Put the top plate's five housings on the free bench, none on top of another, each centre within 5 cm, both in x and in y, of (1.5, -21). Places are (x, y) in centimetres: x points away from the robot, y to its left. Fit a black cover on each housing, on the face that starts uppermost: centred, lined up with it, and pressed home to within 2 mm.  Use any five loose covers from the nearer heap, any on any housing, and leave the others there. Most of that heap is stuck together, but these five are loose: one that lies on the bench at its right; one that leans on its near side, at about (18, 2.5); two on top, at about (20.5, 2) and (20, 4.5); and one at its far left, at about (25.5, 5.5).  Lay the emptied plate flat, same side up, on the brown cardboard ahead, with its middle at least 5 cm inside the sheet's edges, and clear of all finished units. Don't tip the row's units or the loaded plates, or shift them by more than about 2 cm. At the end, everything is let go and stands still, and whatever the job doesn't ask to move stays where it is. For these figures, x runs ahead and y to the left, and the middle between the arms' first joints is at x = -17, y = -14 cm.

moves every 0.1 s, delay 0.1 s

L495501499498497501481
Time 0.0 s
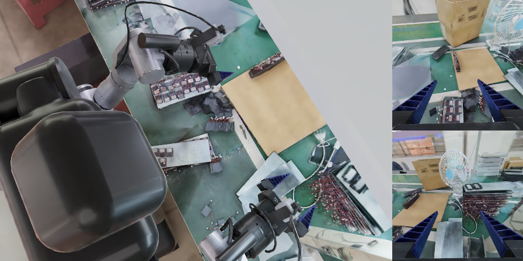C577 R570716258577527557559501420104e466706177 L521714355577557528535499406103e422712314

L489501499496495502481
L478503495491490505489e497498510
L468505495487484507500e498498514
L461508487484480510500
L455512480480476511500
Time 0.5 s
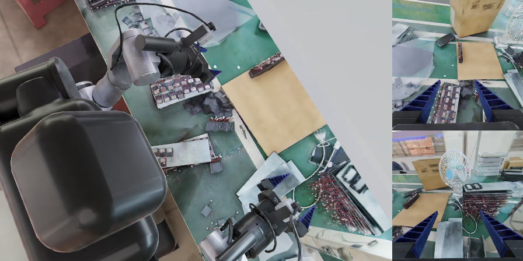C577 R570716258577527557559501420104e466706177 L509717353565569532554488417085e421710319

L457515472478475511500e463435630
L446524468476471516500e470413636
L436535458470465521500e488404619
L426544453467458526500e498418589
L422549448464452530500e504439560
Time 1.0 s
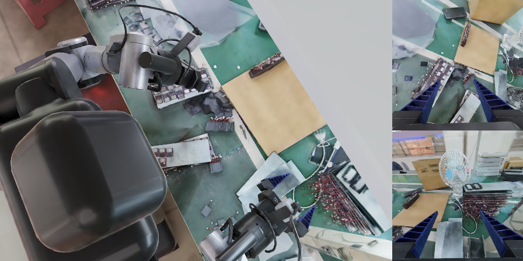C577 R570716258577527557559501420104e466706177 L499722340550583523575472440085e417698345

L423551445463449531500e503465533
L431550442465451531500e500488511
L444546439468456527500e494504496
L462540442482475516500
L478533450495495505500
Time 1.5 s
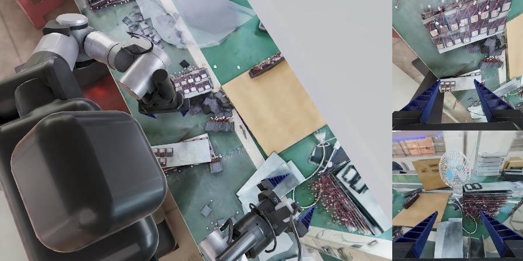C577 R570716258577527557559501420104e466706177 L474743312508599494599493511085e417690353

L485526454
L487523459e509509491
L491518467e513502499
L494514476
L496509484
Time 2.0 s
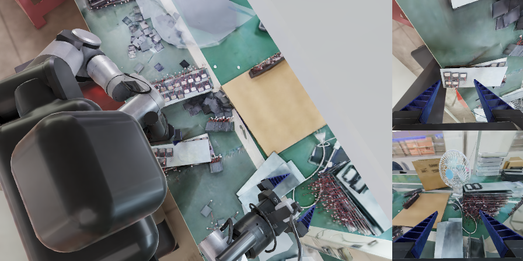C577 R570716258577527557559501420104e466706177 L469753295508599492599493511085e418696348

L497506490
L498504496e509495506
L498502498e509494508
hold
hold
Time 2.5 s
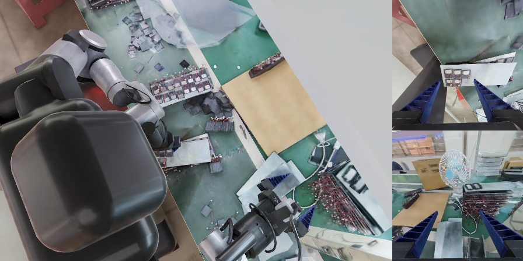C577 R570716258577527557559501420104e466706177 L468756291508599492599493510085e421697347

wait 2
L501502500
L501505500
L502506500
L501504500e509493508
L500504499e511492509
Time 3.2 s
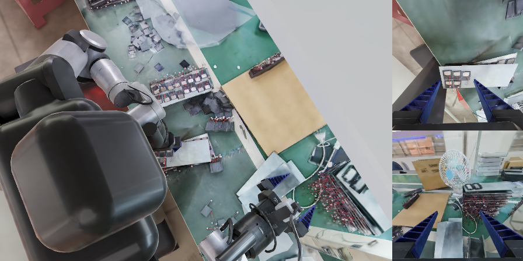C577 R570716258577527557559501420104e466706177 L469757291507599492599493511085e421696348

L501505501501500500500
L501506500
L501505500
L500505500e505495505
L499504500e506494506
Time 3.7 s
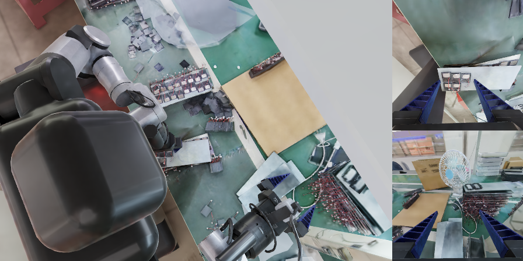C577 R570716258577527557559501420104e466706177 L469760291507599492599493511085e423695350

L500503501
L500502500
L500502500
L500502500
L500502500
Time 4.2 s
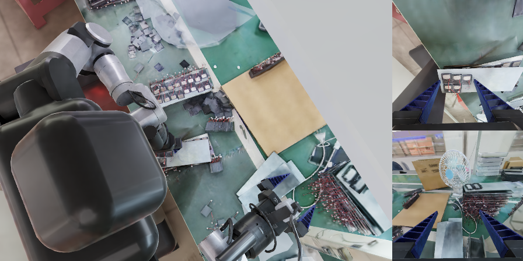C577 R570716258577527557559501420104e466706177 L469761291507599492599494511085e425693351

L500502500e505496504
L500502500e505495504
L500500500
hold
hold
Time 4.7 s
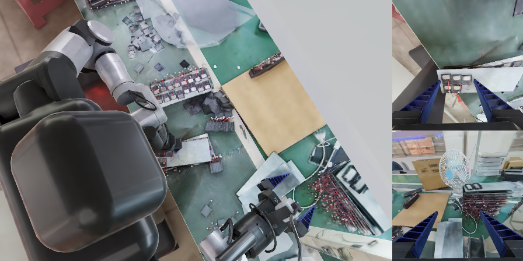C577 R570716258577527557559501420104e466706177 L469761291507599492599493511085e426692352

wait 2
L500501500
L500501500500500500494
L500501500500500500494
L500501500500500500488
L501500500500500500488
L501500501500500500488
L501500501500500499488
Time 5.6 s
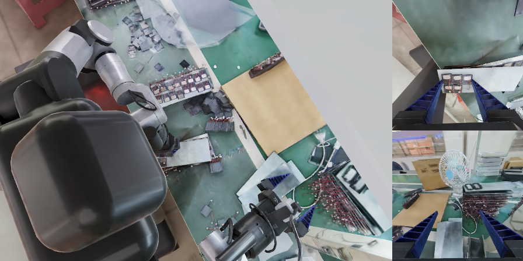C577 R570716258577527557559501420104e466706177 L469761291507599492599494511071e426692352

L501500501500500499488
L501500500500500500488
L501500500500500500494
L501500501500500500494
L501500501500500500494
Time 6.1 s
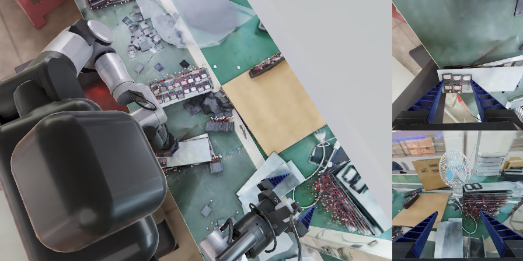C577 R570716258577527557559501420104e466706177 L469761291507599492599494511068e427692352

L501500500500500500504
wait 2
L503490499
L504480498
L522472483501517499500
L536470470503533499500
L549480465504538498500
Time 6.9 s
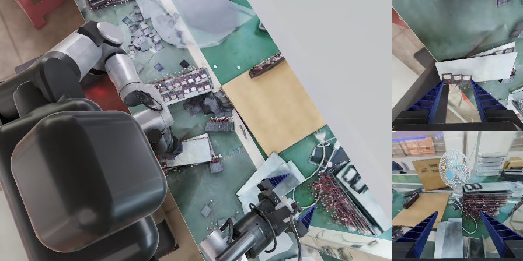C577 R570716258577527557559501420104e466706177 L474753286505600492600495494068e437691349

L551493463504539499500e579475468
L550505464504538500500e569472463
L551512466505538499500
L539526473505534500500
L530536481504530500500
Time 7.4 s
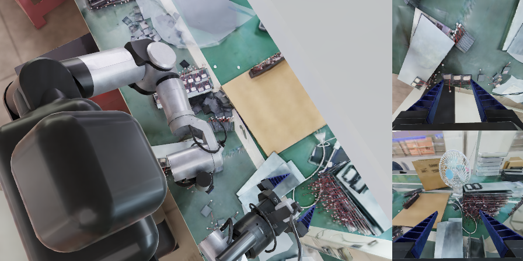C577 R570716258577527557559501420104e466706177 L500755265502600497565496424068e471683329

L514531492503521501500
L505520498502512501500
L501510500501505500500
L500503500
hold
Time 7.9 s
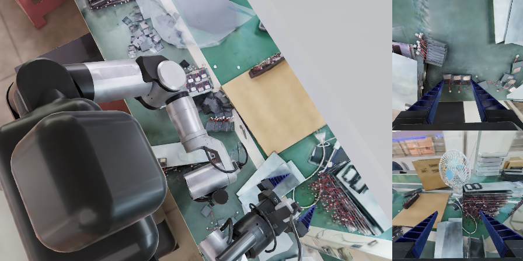C577 R570716258577527557559501420104e466706177 L504765263501600500547500412068e476683320

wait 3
L499502499
L499505499
L499504499
L499503499
L500503499
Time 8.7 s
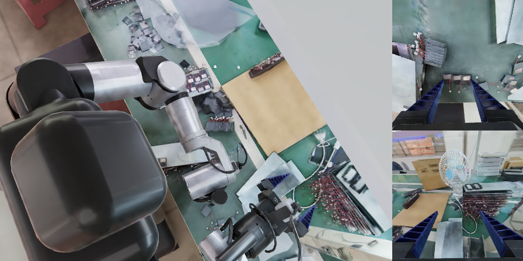C577 R570716258577527557559501420104e466706177 L504766263501600500547499412068e476683320

L500503499
L500502499e504495499
L499502499e504495500
L501502502
L500502501
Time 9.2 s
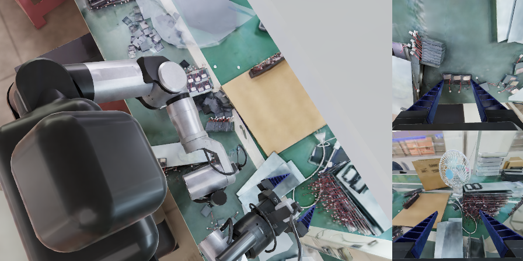C577 R570716258577527557559501420104e466706177 L504768262501600499547499412068e476682320

L500502501
L500502500
L500502500
L500500500
hold
L500499500
hold
L500499500500500500514
L500499500500500500509
hold
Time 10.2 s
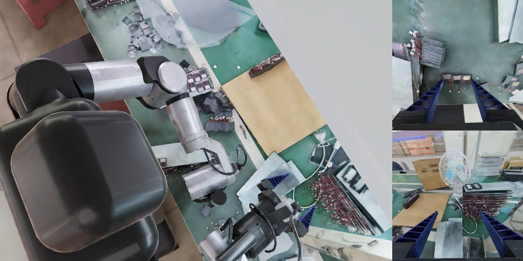C577 R570716258577527557559501420104e466706177 L504768262501600500547499412078e476682320

hold
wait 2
L500492500
L499485500
L495471502498495500500
L489461506497489501500
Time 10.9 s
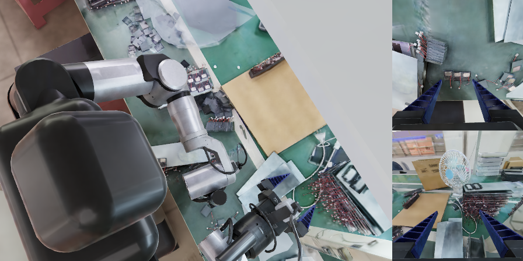C577 R570716258577527557559501420104e466706177 L503763263500600499549499413077e476681322

L477465512494479501494
L465473516492470501494
L455485521491468503488
L453491520490468502488
L452500521491468503491
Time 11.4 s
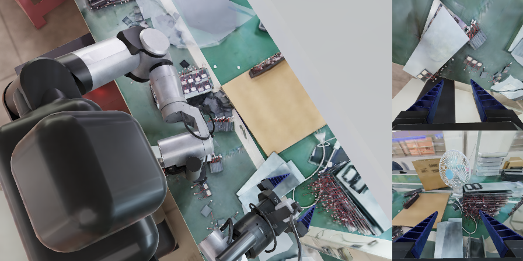C577 R570716258577527557559501420104e466706177 L488749272501599488585493447066e463681341

L452505520491468503500
L460511517492471502500
L465516513492476502500
L477514507495484502500
L486511504497490502500
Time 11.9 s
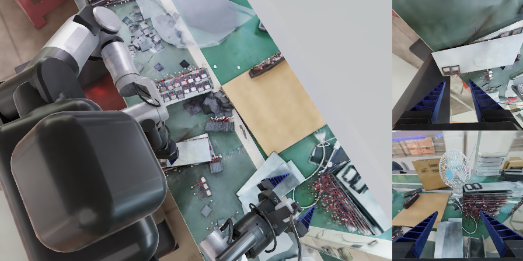C577 R570716258577527557559501420104e466706177 L469754282508597476600492497060e432685357

L495505500498495501500
L497502501
hold
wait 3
L500503499
L500506499
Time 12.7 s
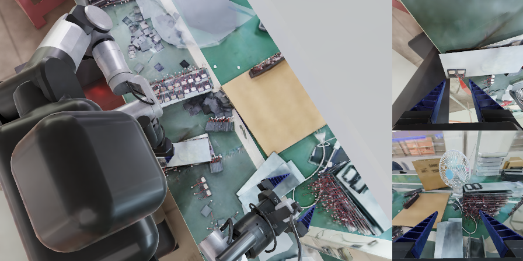C577 R570716258577527557559501420104e466706177 L467756282508596475600493504060e426685358

L500507499500499500500
L499505499
L499504499
L500505500
L500505500
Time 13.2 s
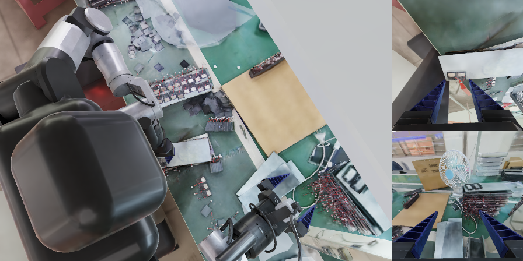C577 R570716258577527557559501420104e466706177 L467758282508596475600493505060e426686357

L499504499
L499504499
L499504499
L500503500
L500502499
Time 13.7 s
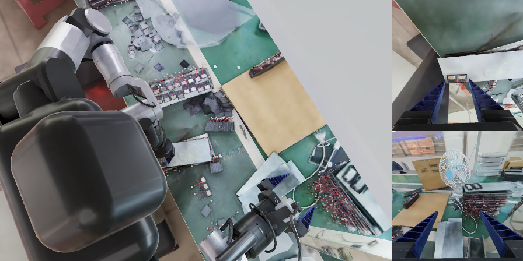C577 R570716258577527557559501420104e466706177 L467760282508597475600493505060e425686357

L500502499
L499502499
L499502500
L499503500
L500500500
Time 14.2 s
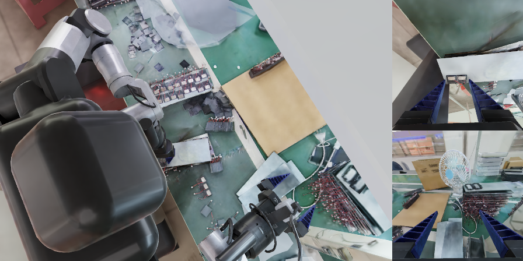C577 R570716258577527557559501420104e466706177 L467761282508596475600493505060e425687357

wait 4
L500501500
L500501500500500500494
L500501500500500500494
L500501500500500500488
L500501500500500500488
L500501500500500500488
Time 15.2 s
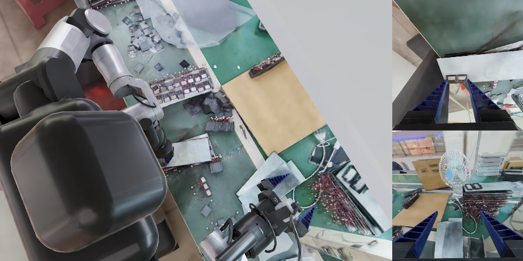C577 R570716258577527557559501420104e466706177 L467761282508596475600493505050e425687357

L500501501500500500488
L500501501500500500488
L500501501500500500488
L500501501500500500494
L500501501500500500494
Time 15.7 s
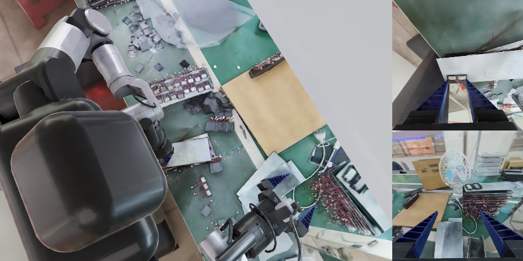C577 R570716258577527557559501420104e466706177 L467761282508596474600493505045e425687357

L500501501500500500494
L500501501501500500504
hold
hold
hold
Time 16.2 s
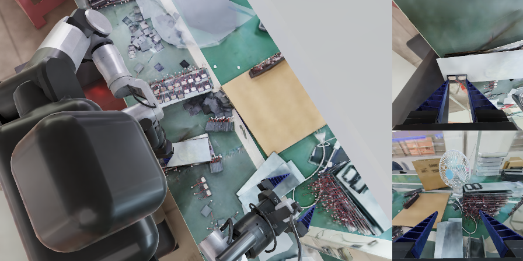C577 R570716258577527557559501420104e466706177 L467761282508596475600493505045e426687357

L501492500
L502484499
L514474486501515499500
L523469475502529500500
L536478469503535499500
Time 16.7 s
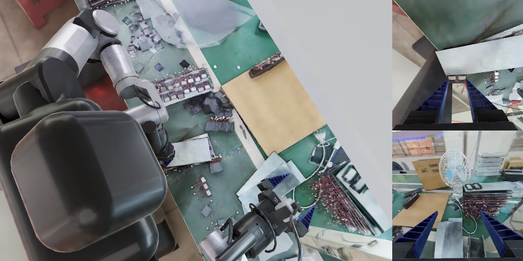C577 R570716258577527557559501420104e466706177 L469754278502597476599495490045e435686354

L540491466504537499500
L538507466504537499500e562498450
L537517468504537500500e551497446
L525528477504533501500
L519535487504529500500
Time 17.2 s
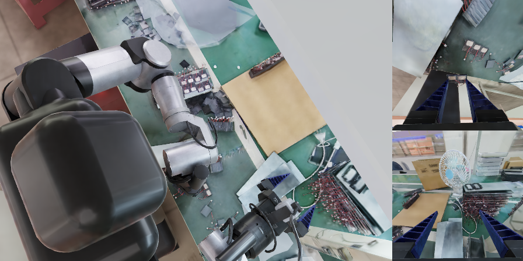C577 R570716258577527557559501420104e466706177 L486755260489598484569496428045e467685333

L508529496504520501500
L504518499502512501500
L501509500501506500500
L500502499
hold
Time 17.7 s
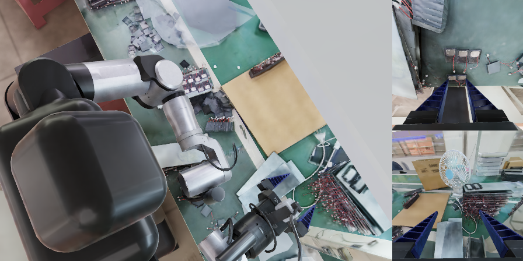C577 R570716258577527557559501420104e466706177 L489765258485599492546500411045e474685322

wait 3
L500502499
L500505499
L500505499
L499504500
L499504500
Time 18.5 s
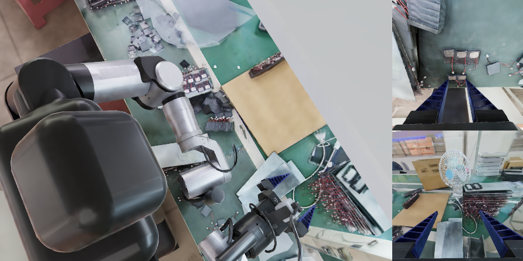C577 R570716258577527557559501420104e466706177 L490766258485599492546500411045e474685321

L499504500
L499503500
L499502500e503496501
L499503500e503495501
L501503502
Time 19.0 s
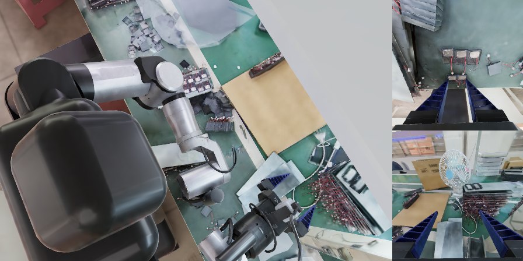C577 R570716258577527557559501420104e466706177 L489767258485599492546500411045e474685321

L500502501
L500502500
L500500500
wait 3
L500500500500500500514
L500500500500500500509
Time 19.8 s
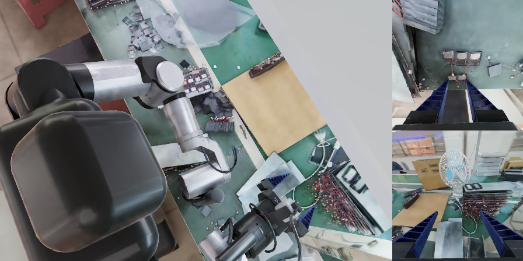C577 R570716258577527557559501420104e466706177 L490768258485599492546500411048e474684321

hold
hold
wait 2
L499486501
L498473501
L487461513499506497500
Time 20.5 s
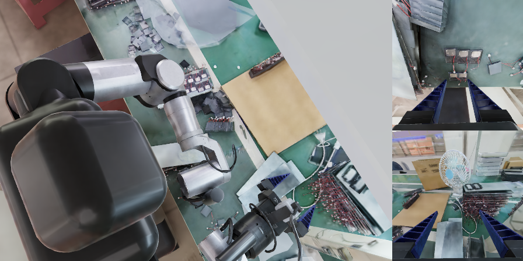C577 R570716258577527557559501420104e466706177 L489762258485599493547501411054e473682326

L473456527498511495500
L461470538497514494538
L454486543497515494538
L450504544498515495525
L453513541497514495506
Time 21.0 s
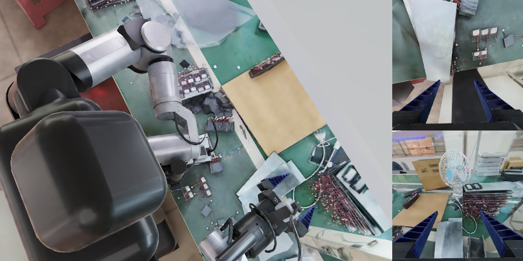C577 R570716258577527557559501420104e466706177 L473751276493599492528494404088e466676344

L466516527498510497500
L479515514499506499500e473507513
L491509504499503499500e485507505
L495503501
hold
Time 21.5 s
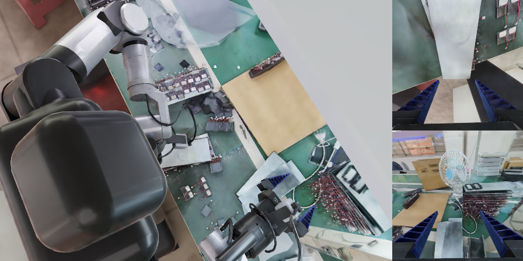C577 R570716258577527557559501420104e466706177 L462757287497600491514491401091e451676356

hold
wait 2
L500504500
L500508500500500498500
L499506501
L498505501
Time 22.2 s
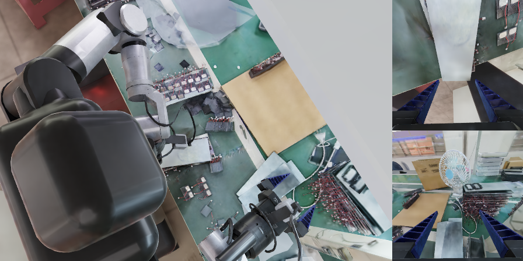C577 R570716258577527557559501420104e466706177 L462759287498600490514491401091e450677356

L500505500500500499500
L500505501
L499505500
L501505500
L500504500
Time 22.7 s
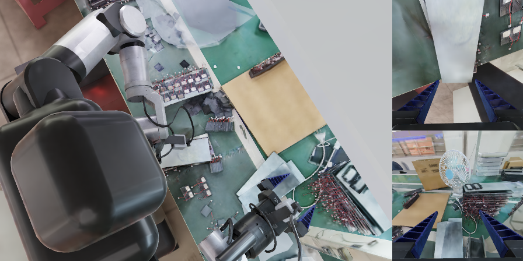C577 R570716258577527557559501420104e466706177 L461761287499600490514491401091e449678356

L500503500
L500503500
L501503499
L500502499
L500502500
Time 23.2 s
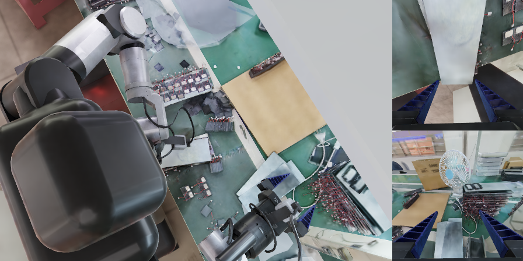C577 R570716258577527557559501420104e466706177 L462762287499600490514491401091e449679355

L500501500501500500460
L500500500501499499460
L500500500500500499460
L499500500500500500460
L500500500500500500460
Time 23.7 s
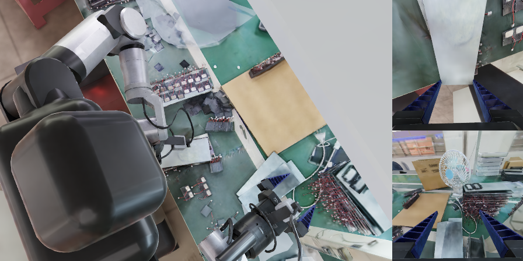C577 R570716258577527557559501420104e466706177 L461763287500600491514491401079e449679355

hold
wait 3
L502495502
L503490504
L513481510
L521476515
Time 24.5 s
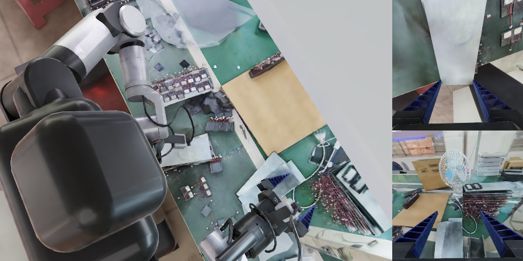C577 R570716258577527557559501420104e466706177 L462759289499600491514491401079e450676357

L539476523501498499490
L549479528501496499490
L558484533502494499490e505483505
L558488534502493500490e507491500
L559491534502493500490
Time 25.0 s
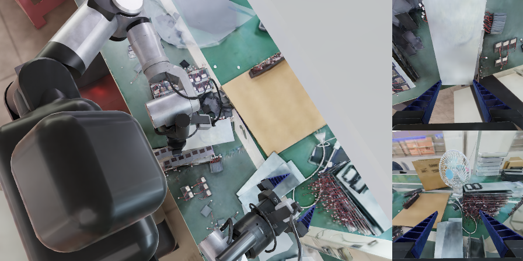C577 R570716258577527557559501420104e466706177 L483750301499600492519493402079e453666360

L559493535503493499490
L558498535503493499490
L557501534502493500490
L557506534502493501490e524508479
L557510534502492500490e528510472
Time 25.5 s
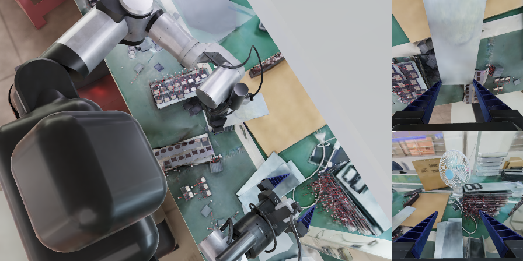C577 R570716258577527557559501420104e466706177 L512749318499600496529496404079e462664354

L549517530502492500490
L544520528502493500490
L533521522501494501490
L523520519501494501490
L514514512501496500490
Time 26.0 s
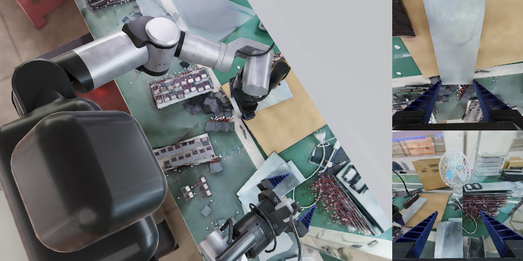C577 R570716258577527557559501420104e466706177 L534759331498600498537499407079e476668337

L508508507501497500490
L504503503
hold
hold
hold
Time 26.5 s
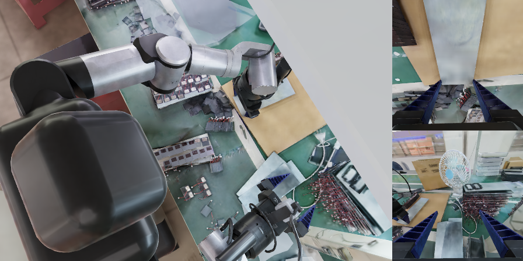C577 R570716258577527557559501420104e466706177 L537762333498600499540500408079e481669327

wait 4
L500502501
L501505501
L500505499
L500503499
L500504500
L500504499
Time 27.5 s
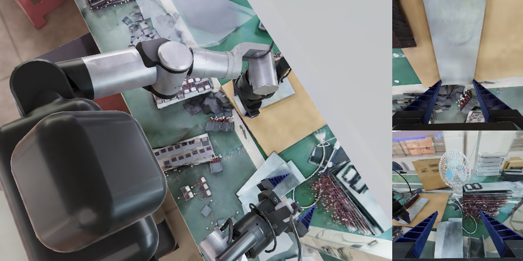C577 R570716258577527557559501420104e466706177 L537764334499600499540500408079e482669323

L500502499
L500502500
L500502499
L500502499
L500502499
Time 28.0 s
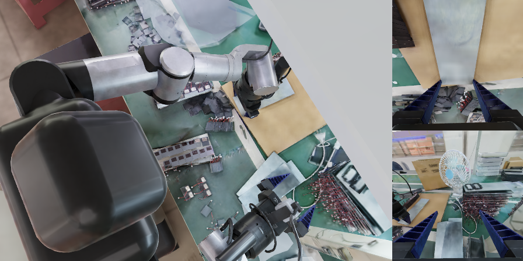C577 R570716258577527557559501420104e466706177 L537765334499600499540500409079e483669320

L500502499
L500503499
L500500500
hold
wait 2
L500500500500500500514
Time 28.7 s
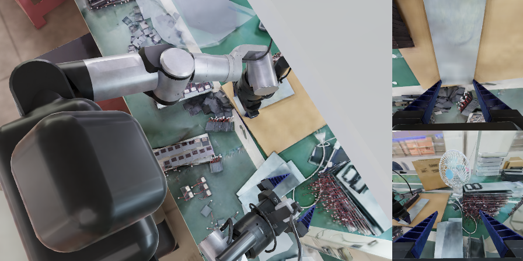C577 R570716258577527557559501420104e466706177 L537765334499600499540500408079e483669320

L500500500500500500511
L500500500500500500509
hold
hold
hold
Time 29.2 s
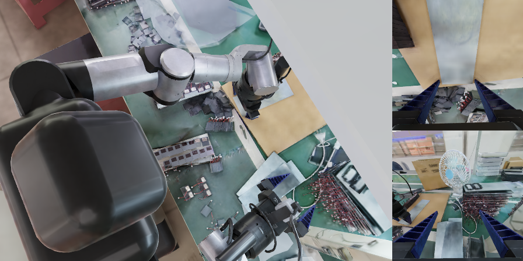C577 R570716258577527557559501420104e466706177 L537765334499600499540500408088e483669321

L500498500
L500496500
L499490499
L499486499
L497482497499515497460e476499556
L490482494498531497460e475498551
L487484489498537496462
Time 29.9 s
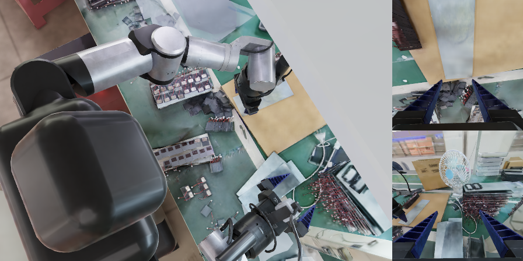C577 R570716258577527557559501420104e466706177 L536758335500600498528499404066e478667334

L485487489498538496481
L481492489498538497493
L480495488497537497500
L479500488497537496500
L479504488498537496500
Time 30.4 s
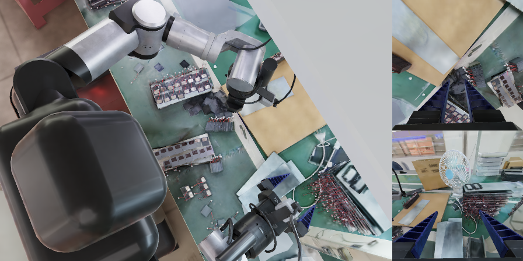C577 R570716258577527557559501420104e466706177 L529752330505600492459495409038e468666349

L480509489498537497500
L481513491498537497500e484512507
L484515493498533497500e486514504
L488516493497530497500
L493514496498525497500
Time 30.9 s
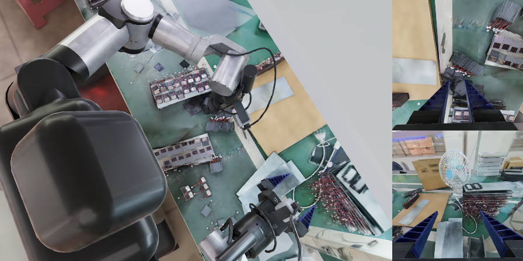C577 R570716258577527557559501420104e466706177 L520757325504599486411497455038e460669354

L493512498499519499500
L496508499499512500500
L497506499500507500500
L498504499500503500500
L498503499
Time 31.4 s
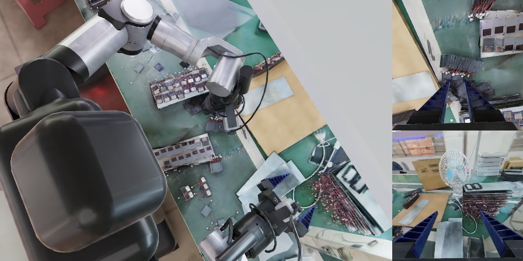C577 R570716258577527557559501420104e466706177 L519761325502599483402499480038e459671354

L499502499
L499501499
L499501499
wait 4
L499503500
L499505500
L499506501
L500504502
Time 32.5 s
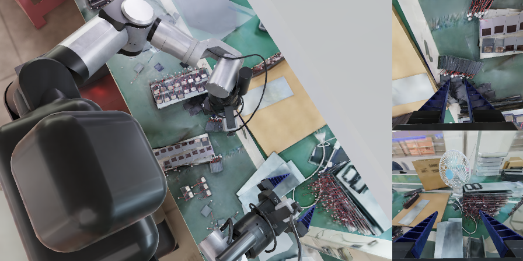C577 R570716258577527557559501420104e466706177 L518763324502598483402499480038e459672354

L500504502
L500505501
L500506501
L500505501
L500504502e502495501
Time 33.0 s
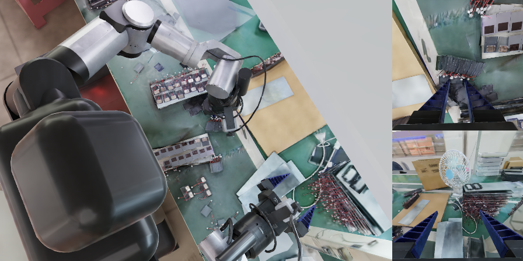C577 R570716258577527557559501420104e466706177 L518765324502598483402499480038e459672353

L500503501e503494501
L501501503
L502501502
L502501502
L501501501
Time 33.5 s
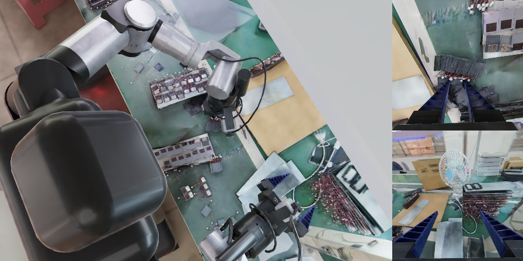C577 R570716258577527557559501420104e466706177 L518767325502599483402498480038e460672353

L500500500
hold
hold
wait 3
L500501500500500500495
L500501500500500500495
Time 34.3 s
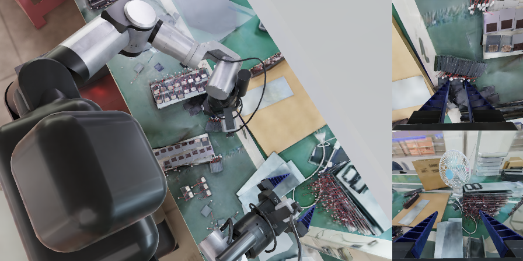C577 R570716258577527557559501420104e466706177 L518767324502599483402499480036e460672353

L499500500500500501490
L499500500500500501490
L499501500500500500490
L500500500500500500490
L500500500500500500495
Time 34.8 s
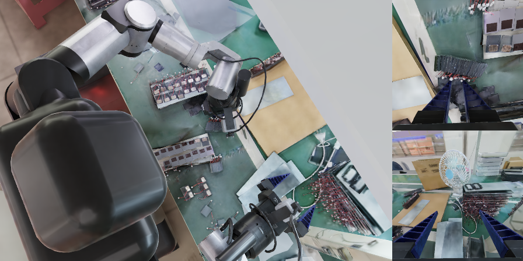C577 R570716258577527557559501420104e466706177 L518767324502599483402499480028e460672353

L500500500500500500495
L500500500500500500495
L500500500500500500505
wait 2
L501498501
L502496501
L504493503
L507489504
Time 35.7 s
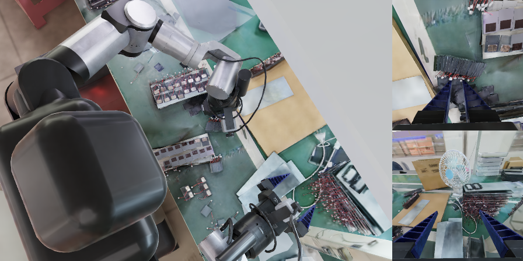C577 R570716258577527557559501420104e466706177 L518767324501598483402498481028e460671353

L506483503
L503480501
L495473482500498499500
L488467464499496499500
L481473447499497498500
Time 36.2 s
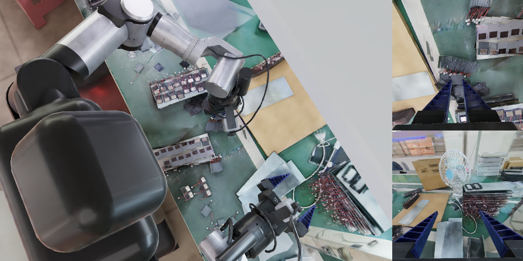C577 R570716258577527557559501420104e466706177 L515756318502598483403497476028e460668354

L478483441499496498500
L473491436498496499500
L473494436499495499500
L472499436499495499500
L472501436499496499500
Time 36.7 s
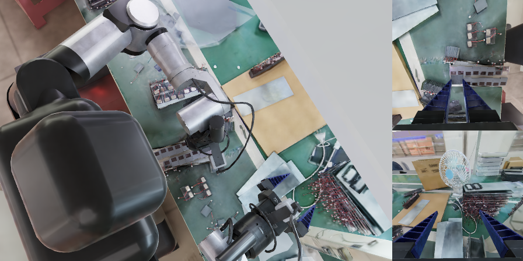C577 R570716258577527557559501420104e466706177 L504751290506598483406499465028e463670351

L472506439499496499500
L474509440498495499500e509532462
L478515452499496500500e502531466
L483519463499497500500
L491518481499497500500
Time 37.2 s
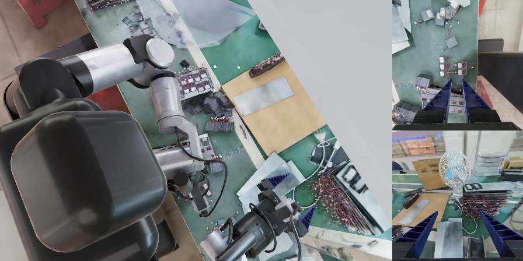C577 R570716258577527557559501420104e466706177 L491758260509598482410500456028e468684334

L496514492
L501507499
hold
hold
hold
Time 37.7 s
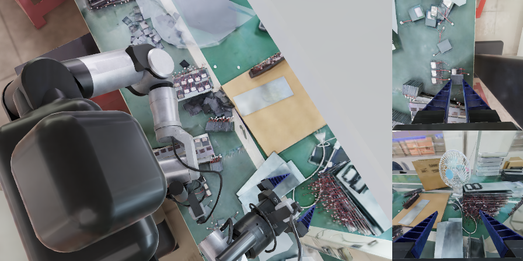C577 R570716258577527557559501420104e466706177 L490761258509598481411499455028e467687331

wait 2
L502501498
L502503497
L502504495
L501503497
L501503497
L501504497
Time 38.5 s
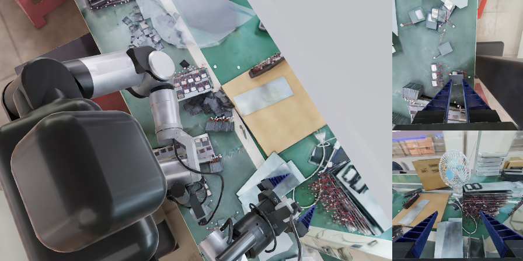C577 R570716258577527557559501420104e466706177 L491763257509598481411500455028e468688329

L501505497
L500504498
L500504498
L500505499
L499504499
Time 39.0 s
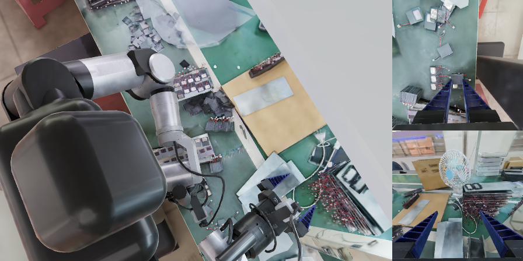C577 R570716258577527557559501420104e466706177 L492765256509598481411500455028e468688328

L499503500
L499504499
L499504500
L499503500
L500502500
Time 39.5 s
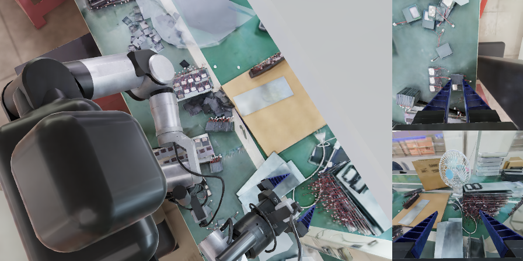C577 R570716258577527557559501420104e466706177 L492766256509598481411500455028e467689328

L500502500e504497499
L499502499e504497499
hold
L500502500
L500503500
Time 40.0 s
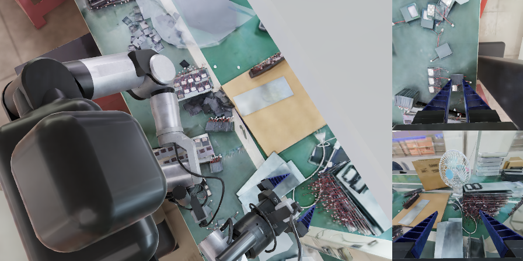C577 R570716258577527557559501420104e466706177 L492767256509598481411500455028e468688328

L500500500
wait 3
L500499499
L501498498
L502498495
L504498493
L504500494
L503502496
L502502498500500500514
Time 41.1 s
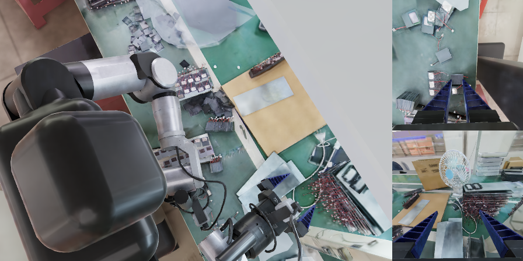C577 R570716258577527557559501420104e466706177 L493767253509598481411500455028e469688326

L501501499500500500507
L500491500
L500482501
L504468516499492498500
L506460532498484496500
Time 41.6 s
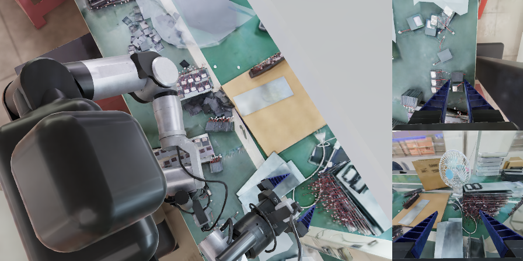C577 R570716258577527557559501420104e466706177 L493762255510598481412500452036e469687328

L509468550497474494500
L511479561497466492500
L508489568497463493500
L508492567496464493500
L509497569497464493500
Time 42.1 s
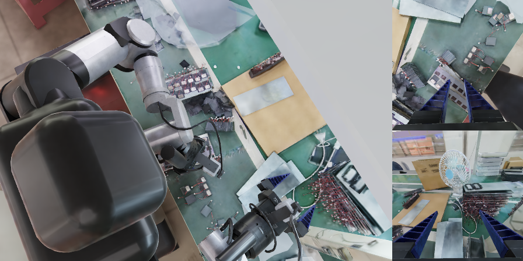C577 R570716258577527557559501420104e466706177 L499750288532594490458505409036e451683350

L509501569497463492500e448501522
L508506567497463493500e450504514
L507511566497464494500
L507515556498470494500
L504518546498475495500
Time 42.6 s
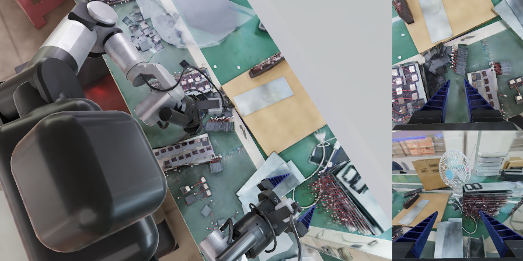C577 R570716258577527557559501420104e466706177 L504753319544589509517502401036e431683359

L502515528498483497500
L501511518500490499500
L501505506500496500500
L500502502
hold
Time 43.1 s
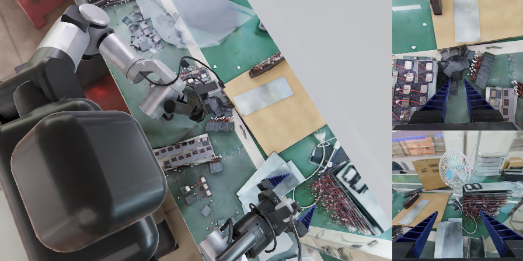C577 R570716258577527557559501420104e466706177 L505758330544588518538500407036e426685358

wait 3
L502502501500498500500
L504505502500496500500
L504504502500497499500
L504503502
L503504502500499500500
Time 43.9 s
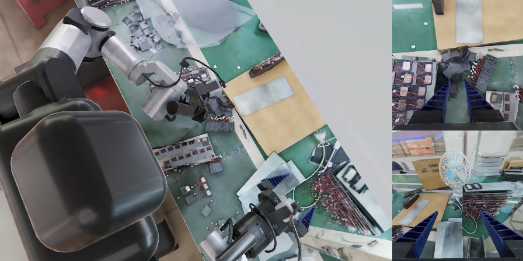C577 R570716258577527557559501420104e466706177 L507760331544588519541499409036e427686357

L502504502
L503503501
L503503501
L503503501
L502502501
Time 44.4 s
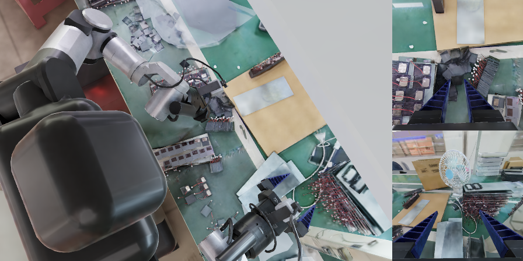C577 R570716258577527557559501420104e466706177 L508762332544588519542499409036e428687357

L502501501
L502501501
L502501501
hold
L501500500500500500495
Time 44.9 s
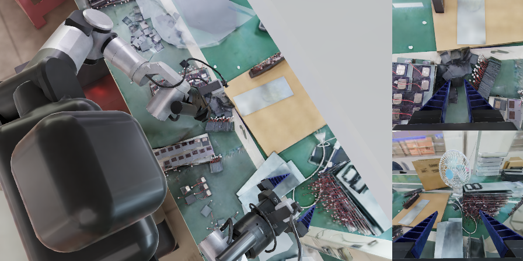C577 R570716258577527557559501420104e466706177 L509763332544588520542499409036e428687356

L500500499500500500495
L500500499500500500490
L500500500500500500490
L500500500500500500490
L500500500500500500490
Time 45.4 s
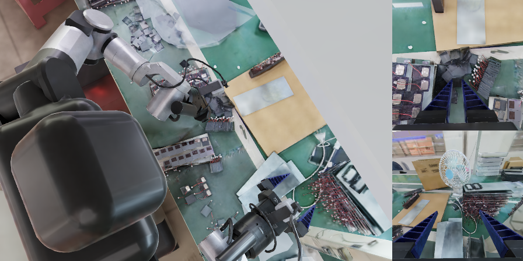C577 R570716258577527557559501420104e466706177 L509763332544588519542499409023e428687356

L500500500500500500490
L500500501500500500495
L500500501500500500495
L500500500500500500495
L500500500500500500505
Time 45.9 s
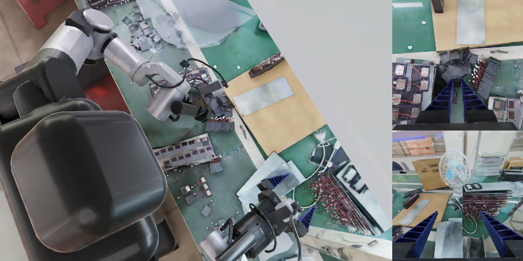C577 R570716258577527557559501420104e466706177 L509763332544588519542499409021e429687356

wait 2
L500492499
L500484498
L497473481498500503500
L492467464496499507500
L491474446494500510500
L489485438493500512500
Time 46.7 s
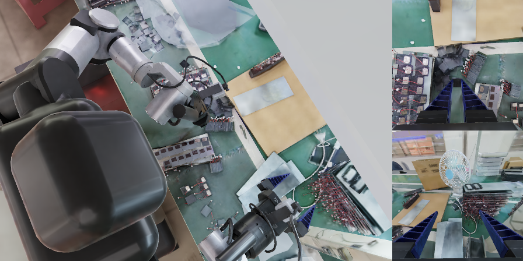C577 R570716258577527557559501420104e466706177 L505753322535592517544500410021e435687354

L487492433493500513500
L485496435493499513500
L485501435493499514500e539505464
L485504436493500514500e538501464
L486508439495500514500
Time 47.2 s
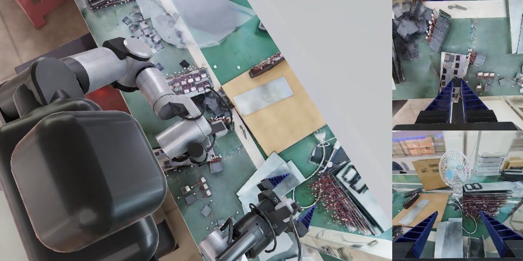C577 R570716258577527557559501420104e466706177 L497750288511599504546498411021e455693337

L484513440494499514500
L487519453495499512500
L490524465496499510500e513496482
L493521481497499507500e512492495
L499515495499500503500
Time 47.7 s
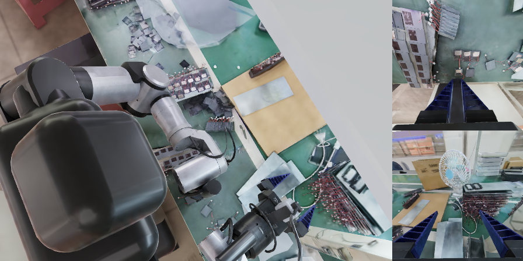C577 R570716258577527557559501420104e466706177 L490758263490599494547499412021e464695321

L500508500
L499503499e503497501
L499500498e503497501
hold
hold
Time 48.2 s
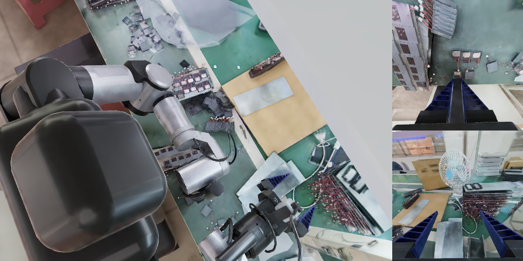C577 R570716258577527557559501420104e466706177 L490761262488599493547500412021e466693321

hold
L500503500
L501505500500501500500
L500506500e509490504
L500504499e512486505
L502504503501502500500
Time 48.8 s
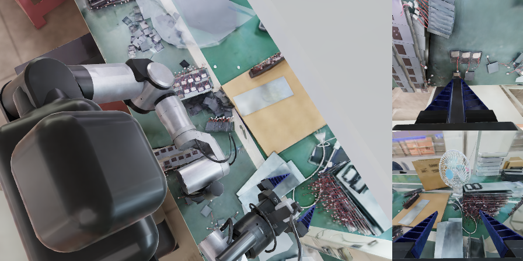C577 R570716258577527557559501420104e466706177 L491763261488599493546499411021e468691322

L501506501
L500507500
L500504499e507491502
L499503499e508490503
L501504502
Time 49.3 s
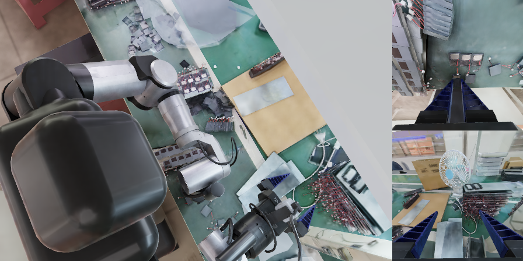C577 R570716258577527557559501420104e466706177 L491765262487599493545500411021e470688323

L500504501
L500504500
L499503500
L499503499e504495501
L499502499e504495501
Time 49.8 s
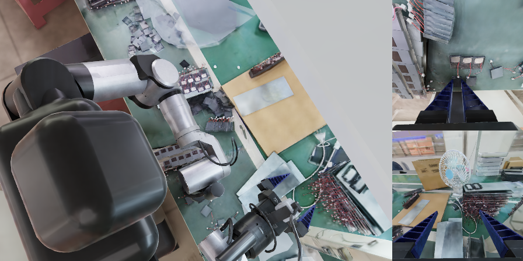C577 R570716258577527557559501420104e466706177 L491767262487599493545500411021e471687323

L501502502
L500502501
L500503501
L500503501
L500500500
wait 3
L500501500501500498500
L500501500502500496500
L500501500502501495500
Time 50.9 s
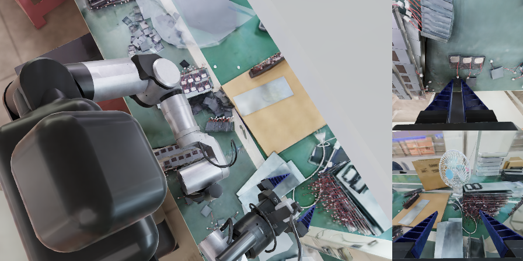C577 R570716258577527557559501420104e466706177 L491767262489599494545500411021e472686323

L500501500502501495500
L500501500502500497500
hold
hold
hold
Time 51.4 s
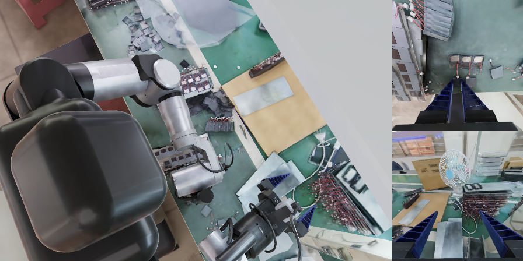C577 R570716258577527557559501420104e466706177 L491767262494600497545500411021e472687323

hold
L500500500500500500514
L500500500500500500507
hold
hold
hold
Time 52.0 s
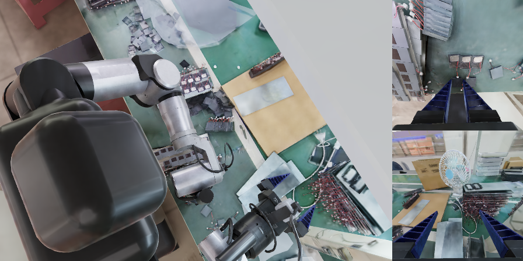C577 R570716258577527557559501420104e466706177 L491767261494600497545500411029e472686323

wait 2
L500491501
L500483502
L505469517499506500500
L507460533499511500500
L514467551499516500495
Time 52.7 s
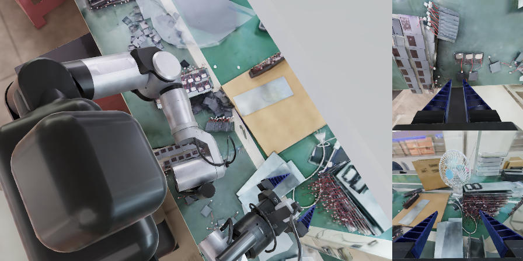C577 R570716258577527557559501420104e466706177 L492756270493600498538501408029e472681331

L514477561499520500495
L516486568500519500490
L515491567499520501490e485473536
L516497569499519501490
L516501571500519501491
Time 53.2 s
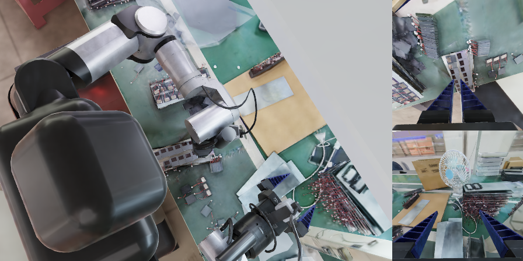C577 R570716258577527557559501420104e466706177 L499749300490600499503499400016e467669348

L514507569500518501493
L514511567500518501495
L510515555500515501495
L508519544500511501500
L504517527500508501500e497510498
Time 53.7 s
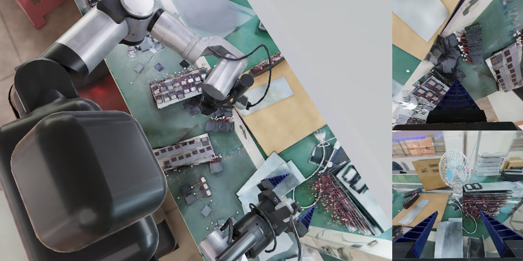C577 R570716258577527557559501420104e466706177 L506754333489599502468498405000e461664356

L502512515500504501500e498510497
L500506503
L500502502
hold
hold
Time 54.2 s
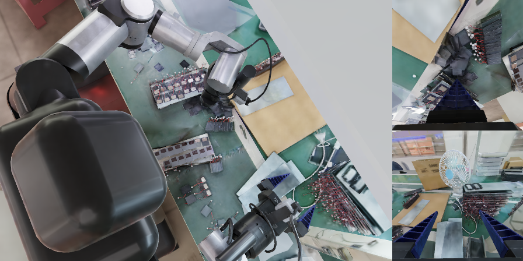C577 R570716258577527557559501420104e466706177 L507758339488599503463498407000e460666355

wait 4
L500503500500501500500
L500505500500502500500
L500507499500503500500
L500505499
L499505499
L500505500
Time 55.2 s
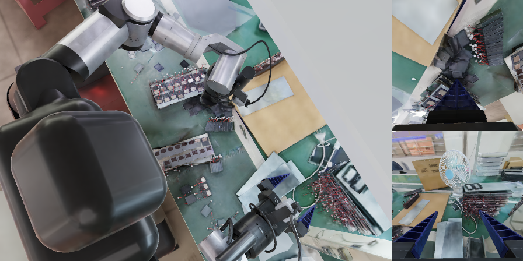C577 R570716258577527557559501420104e466706177 L507760339489599503460498408000e460668354

L500505499
L500505499
L499505499
L499504500
L500503500
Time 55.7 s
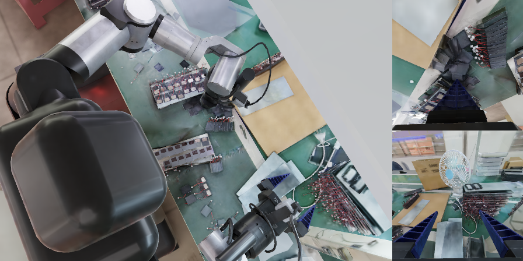C577 R570716258577527557559501420104e466706177 L507762339489599503460498408000e461669354

L500503500
L500503500
L499502499
L499502499
L499502499
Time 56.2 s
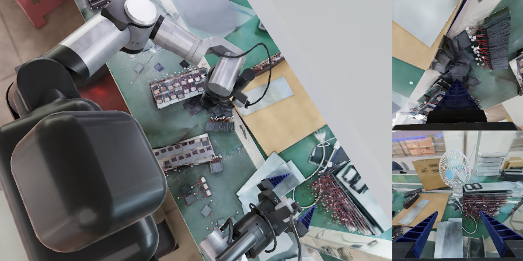C577 R570716258577527557559501420104e466706177 L507764339489599503460498408000e461669353

L500503499
L500503499
L500500500
hold
L500499500
hold
L500500500
L500501500
L499501498
L499500497
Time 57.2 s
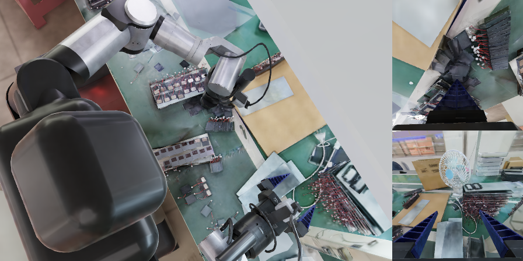C577 R570716258577527557559501420104e466706177 L507764339489599503460498408000e461669353

L498500496
L498501495
L498501495
L497501495
L497497496
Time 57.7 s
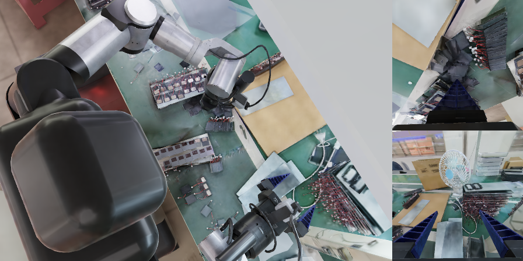C577 R570716258577527557559501420104e466706177 L507763337489599503460499408000e461669353

L497493499
L499490498500500500537
L502489496500500500537
L501492496500500500525
L501495499500500500506
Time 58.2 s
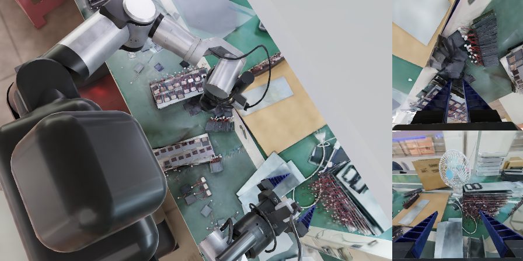C577 R570716258577527557559501420104e466706177 L506760336488599503460498408032e461668354

L500497500
L501498500
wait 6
L501502500
L501504499
L501506500
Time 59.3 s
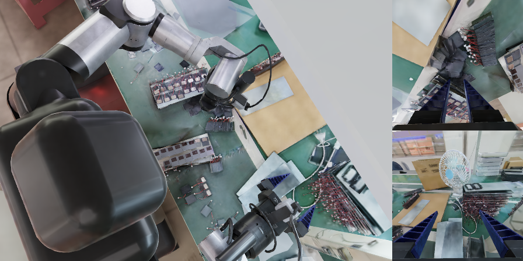C577 R570716258577527557559501420104e466706177 L507759336488599503460498408035e461667354

L500505501
L499506501
L500507500
L499506500
L499505500
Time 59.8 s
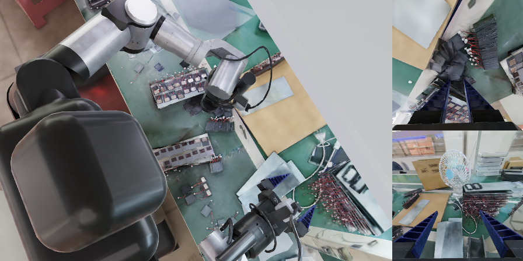C577 R570716258577527557559501420104e466706177 L507762336489599503460498408035e462669353

L499505500
L499505500
L499504501
L499504501
L499503501
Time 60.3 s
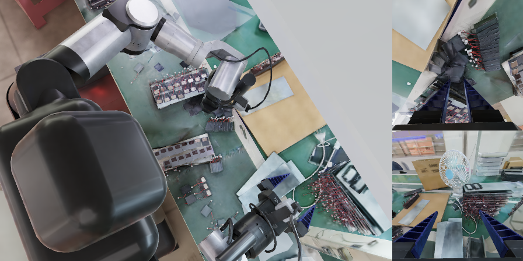C577 R570716258577527557559501420104e466706177 L508763336489599503460498408035e462669353

L499503500
L499503500
L499503500
L499503501
L499503501
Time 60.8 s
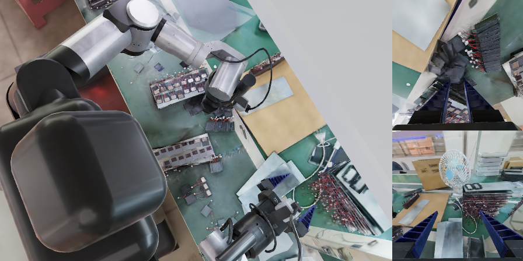C577 R570716258577527557559501420104e466706177 L508764335489599503460498408035e462670352

L498503501
L498503500
L499503500
L499502500
L500500500
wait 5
L500501500500500500495
L500501500500500500495
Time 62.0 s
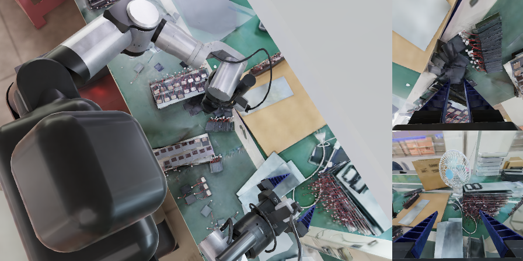C577 R570716258577527557559501420104e466706177 L508764336488599503460498408035e462670352

L500501500500500500490
L499501499500500500490
L499501498500500500490
L499501498500500500490
L499501499499500500495
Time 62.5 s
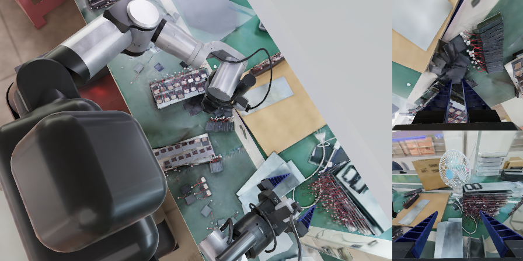C577 R570716258577527557559501420104e466706177 L508764336489599503461499408028e462670352

L499501499499500500495
L499495499500500500495
L499489499500500500505
L501490501
L503495502
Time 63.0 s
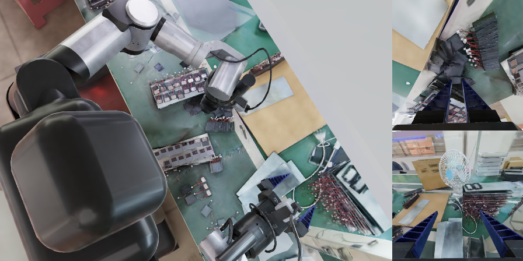C577 R570716258577527557559501420104e466706177 L507762335488599503460498408028e462669353

L501498501
L501498501
L501498501
L501499501
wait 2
L501496500
L501492499
L501484493500499500500
L500478488500498500500
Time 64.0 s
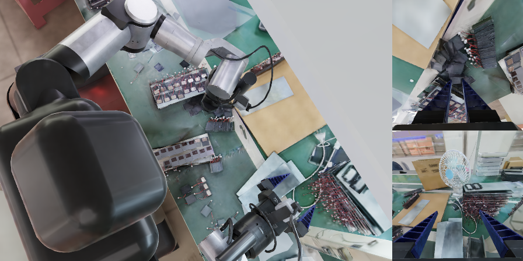C577 R570716258577527557559501420104e466706177 L508759335488599503461498408028e462668353

L501479475500483501500
L499483464500468502500
L499489455500463502500
L499493453500462502500
L498496451499462502500
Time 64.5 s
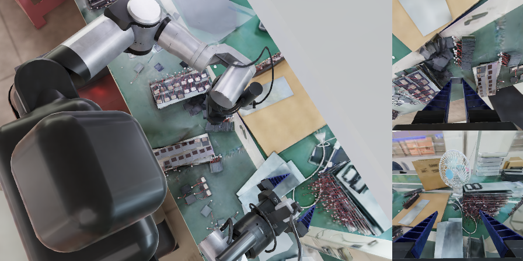C577 R570716258577527557559501420104e466706177 L507750319486599498509499400028e465667351

L497498452499462502500
L497500451498462503500
L497501451497463502500
L497502452498462502500
L497502451498462502500
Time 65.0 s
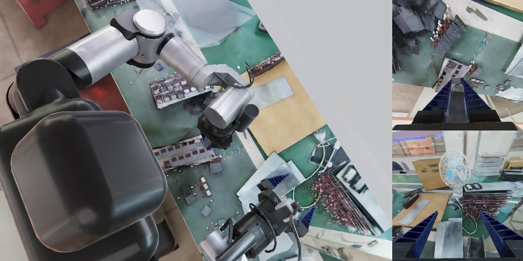C577 R570716258577527557559501420104e466706177 L507749294488598486574500433028e467673345

L497504450497463501500
L497506451496463501500e491529484
L496508453496463501500e489533480
L496510453496463501500
L496513460497469500500
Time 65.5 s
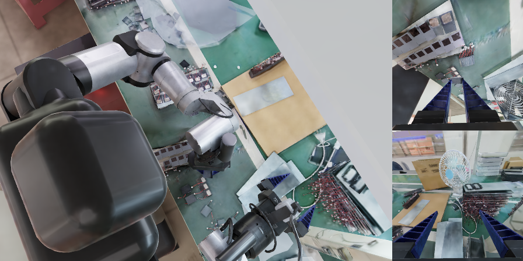C577 R570716258577527557559501420104e466706177 L507752271501597478600499501028e464685338

L495516467497474500500
L495517478498479501500
L495516484498484501500
L497513492499489500500
L497510496499494500500
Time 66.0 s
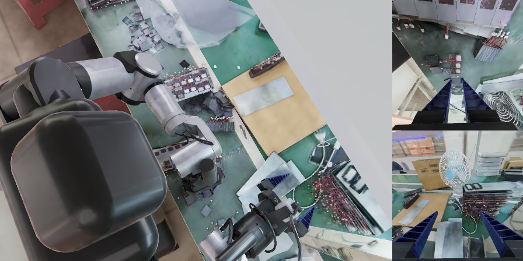C577 R570716258577527557559501420104e466706177 L507759258511597477591499542028e459695330

L498505498
L498502498
hold
hold
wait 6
L500502500
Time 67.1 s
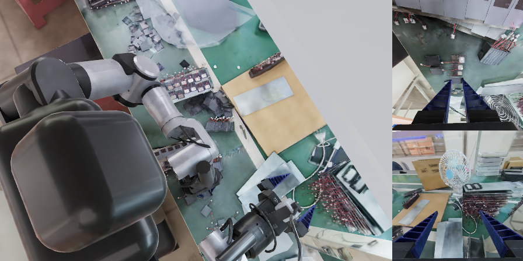C577 R570716258577527557559501420104e466706177 L506761257512596477589500545028e457697329

L500505500
L500506500
L500504500
L500504500
L500506500
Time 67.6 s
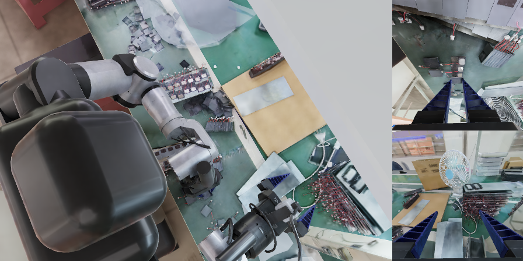C577 R570716258577527557559501420104e466706177 L506763257512596476589500545028e457697329

L499506501e503497501
L499504501e504496502
L501503502
L501504501
L501504501
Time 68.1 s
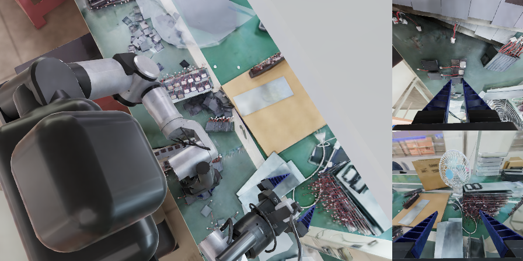C577 R570716258577527557559501420104e466706177 L506766257512596476589500546028e457697329

L500503500
L500503500
L500502500
L500502500
Le505496502
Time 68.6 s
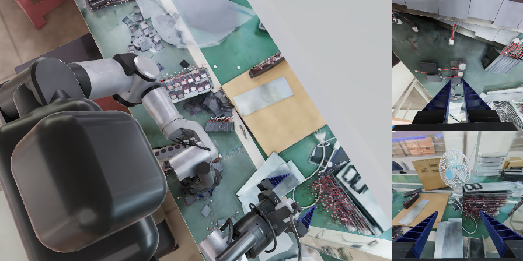C577 R570716258577527557559501420104e466706177 L506767257512596476589500545028e457697329

L500502500e505495502
L500500500
hold
hold
hold
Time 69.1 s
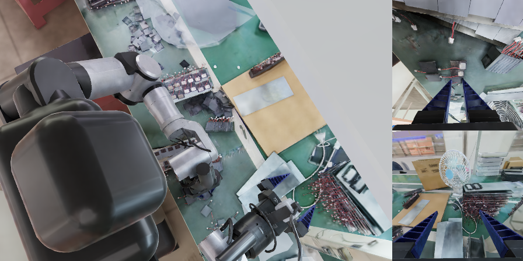C577 R570716258577527557559501420104e466706177 L506767257512596476589500545028e459696329

L500499499
L501498499
L502498496
L504498494
L504500495
L503502497
L502501499
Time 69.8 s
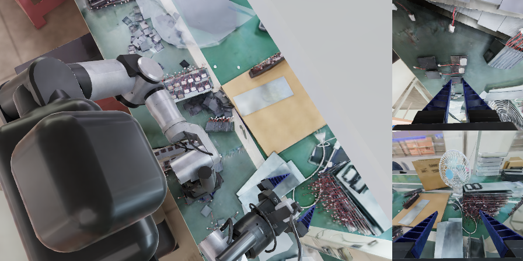C577 R570716258577527557559501420104e466706177 L507767255512596477589500546028e460696327

hold
hold
hold
L501500500500500499514
L501500500500500499508
L500492501
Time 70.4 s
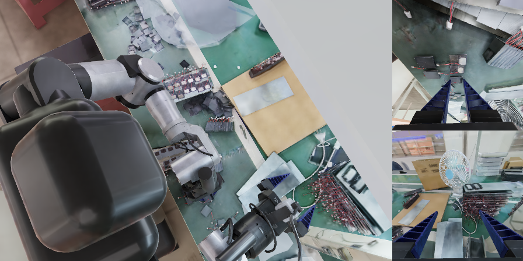C577 R570716258577527557559501420104e466706177 L508767255513596477589499545034e460695328

L499483502
L503470518500506500500
L504461533501512500500
L509468553504518500500
L507478562504523500500
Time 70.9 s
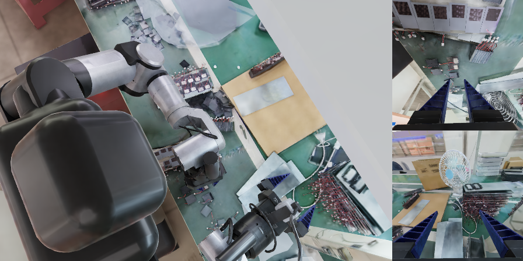C577 R570716258577527557559501420104e466706177 L507755265507597476595501533036e461689336

L509488571505523500500
L508493571505523500500
L508497572504522501500e491484519
L508500572504522501500e493488514
L506506570504521502500
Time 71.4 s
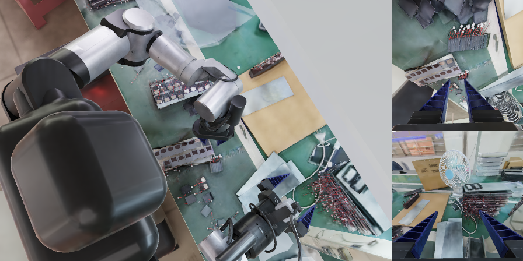C577 R570716258577527557559501420104e466706177 L510751300497598483599501486036e459676350

L506510569505521502500
L505514557504518501500
L503516546504514501500
L501514528503509501500
L501510516502505500500
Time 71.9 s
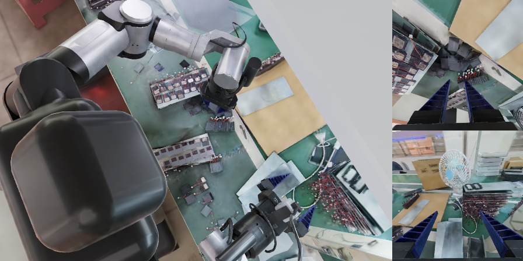C577 R570716258577527557559501420104e466706177 L512757330490599492588505453036e460672353

L501505506500503500500
L501502503
hold
hold
hold
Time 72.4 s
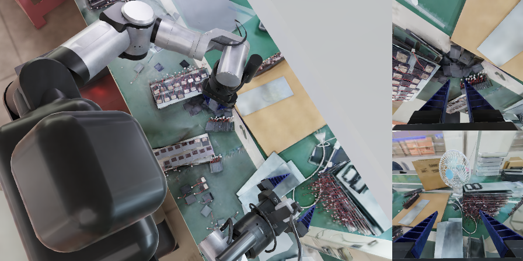C577 R570716258577527557559501420104e466706177 L512759332489599492587506450036e460673352

hold
L500502499
L500505499500499500500
L499507500
L498506501
L498505500501499500500
L498506500
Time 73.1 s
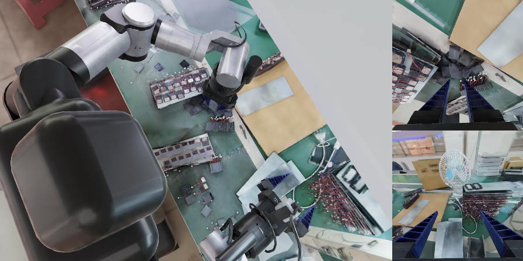C577 R570716258577527557559501420104e466706177 L513761332490599493587505452036e460673351

L498506499
L499505500
L498505500
L498505500
L498504500
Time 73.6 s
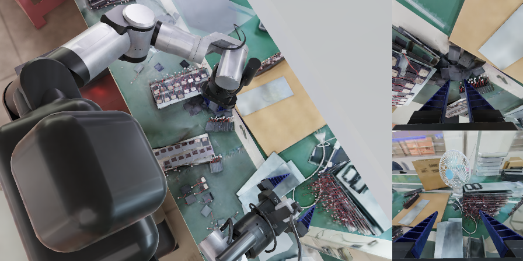C577 R570716258577527557559501420104e466706177 L512762331490599493587505452036e460674351

L499504501
L498504501
L498503500
L499503500
L499503500
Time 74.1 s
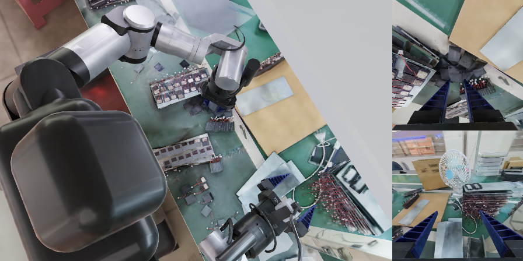C577 R570716258577527557559501420104e466706177 L512764331490599493587505452036e460675351

L498503501
L498504501
L500500500
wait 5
L500501500500500500495
L500501500500500500495
L500500500500500500490
L501500499500500499490
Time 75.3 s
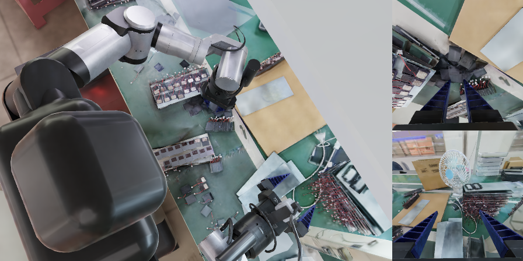C577 R570716258577527557559501420104e466706177 L512764331489599493587506452032e461675350

L502501499500500499490
L501501499499500499490
L499501500500500500495
L499501500500500500495
L499501500500500500495
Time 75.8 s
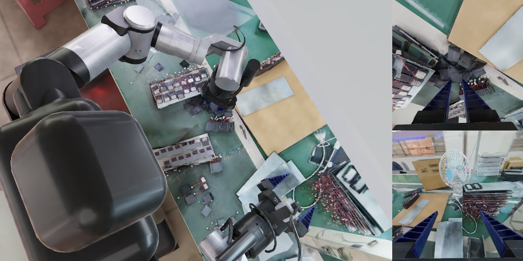C577 R570716258577527557559501420104e466706177 L513764331490599493588505452028e460675351

L499501500500500500505
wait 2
L499491499
L499481497
L498470477501491499500
L496464456502482498500
L492474439502480498500
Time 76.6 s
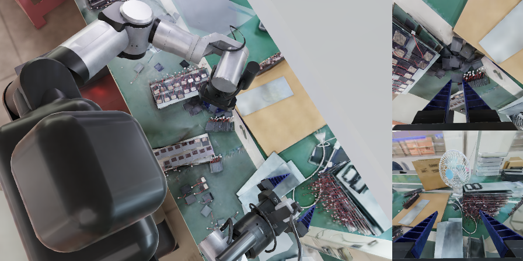C577 R570716258577527557559501420104e466706177 L511754322491599493594506466028e460674351

L491485433503477498500
L488494427502475498500
L487498428503475498500
L487505429503475498500
L488509430502475498500
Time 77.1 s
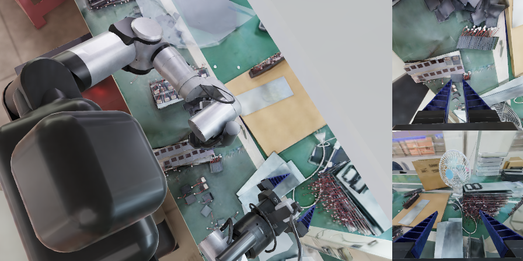C577 R570716258577527557559501420104e466706177 L507751290497600497599503512028e464679343

L488517443502479499500
L491523455502482499500
L494522476502487500500e507505480
L496518490501492501500e506497493
L501509501502496500500
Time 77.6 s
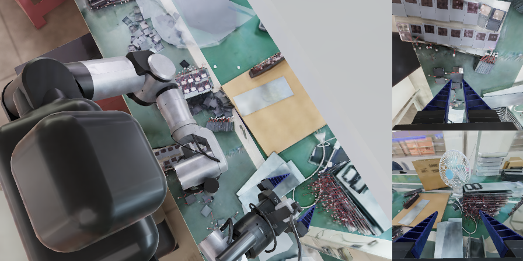C577 R570716258577527557559501420104e466706177 L502760266500600499590501544028e469688326

L500502501
L502499501
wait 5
L501502501
L501504501500501500500
L500506501
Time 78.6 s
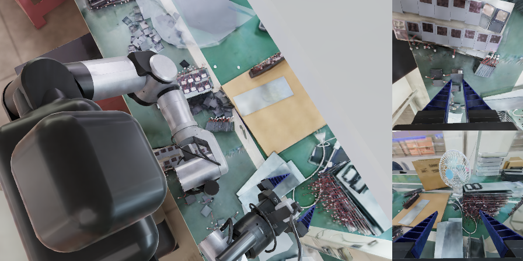C577 R570716258577527557559501420104e466706177 L503762267500600501589500546028e470687326

L499505501
L499505501e504494503
L500506501e504494503
L501506503
L500506501
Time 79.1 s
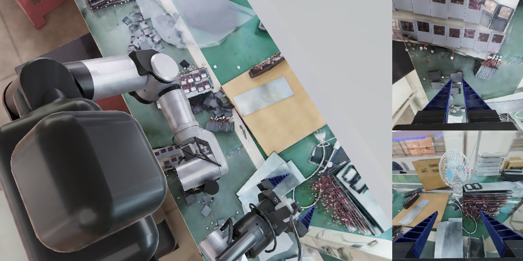C577 R570716258577527557559501420104e466706177 L503764267500600500589500545028e471686326

L499506501
L498505500
L499504500
L499503500
L499503500
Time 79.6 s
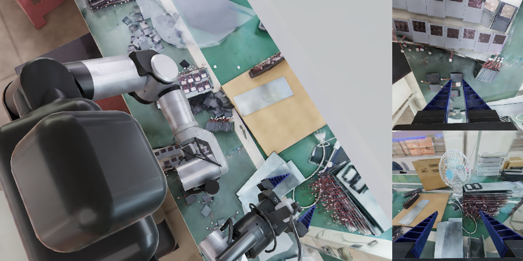C577 R570716258577527557559501420104e466706177 L503766267500600501589500545028e471686326

L499503499
L498503499e503496501
L498503500e503495502
L500503502
L500503501
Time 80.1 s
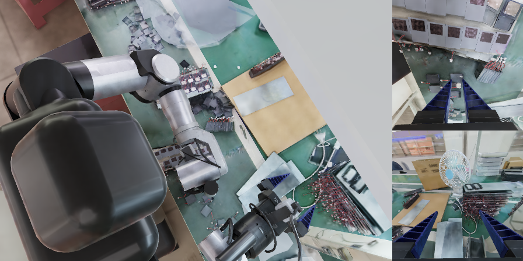C577 R570716258577527557559501420104e466706177 L503767267500600500589500545028e471685326

L500503500
L500500500
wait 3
L499500501
L499499502
L497498505
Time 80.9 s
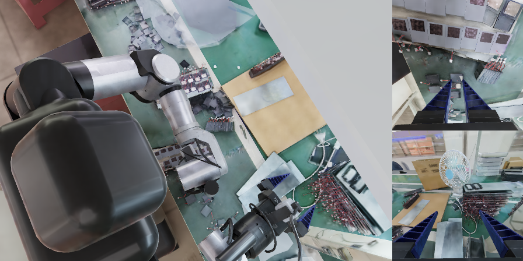C577 R570716258577527557559501420104e466706177 L503767267500600500589500545028e471685326

L496498508
L496500507
L496503504
L497502501
L498501500
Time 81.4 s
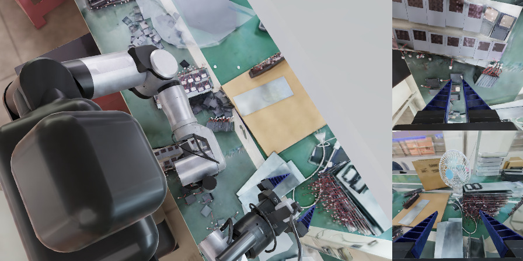C577 R570716258577527557559501420104e466706177 L502767270500600501589500545028e470685329

hold
hold
L499501500500500500514
L499501500500500500508
L499493501
L500486501
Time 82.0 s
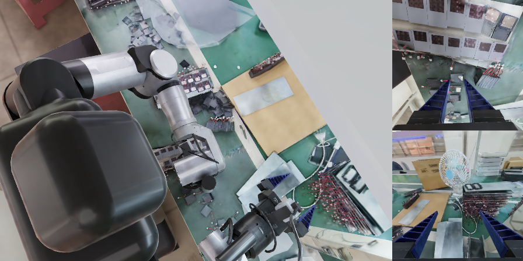C577 R570716258577527557559501420104e466706177 L501767270500600501589500545037e470684330

L505472512499504500500
L508462524499509499500
L516466543498517498495
L518475554496525498495
L522485564497525498494
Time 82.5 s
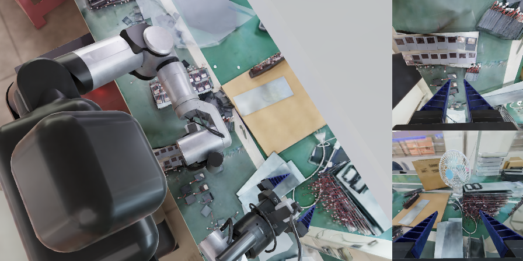C577 R570716258577527557559501420104e466706177 L505752287499600497598501521032e468675342

L522490563497525498500e479484530
L521496565497524498500e480489523
L519500565496523499500
L519503566497524499500
L520505567497523499500
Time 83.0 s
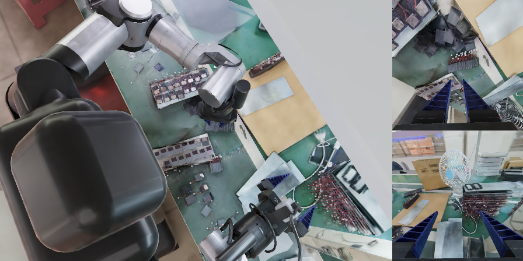C577 R570716258577527557559501420104e466706177 L514750316499600491597498474029e460668355

L517509564497522499500
L514514562498521499500
L508519546498517500500
L503521533498512500500
L500518517499508500500
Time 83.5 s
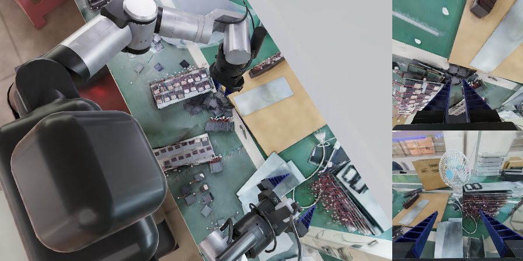C577 R570716258577527557559501420104e466706177 L520758344496599487578495437029e463667352

L499513508500504500500
L500507502
L499502502
hold
hold
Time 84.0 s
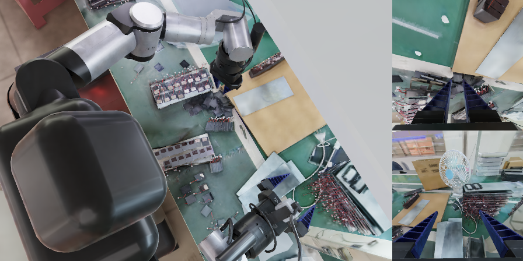C577 R570716258577527557559501420104e466706177 L520762347495599486574494433029e466669349

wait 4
L500503500
L500505499
L500507499
L500505500
L500505500
L501505499500501500500
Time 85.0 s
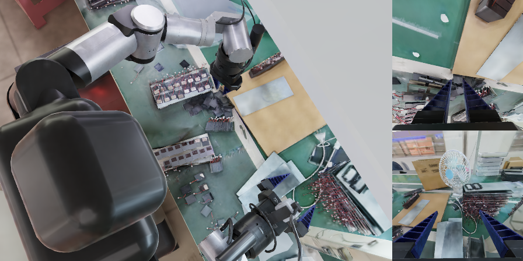C577 R570716258577527557559501420104e466706177 L520764347495599486574494433029e466670348

L500505499
L500505500
L500505500
L500504500
L501503500
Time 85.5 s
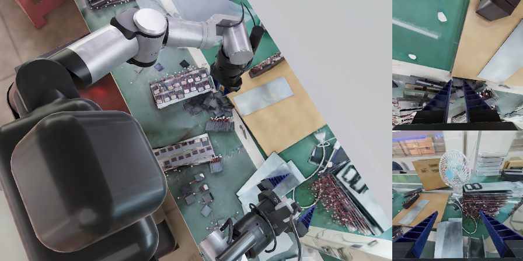C577 R570716258577527557559501420104e466706177 L520766347495599486573494432029e467671346

L501502500
L501501499
L501501500
hold
L501501500
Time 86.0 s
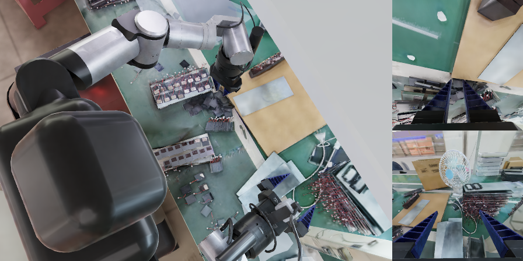C577 R570716258577527557559501420104e466706177 L520767347495599486573494432029e468672345

L500500500
hold
hold
hold
hold
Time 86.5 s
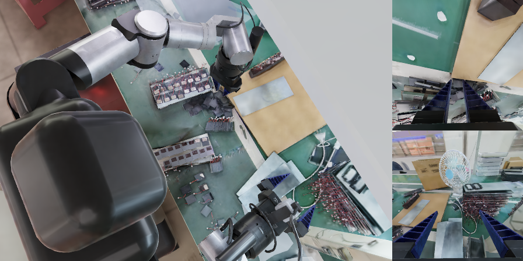C577 R570716258577527557559501420104e466706177 L520767347495599486573494432029e468672345

hold
L500501500500500500495
L500501500500500500495
L501500500500500500490
L501500499500500500490
L501500498500500500490
L501500499500500500495
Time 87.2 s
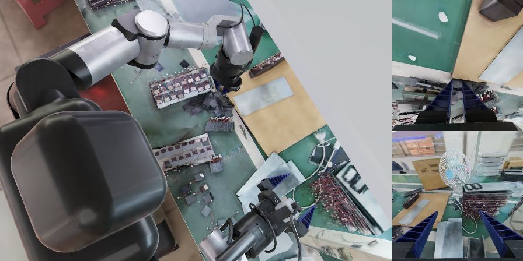C577 R570716258577527557559501420104e466706177 L520767348495599486573495432022e468672345

L501500499500500500495
L501494499500500500495
L501488499500500500505
L500491500
L501496499
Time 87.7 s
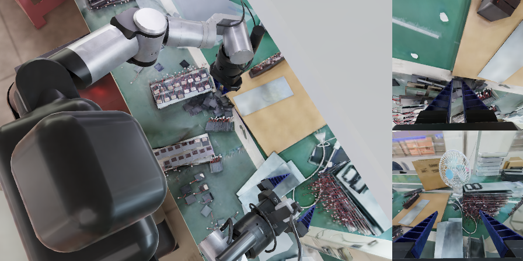C577 R570716258577527557559501420104e466706177 L520765347494599487573495432022e467671347

hold
hold
hold
L501491499
L502484498
L503472483500502499500
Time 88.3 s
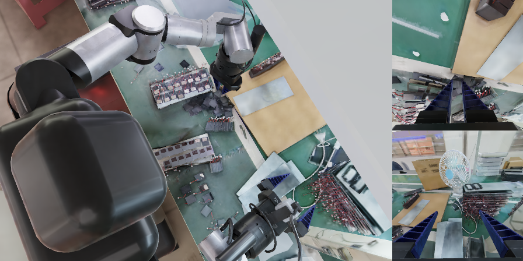C577 R570716258577527557559501420104e466706177 L520763347494599487574495432022e466670348

L502465469500503499500
L499471449501507498500
L494481436503509497500
L488490429503510498500
L487494431502510498500e507511489
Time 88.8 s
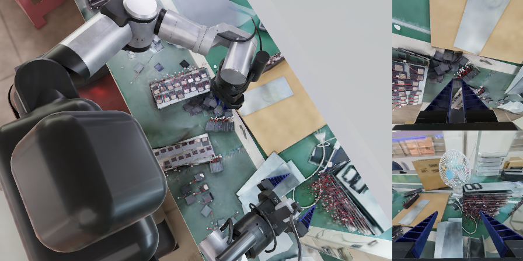C577 R570716258577527557559501420104e466706177 L518750325496599490569496428022e464666352

L486498430502510498500e511516482
L485500429502508498500
L484503430502509498500
L485505432503509498500
L486510436503508498500
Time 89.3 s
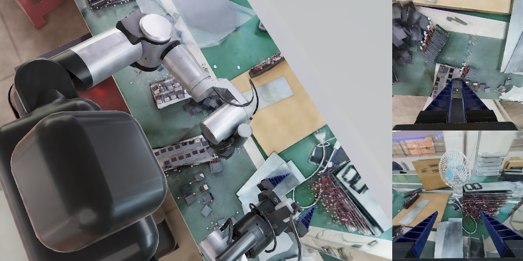C577 R570716258577527557559501420104e466706177 L511751289498600495558497418022e471672341

L487513440503508498500
L490518455502507499500
L493521467502505499500
L496519484
L496515492501502500500
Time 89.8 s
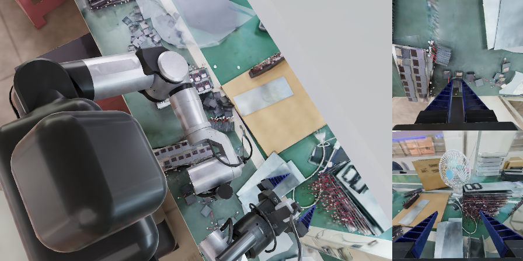C577 R570716258577527557559501420104e466706177 L506758264501600499548499412022e478677323

L500508500
L499502499
hold
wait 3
L501503500
L501505499
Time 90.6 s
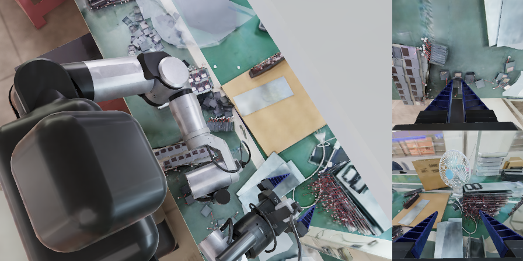C577 R570716258577527557559501420104e466706177 L506761263501600500547500412022e478679321

L500506499500501500500
L500505499
L500505500
L500506500
L500506500500501500500
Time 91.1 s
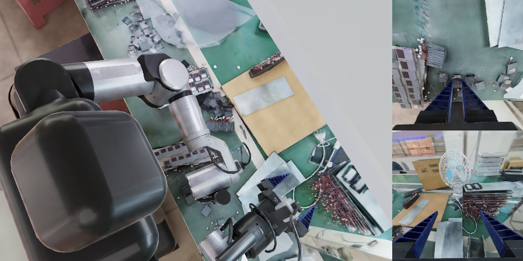C577 R570716258577527557559501420104e466706177 L506764263501600500546499411022e478680320

L500504499e503496499
L500504500e503495499
L501504501
L501504501
L501503500
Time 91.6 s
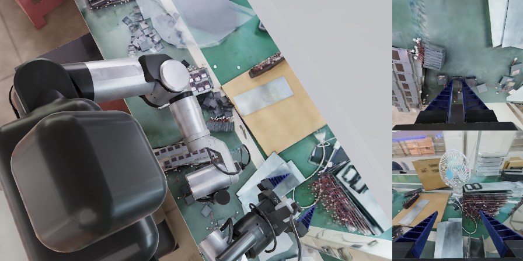C577 R570716258577527557559501420104e466706177 L506766263501600500546499411022e478679320

L500503500
L499503500
L499503500
L500503500
L500503500
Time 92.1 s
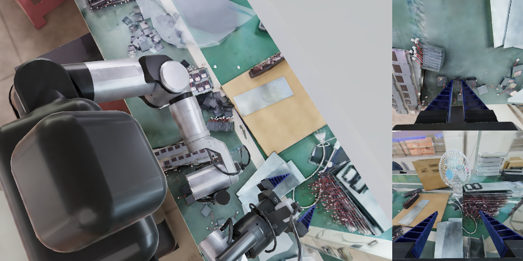C577 R570716258577527557559501420104e466706177 L506767263501600500546499411022e478679319

L500503500
L500500500
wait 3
L500500500501499500500
L500501500501498501500
L500501500502497501500
L500501501502496501500
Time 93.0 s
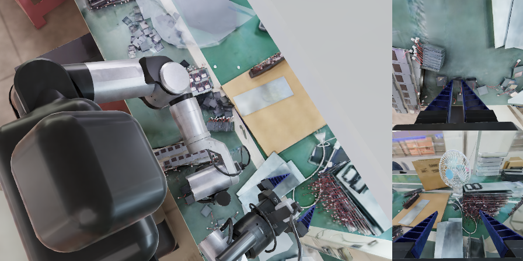C577 R570716258577527557559501420104e466706177 L506767263501600501547501412022e478680318

hold
hold
hold
hold
L500501501500500500514
L500501501500500500507
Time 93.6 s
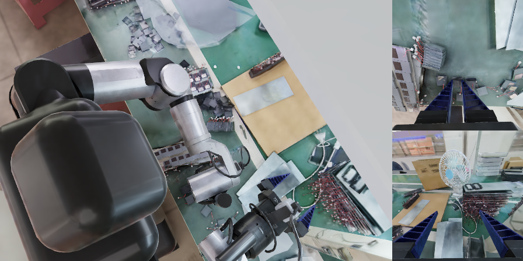C577 R570716258577527557559501420104e466706177 L506767263500600502549502413023e479680317

hold
hold
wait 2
L500494500
L500488500
L498483500
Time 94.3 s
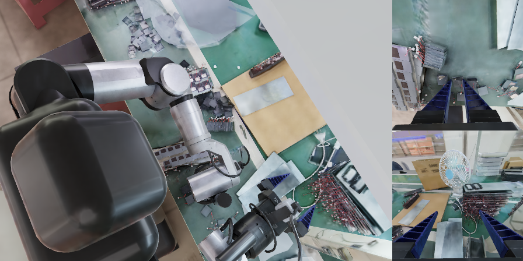C577 R570716258577527557559501420104e466706177 L506766263500600502549502413029e479679319

L495482501
L487478503
L480475505499502500500
L479471504498503500530
L482469503498503500530
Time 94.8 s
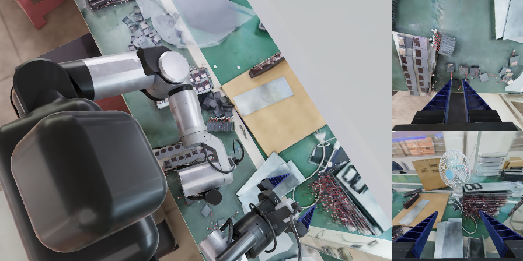C577 R570716258577527557559501420104e466706177 L499756265499600502549502413035e479676324

L488475502498503499518
L493482501
L497491501e504488504
L500496500e504490502
L501499501
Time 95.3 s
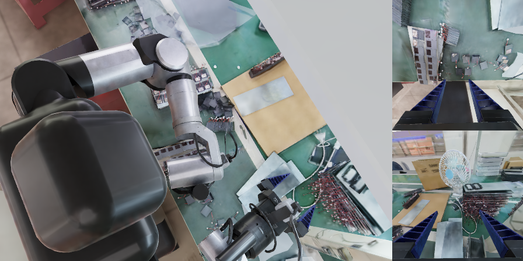C577 R570716258577527557559501420104e466706177 L494747266500600500547500411058e479672329

hold
hold
hold
hold
hold
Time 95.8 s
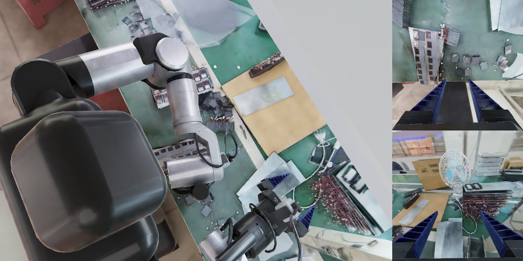C577 R570716258577527557559501420104e466706177 L494747266500600500546500411058e479671329

hold
hold
hold
hold
hold
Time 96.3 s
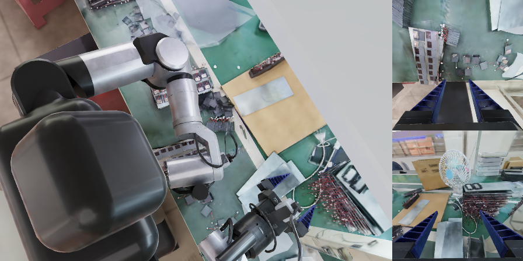C577 R570716258577527557559501420104e466706177 L494747266500600500546500411058e479671329

hold
hold
hold
hold
hold
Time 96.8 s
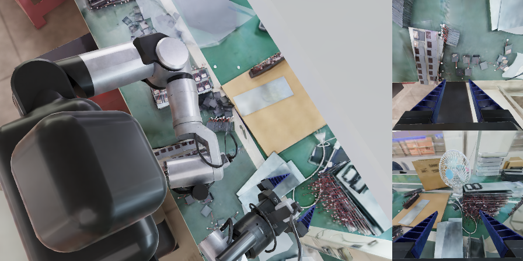C577 R570716258577527557559501420104e466706177 L494747266500600500546500411058e479671329

done
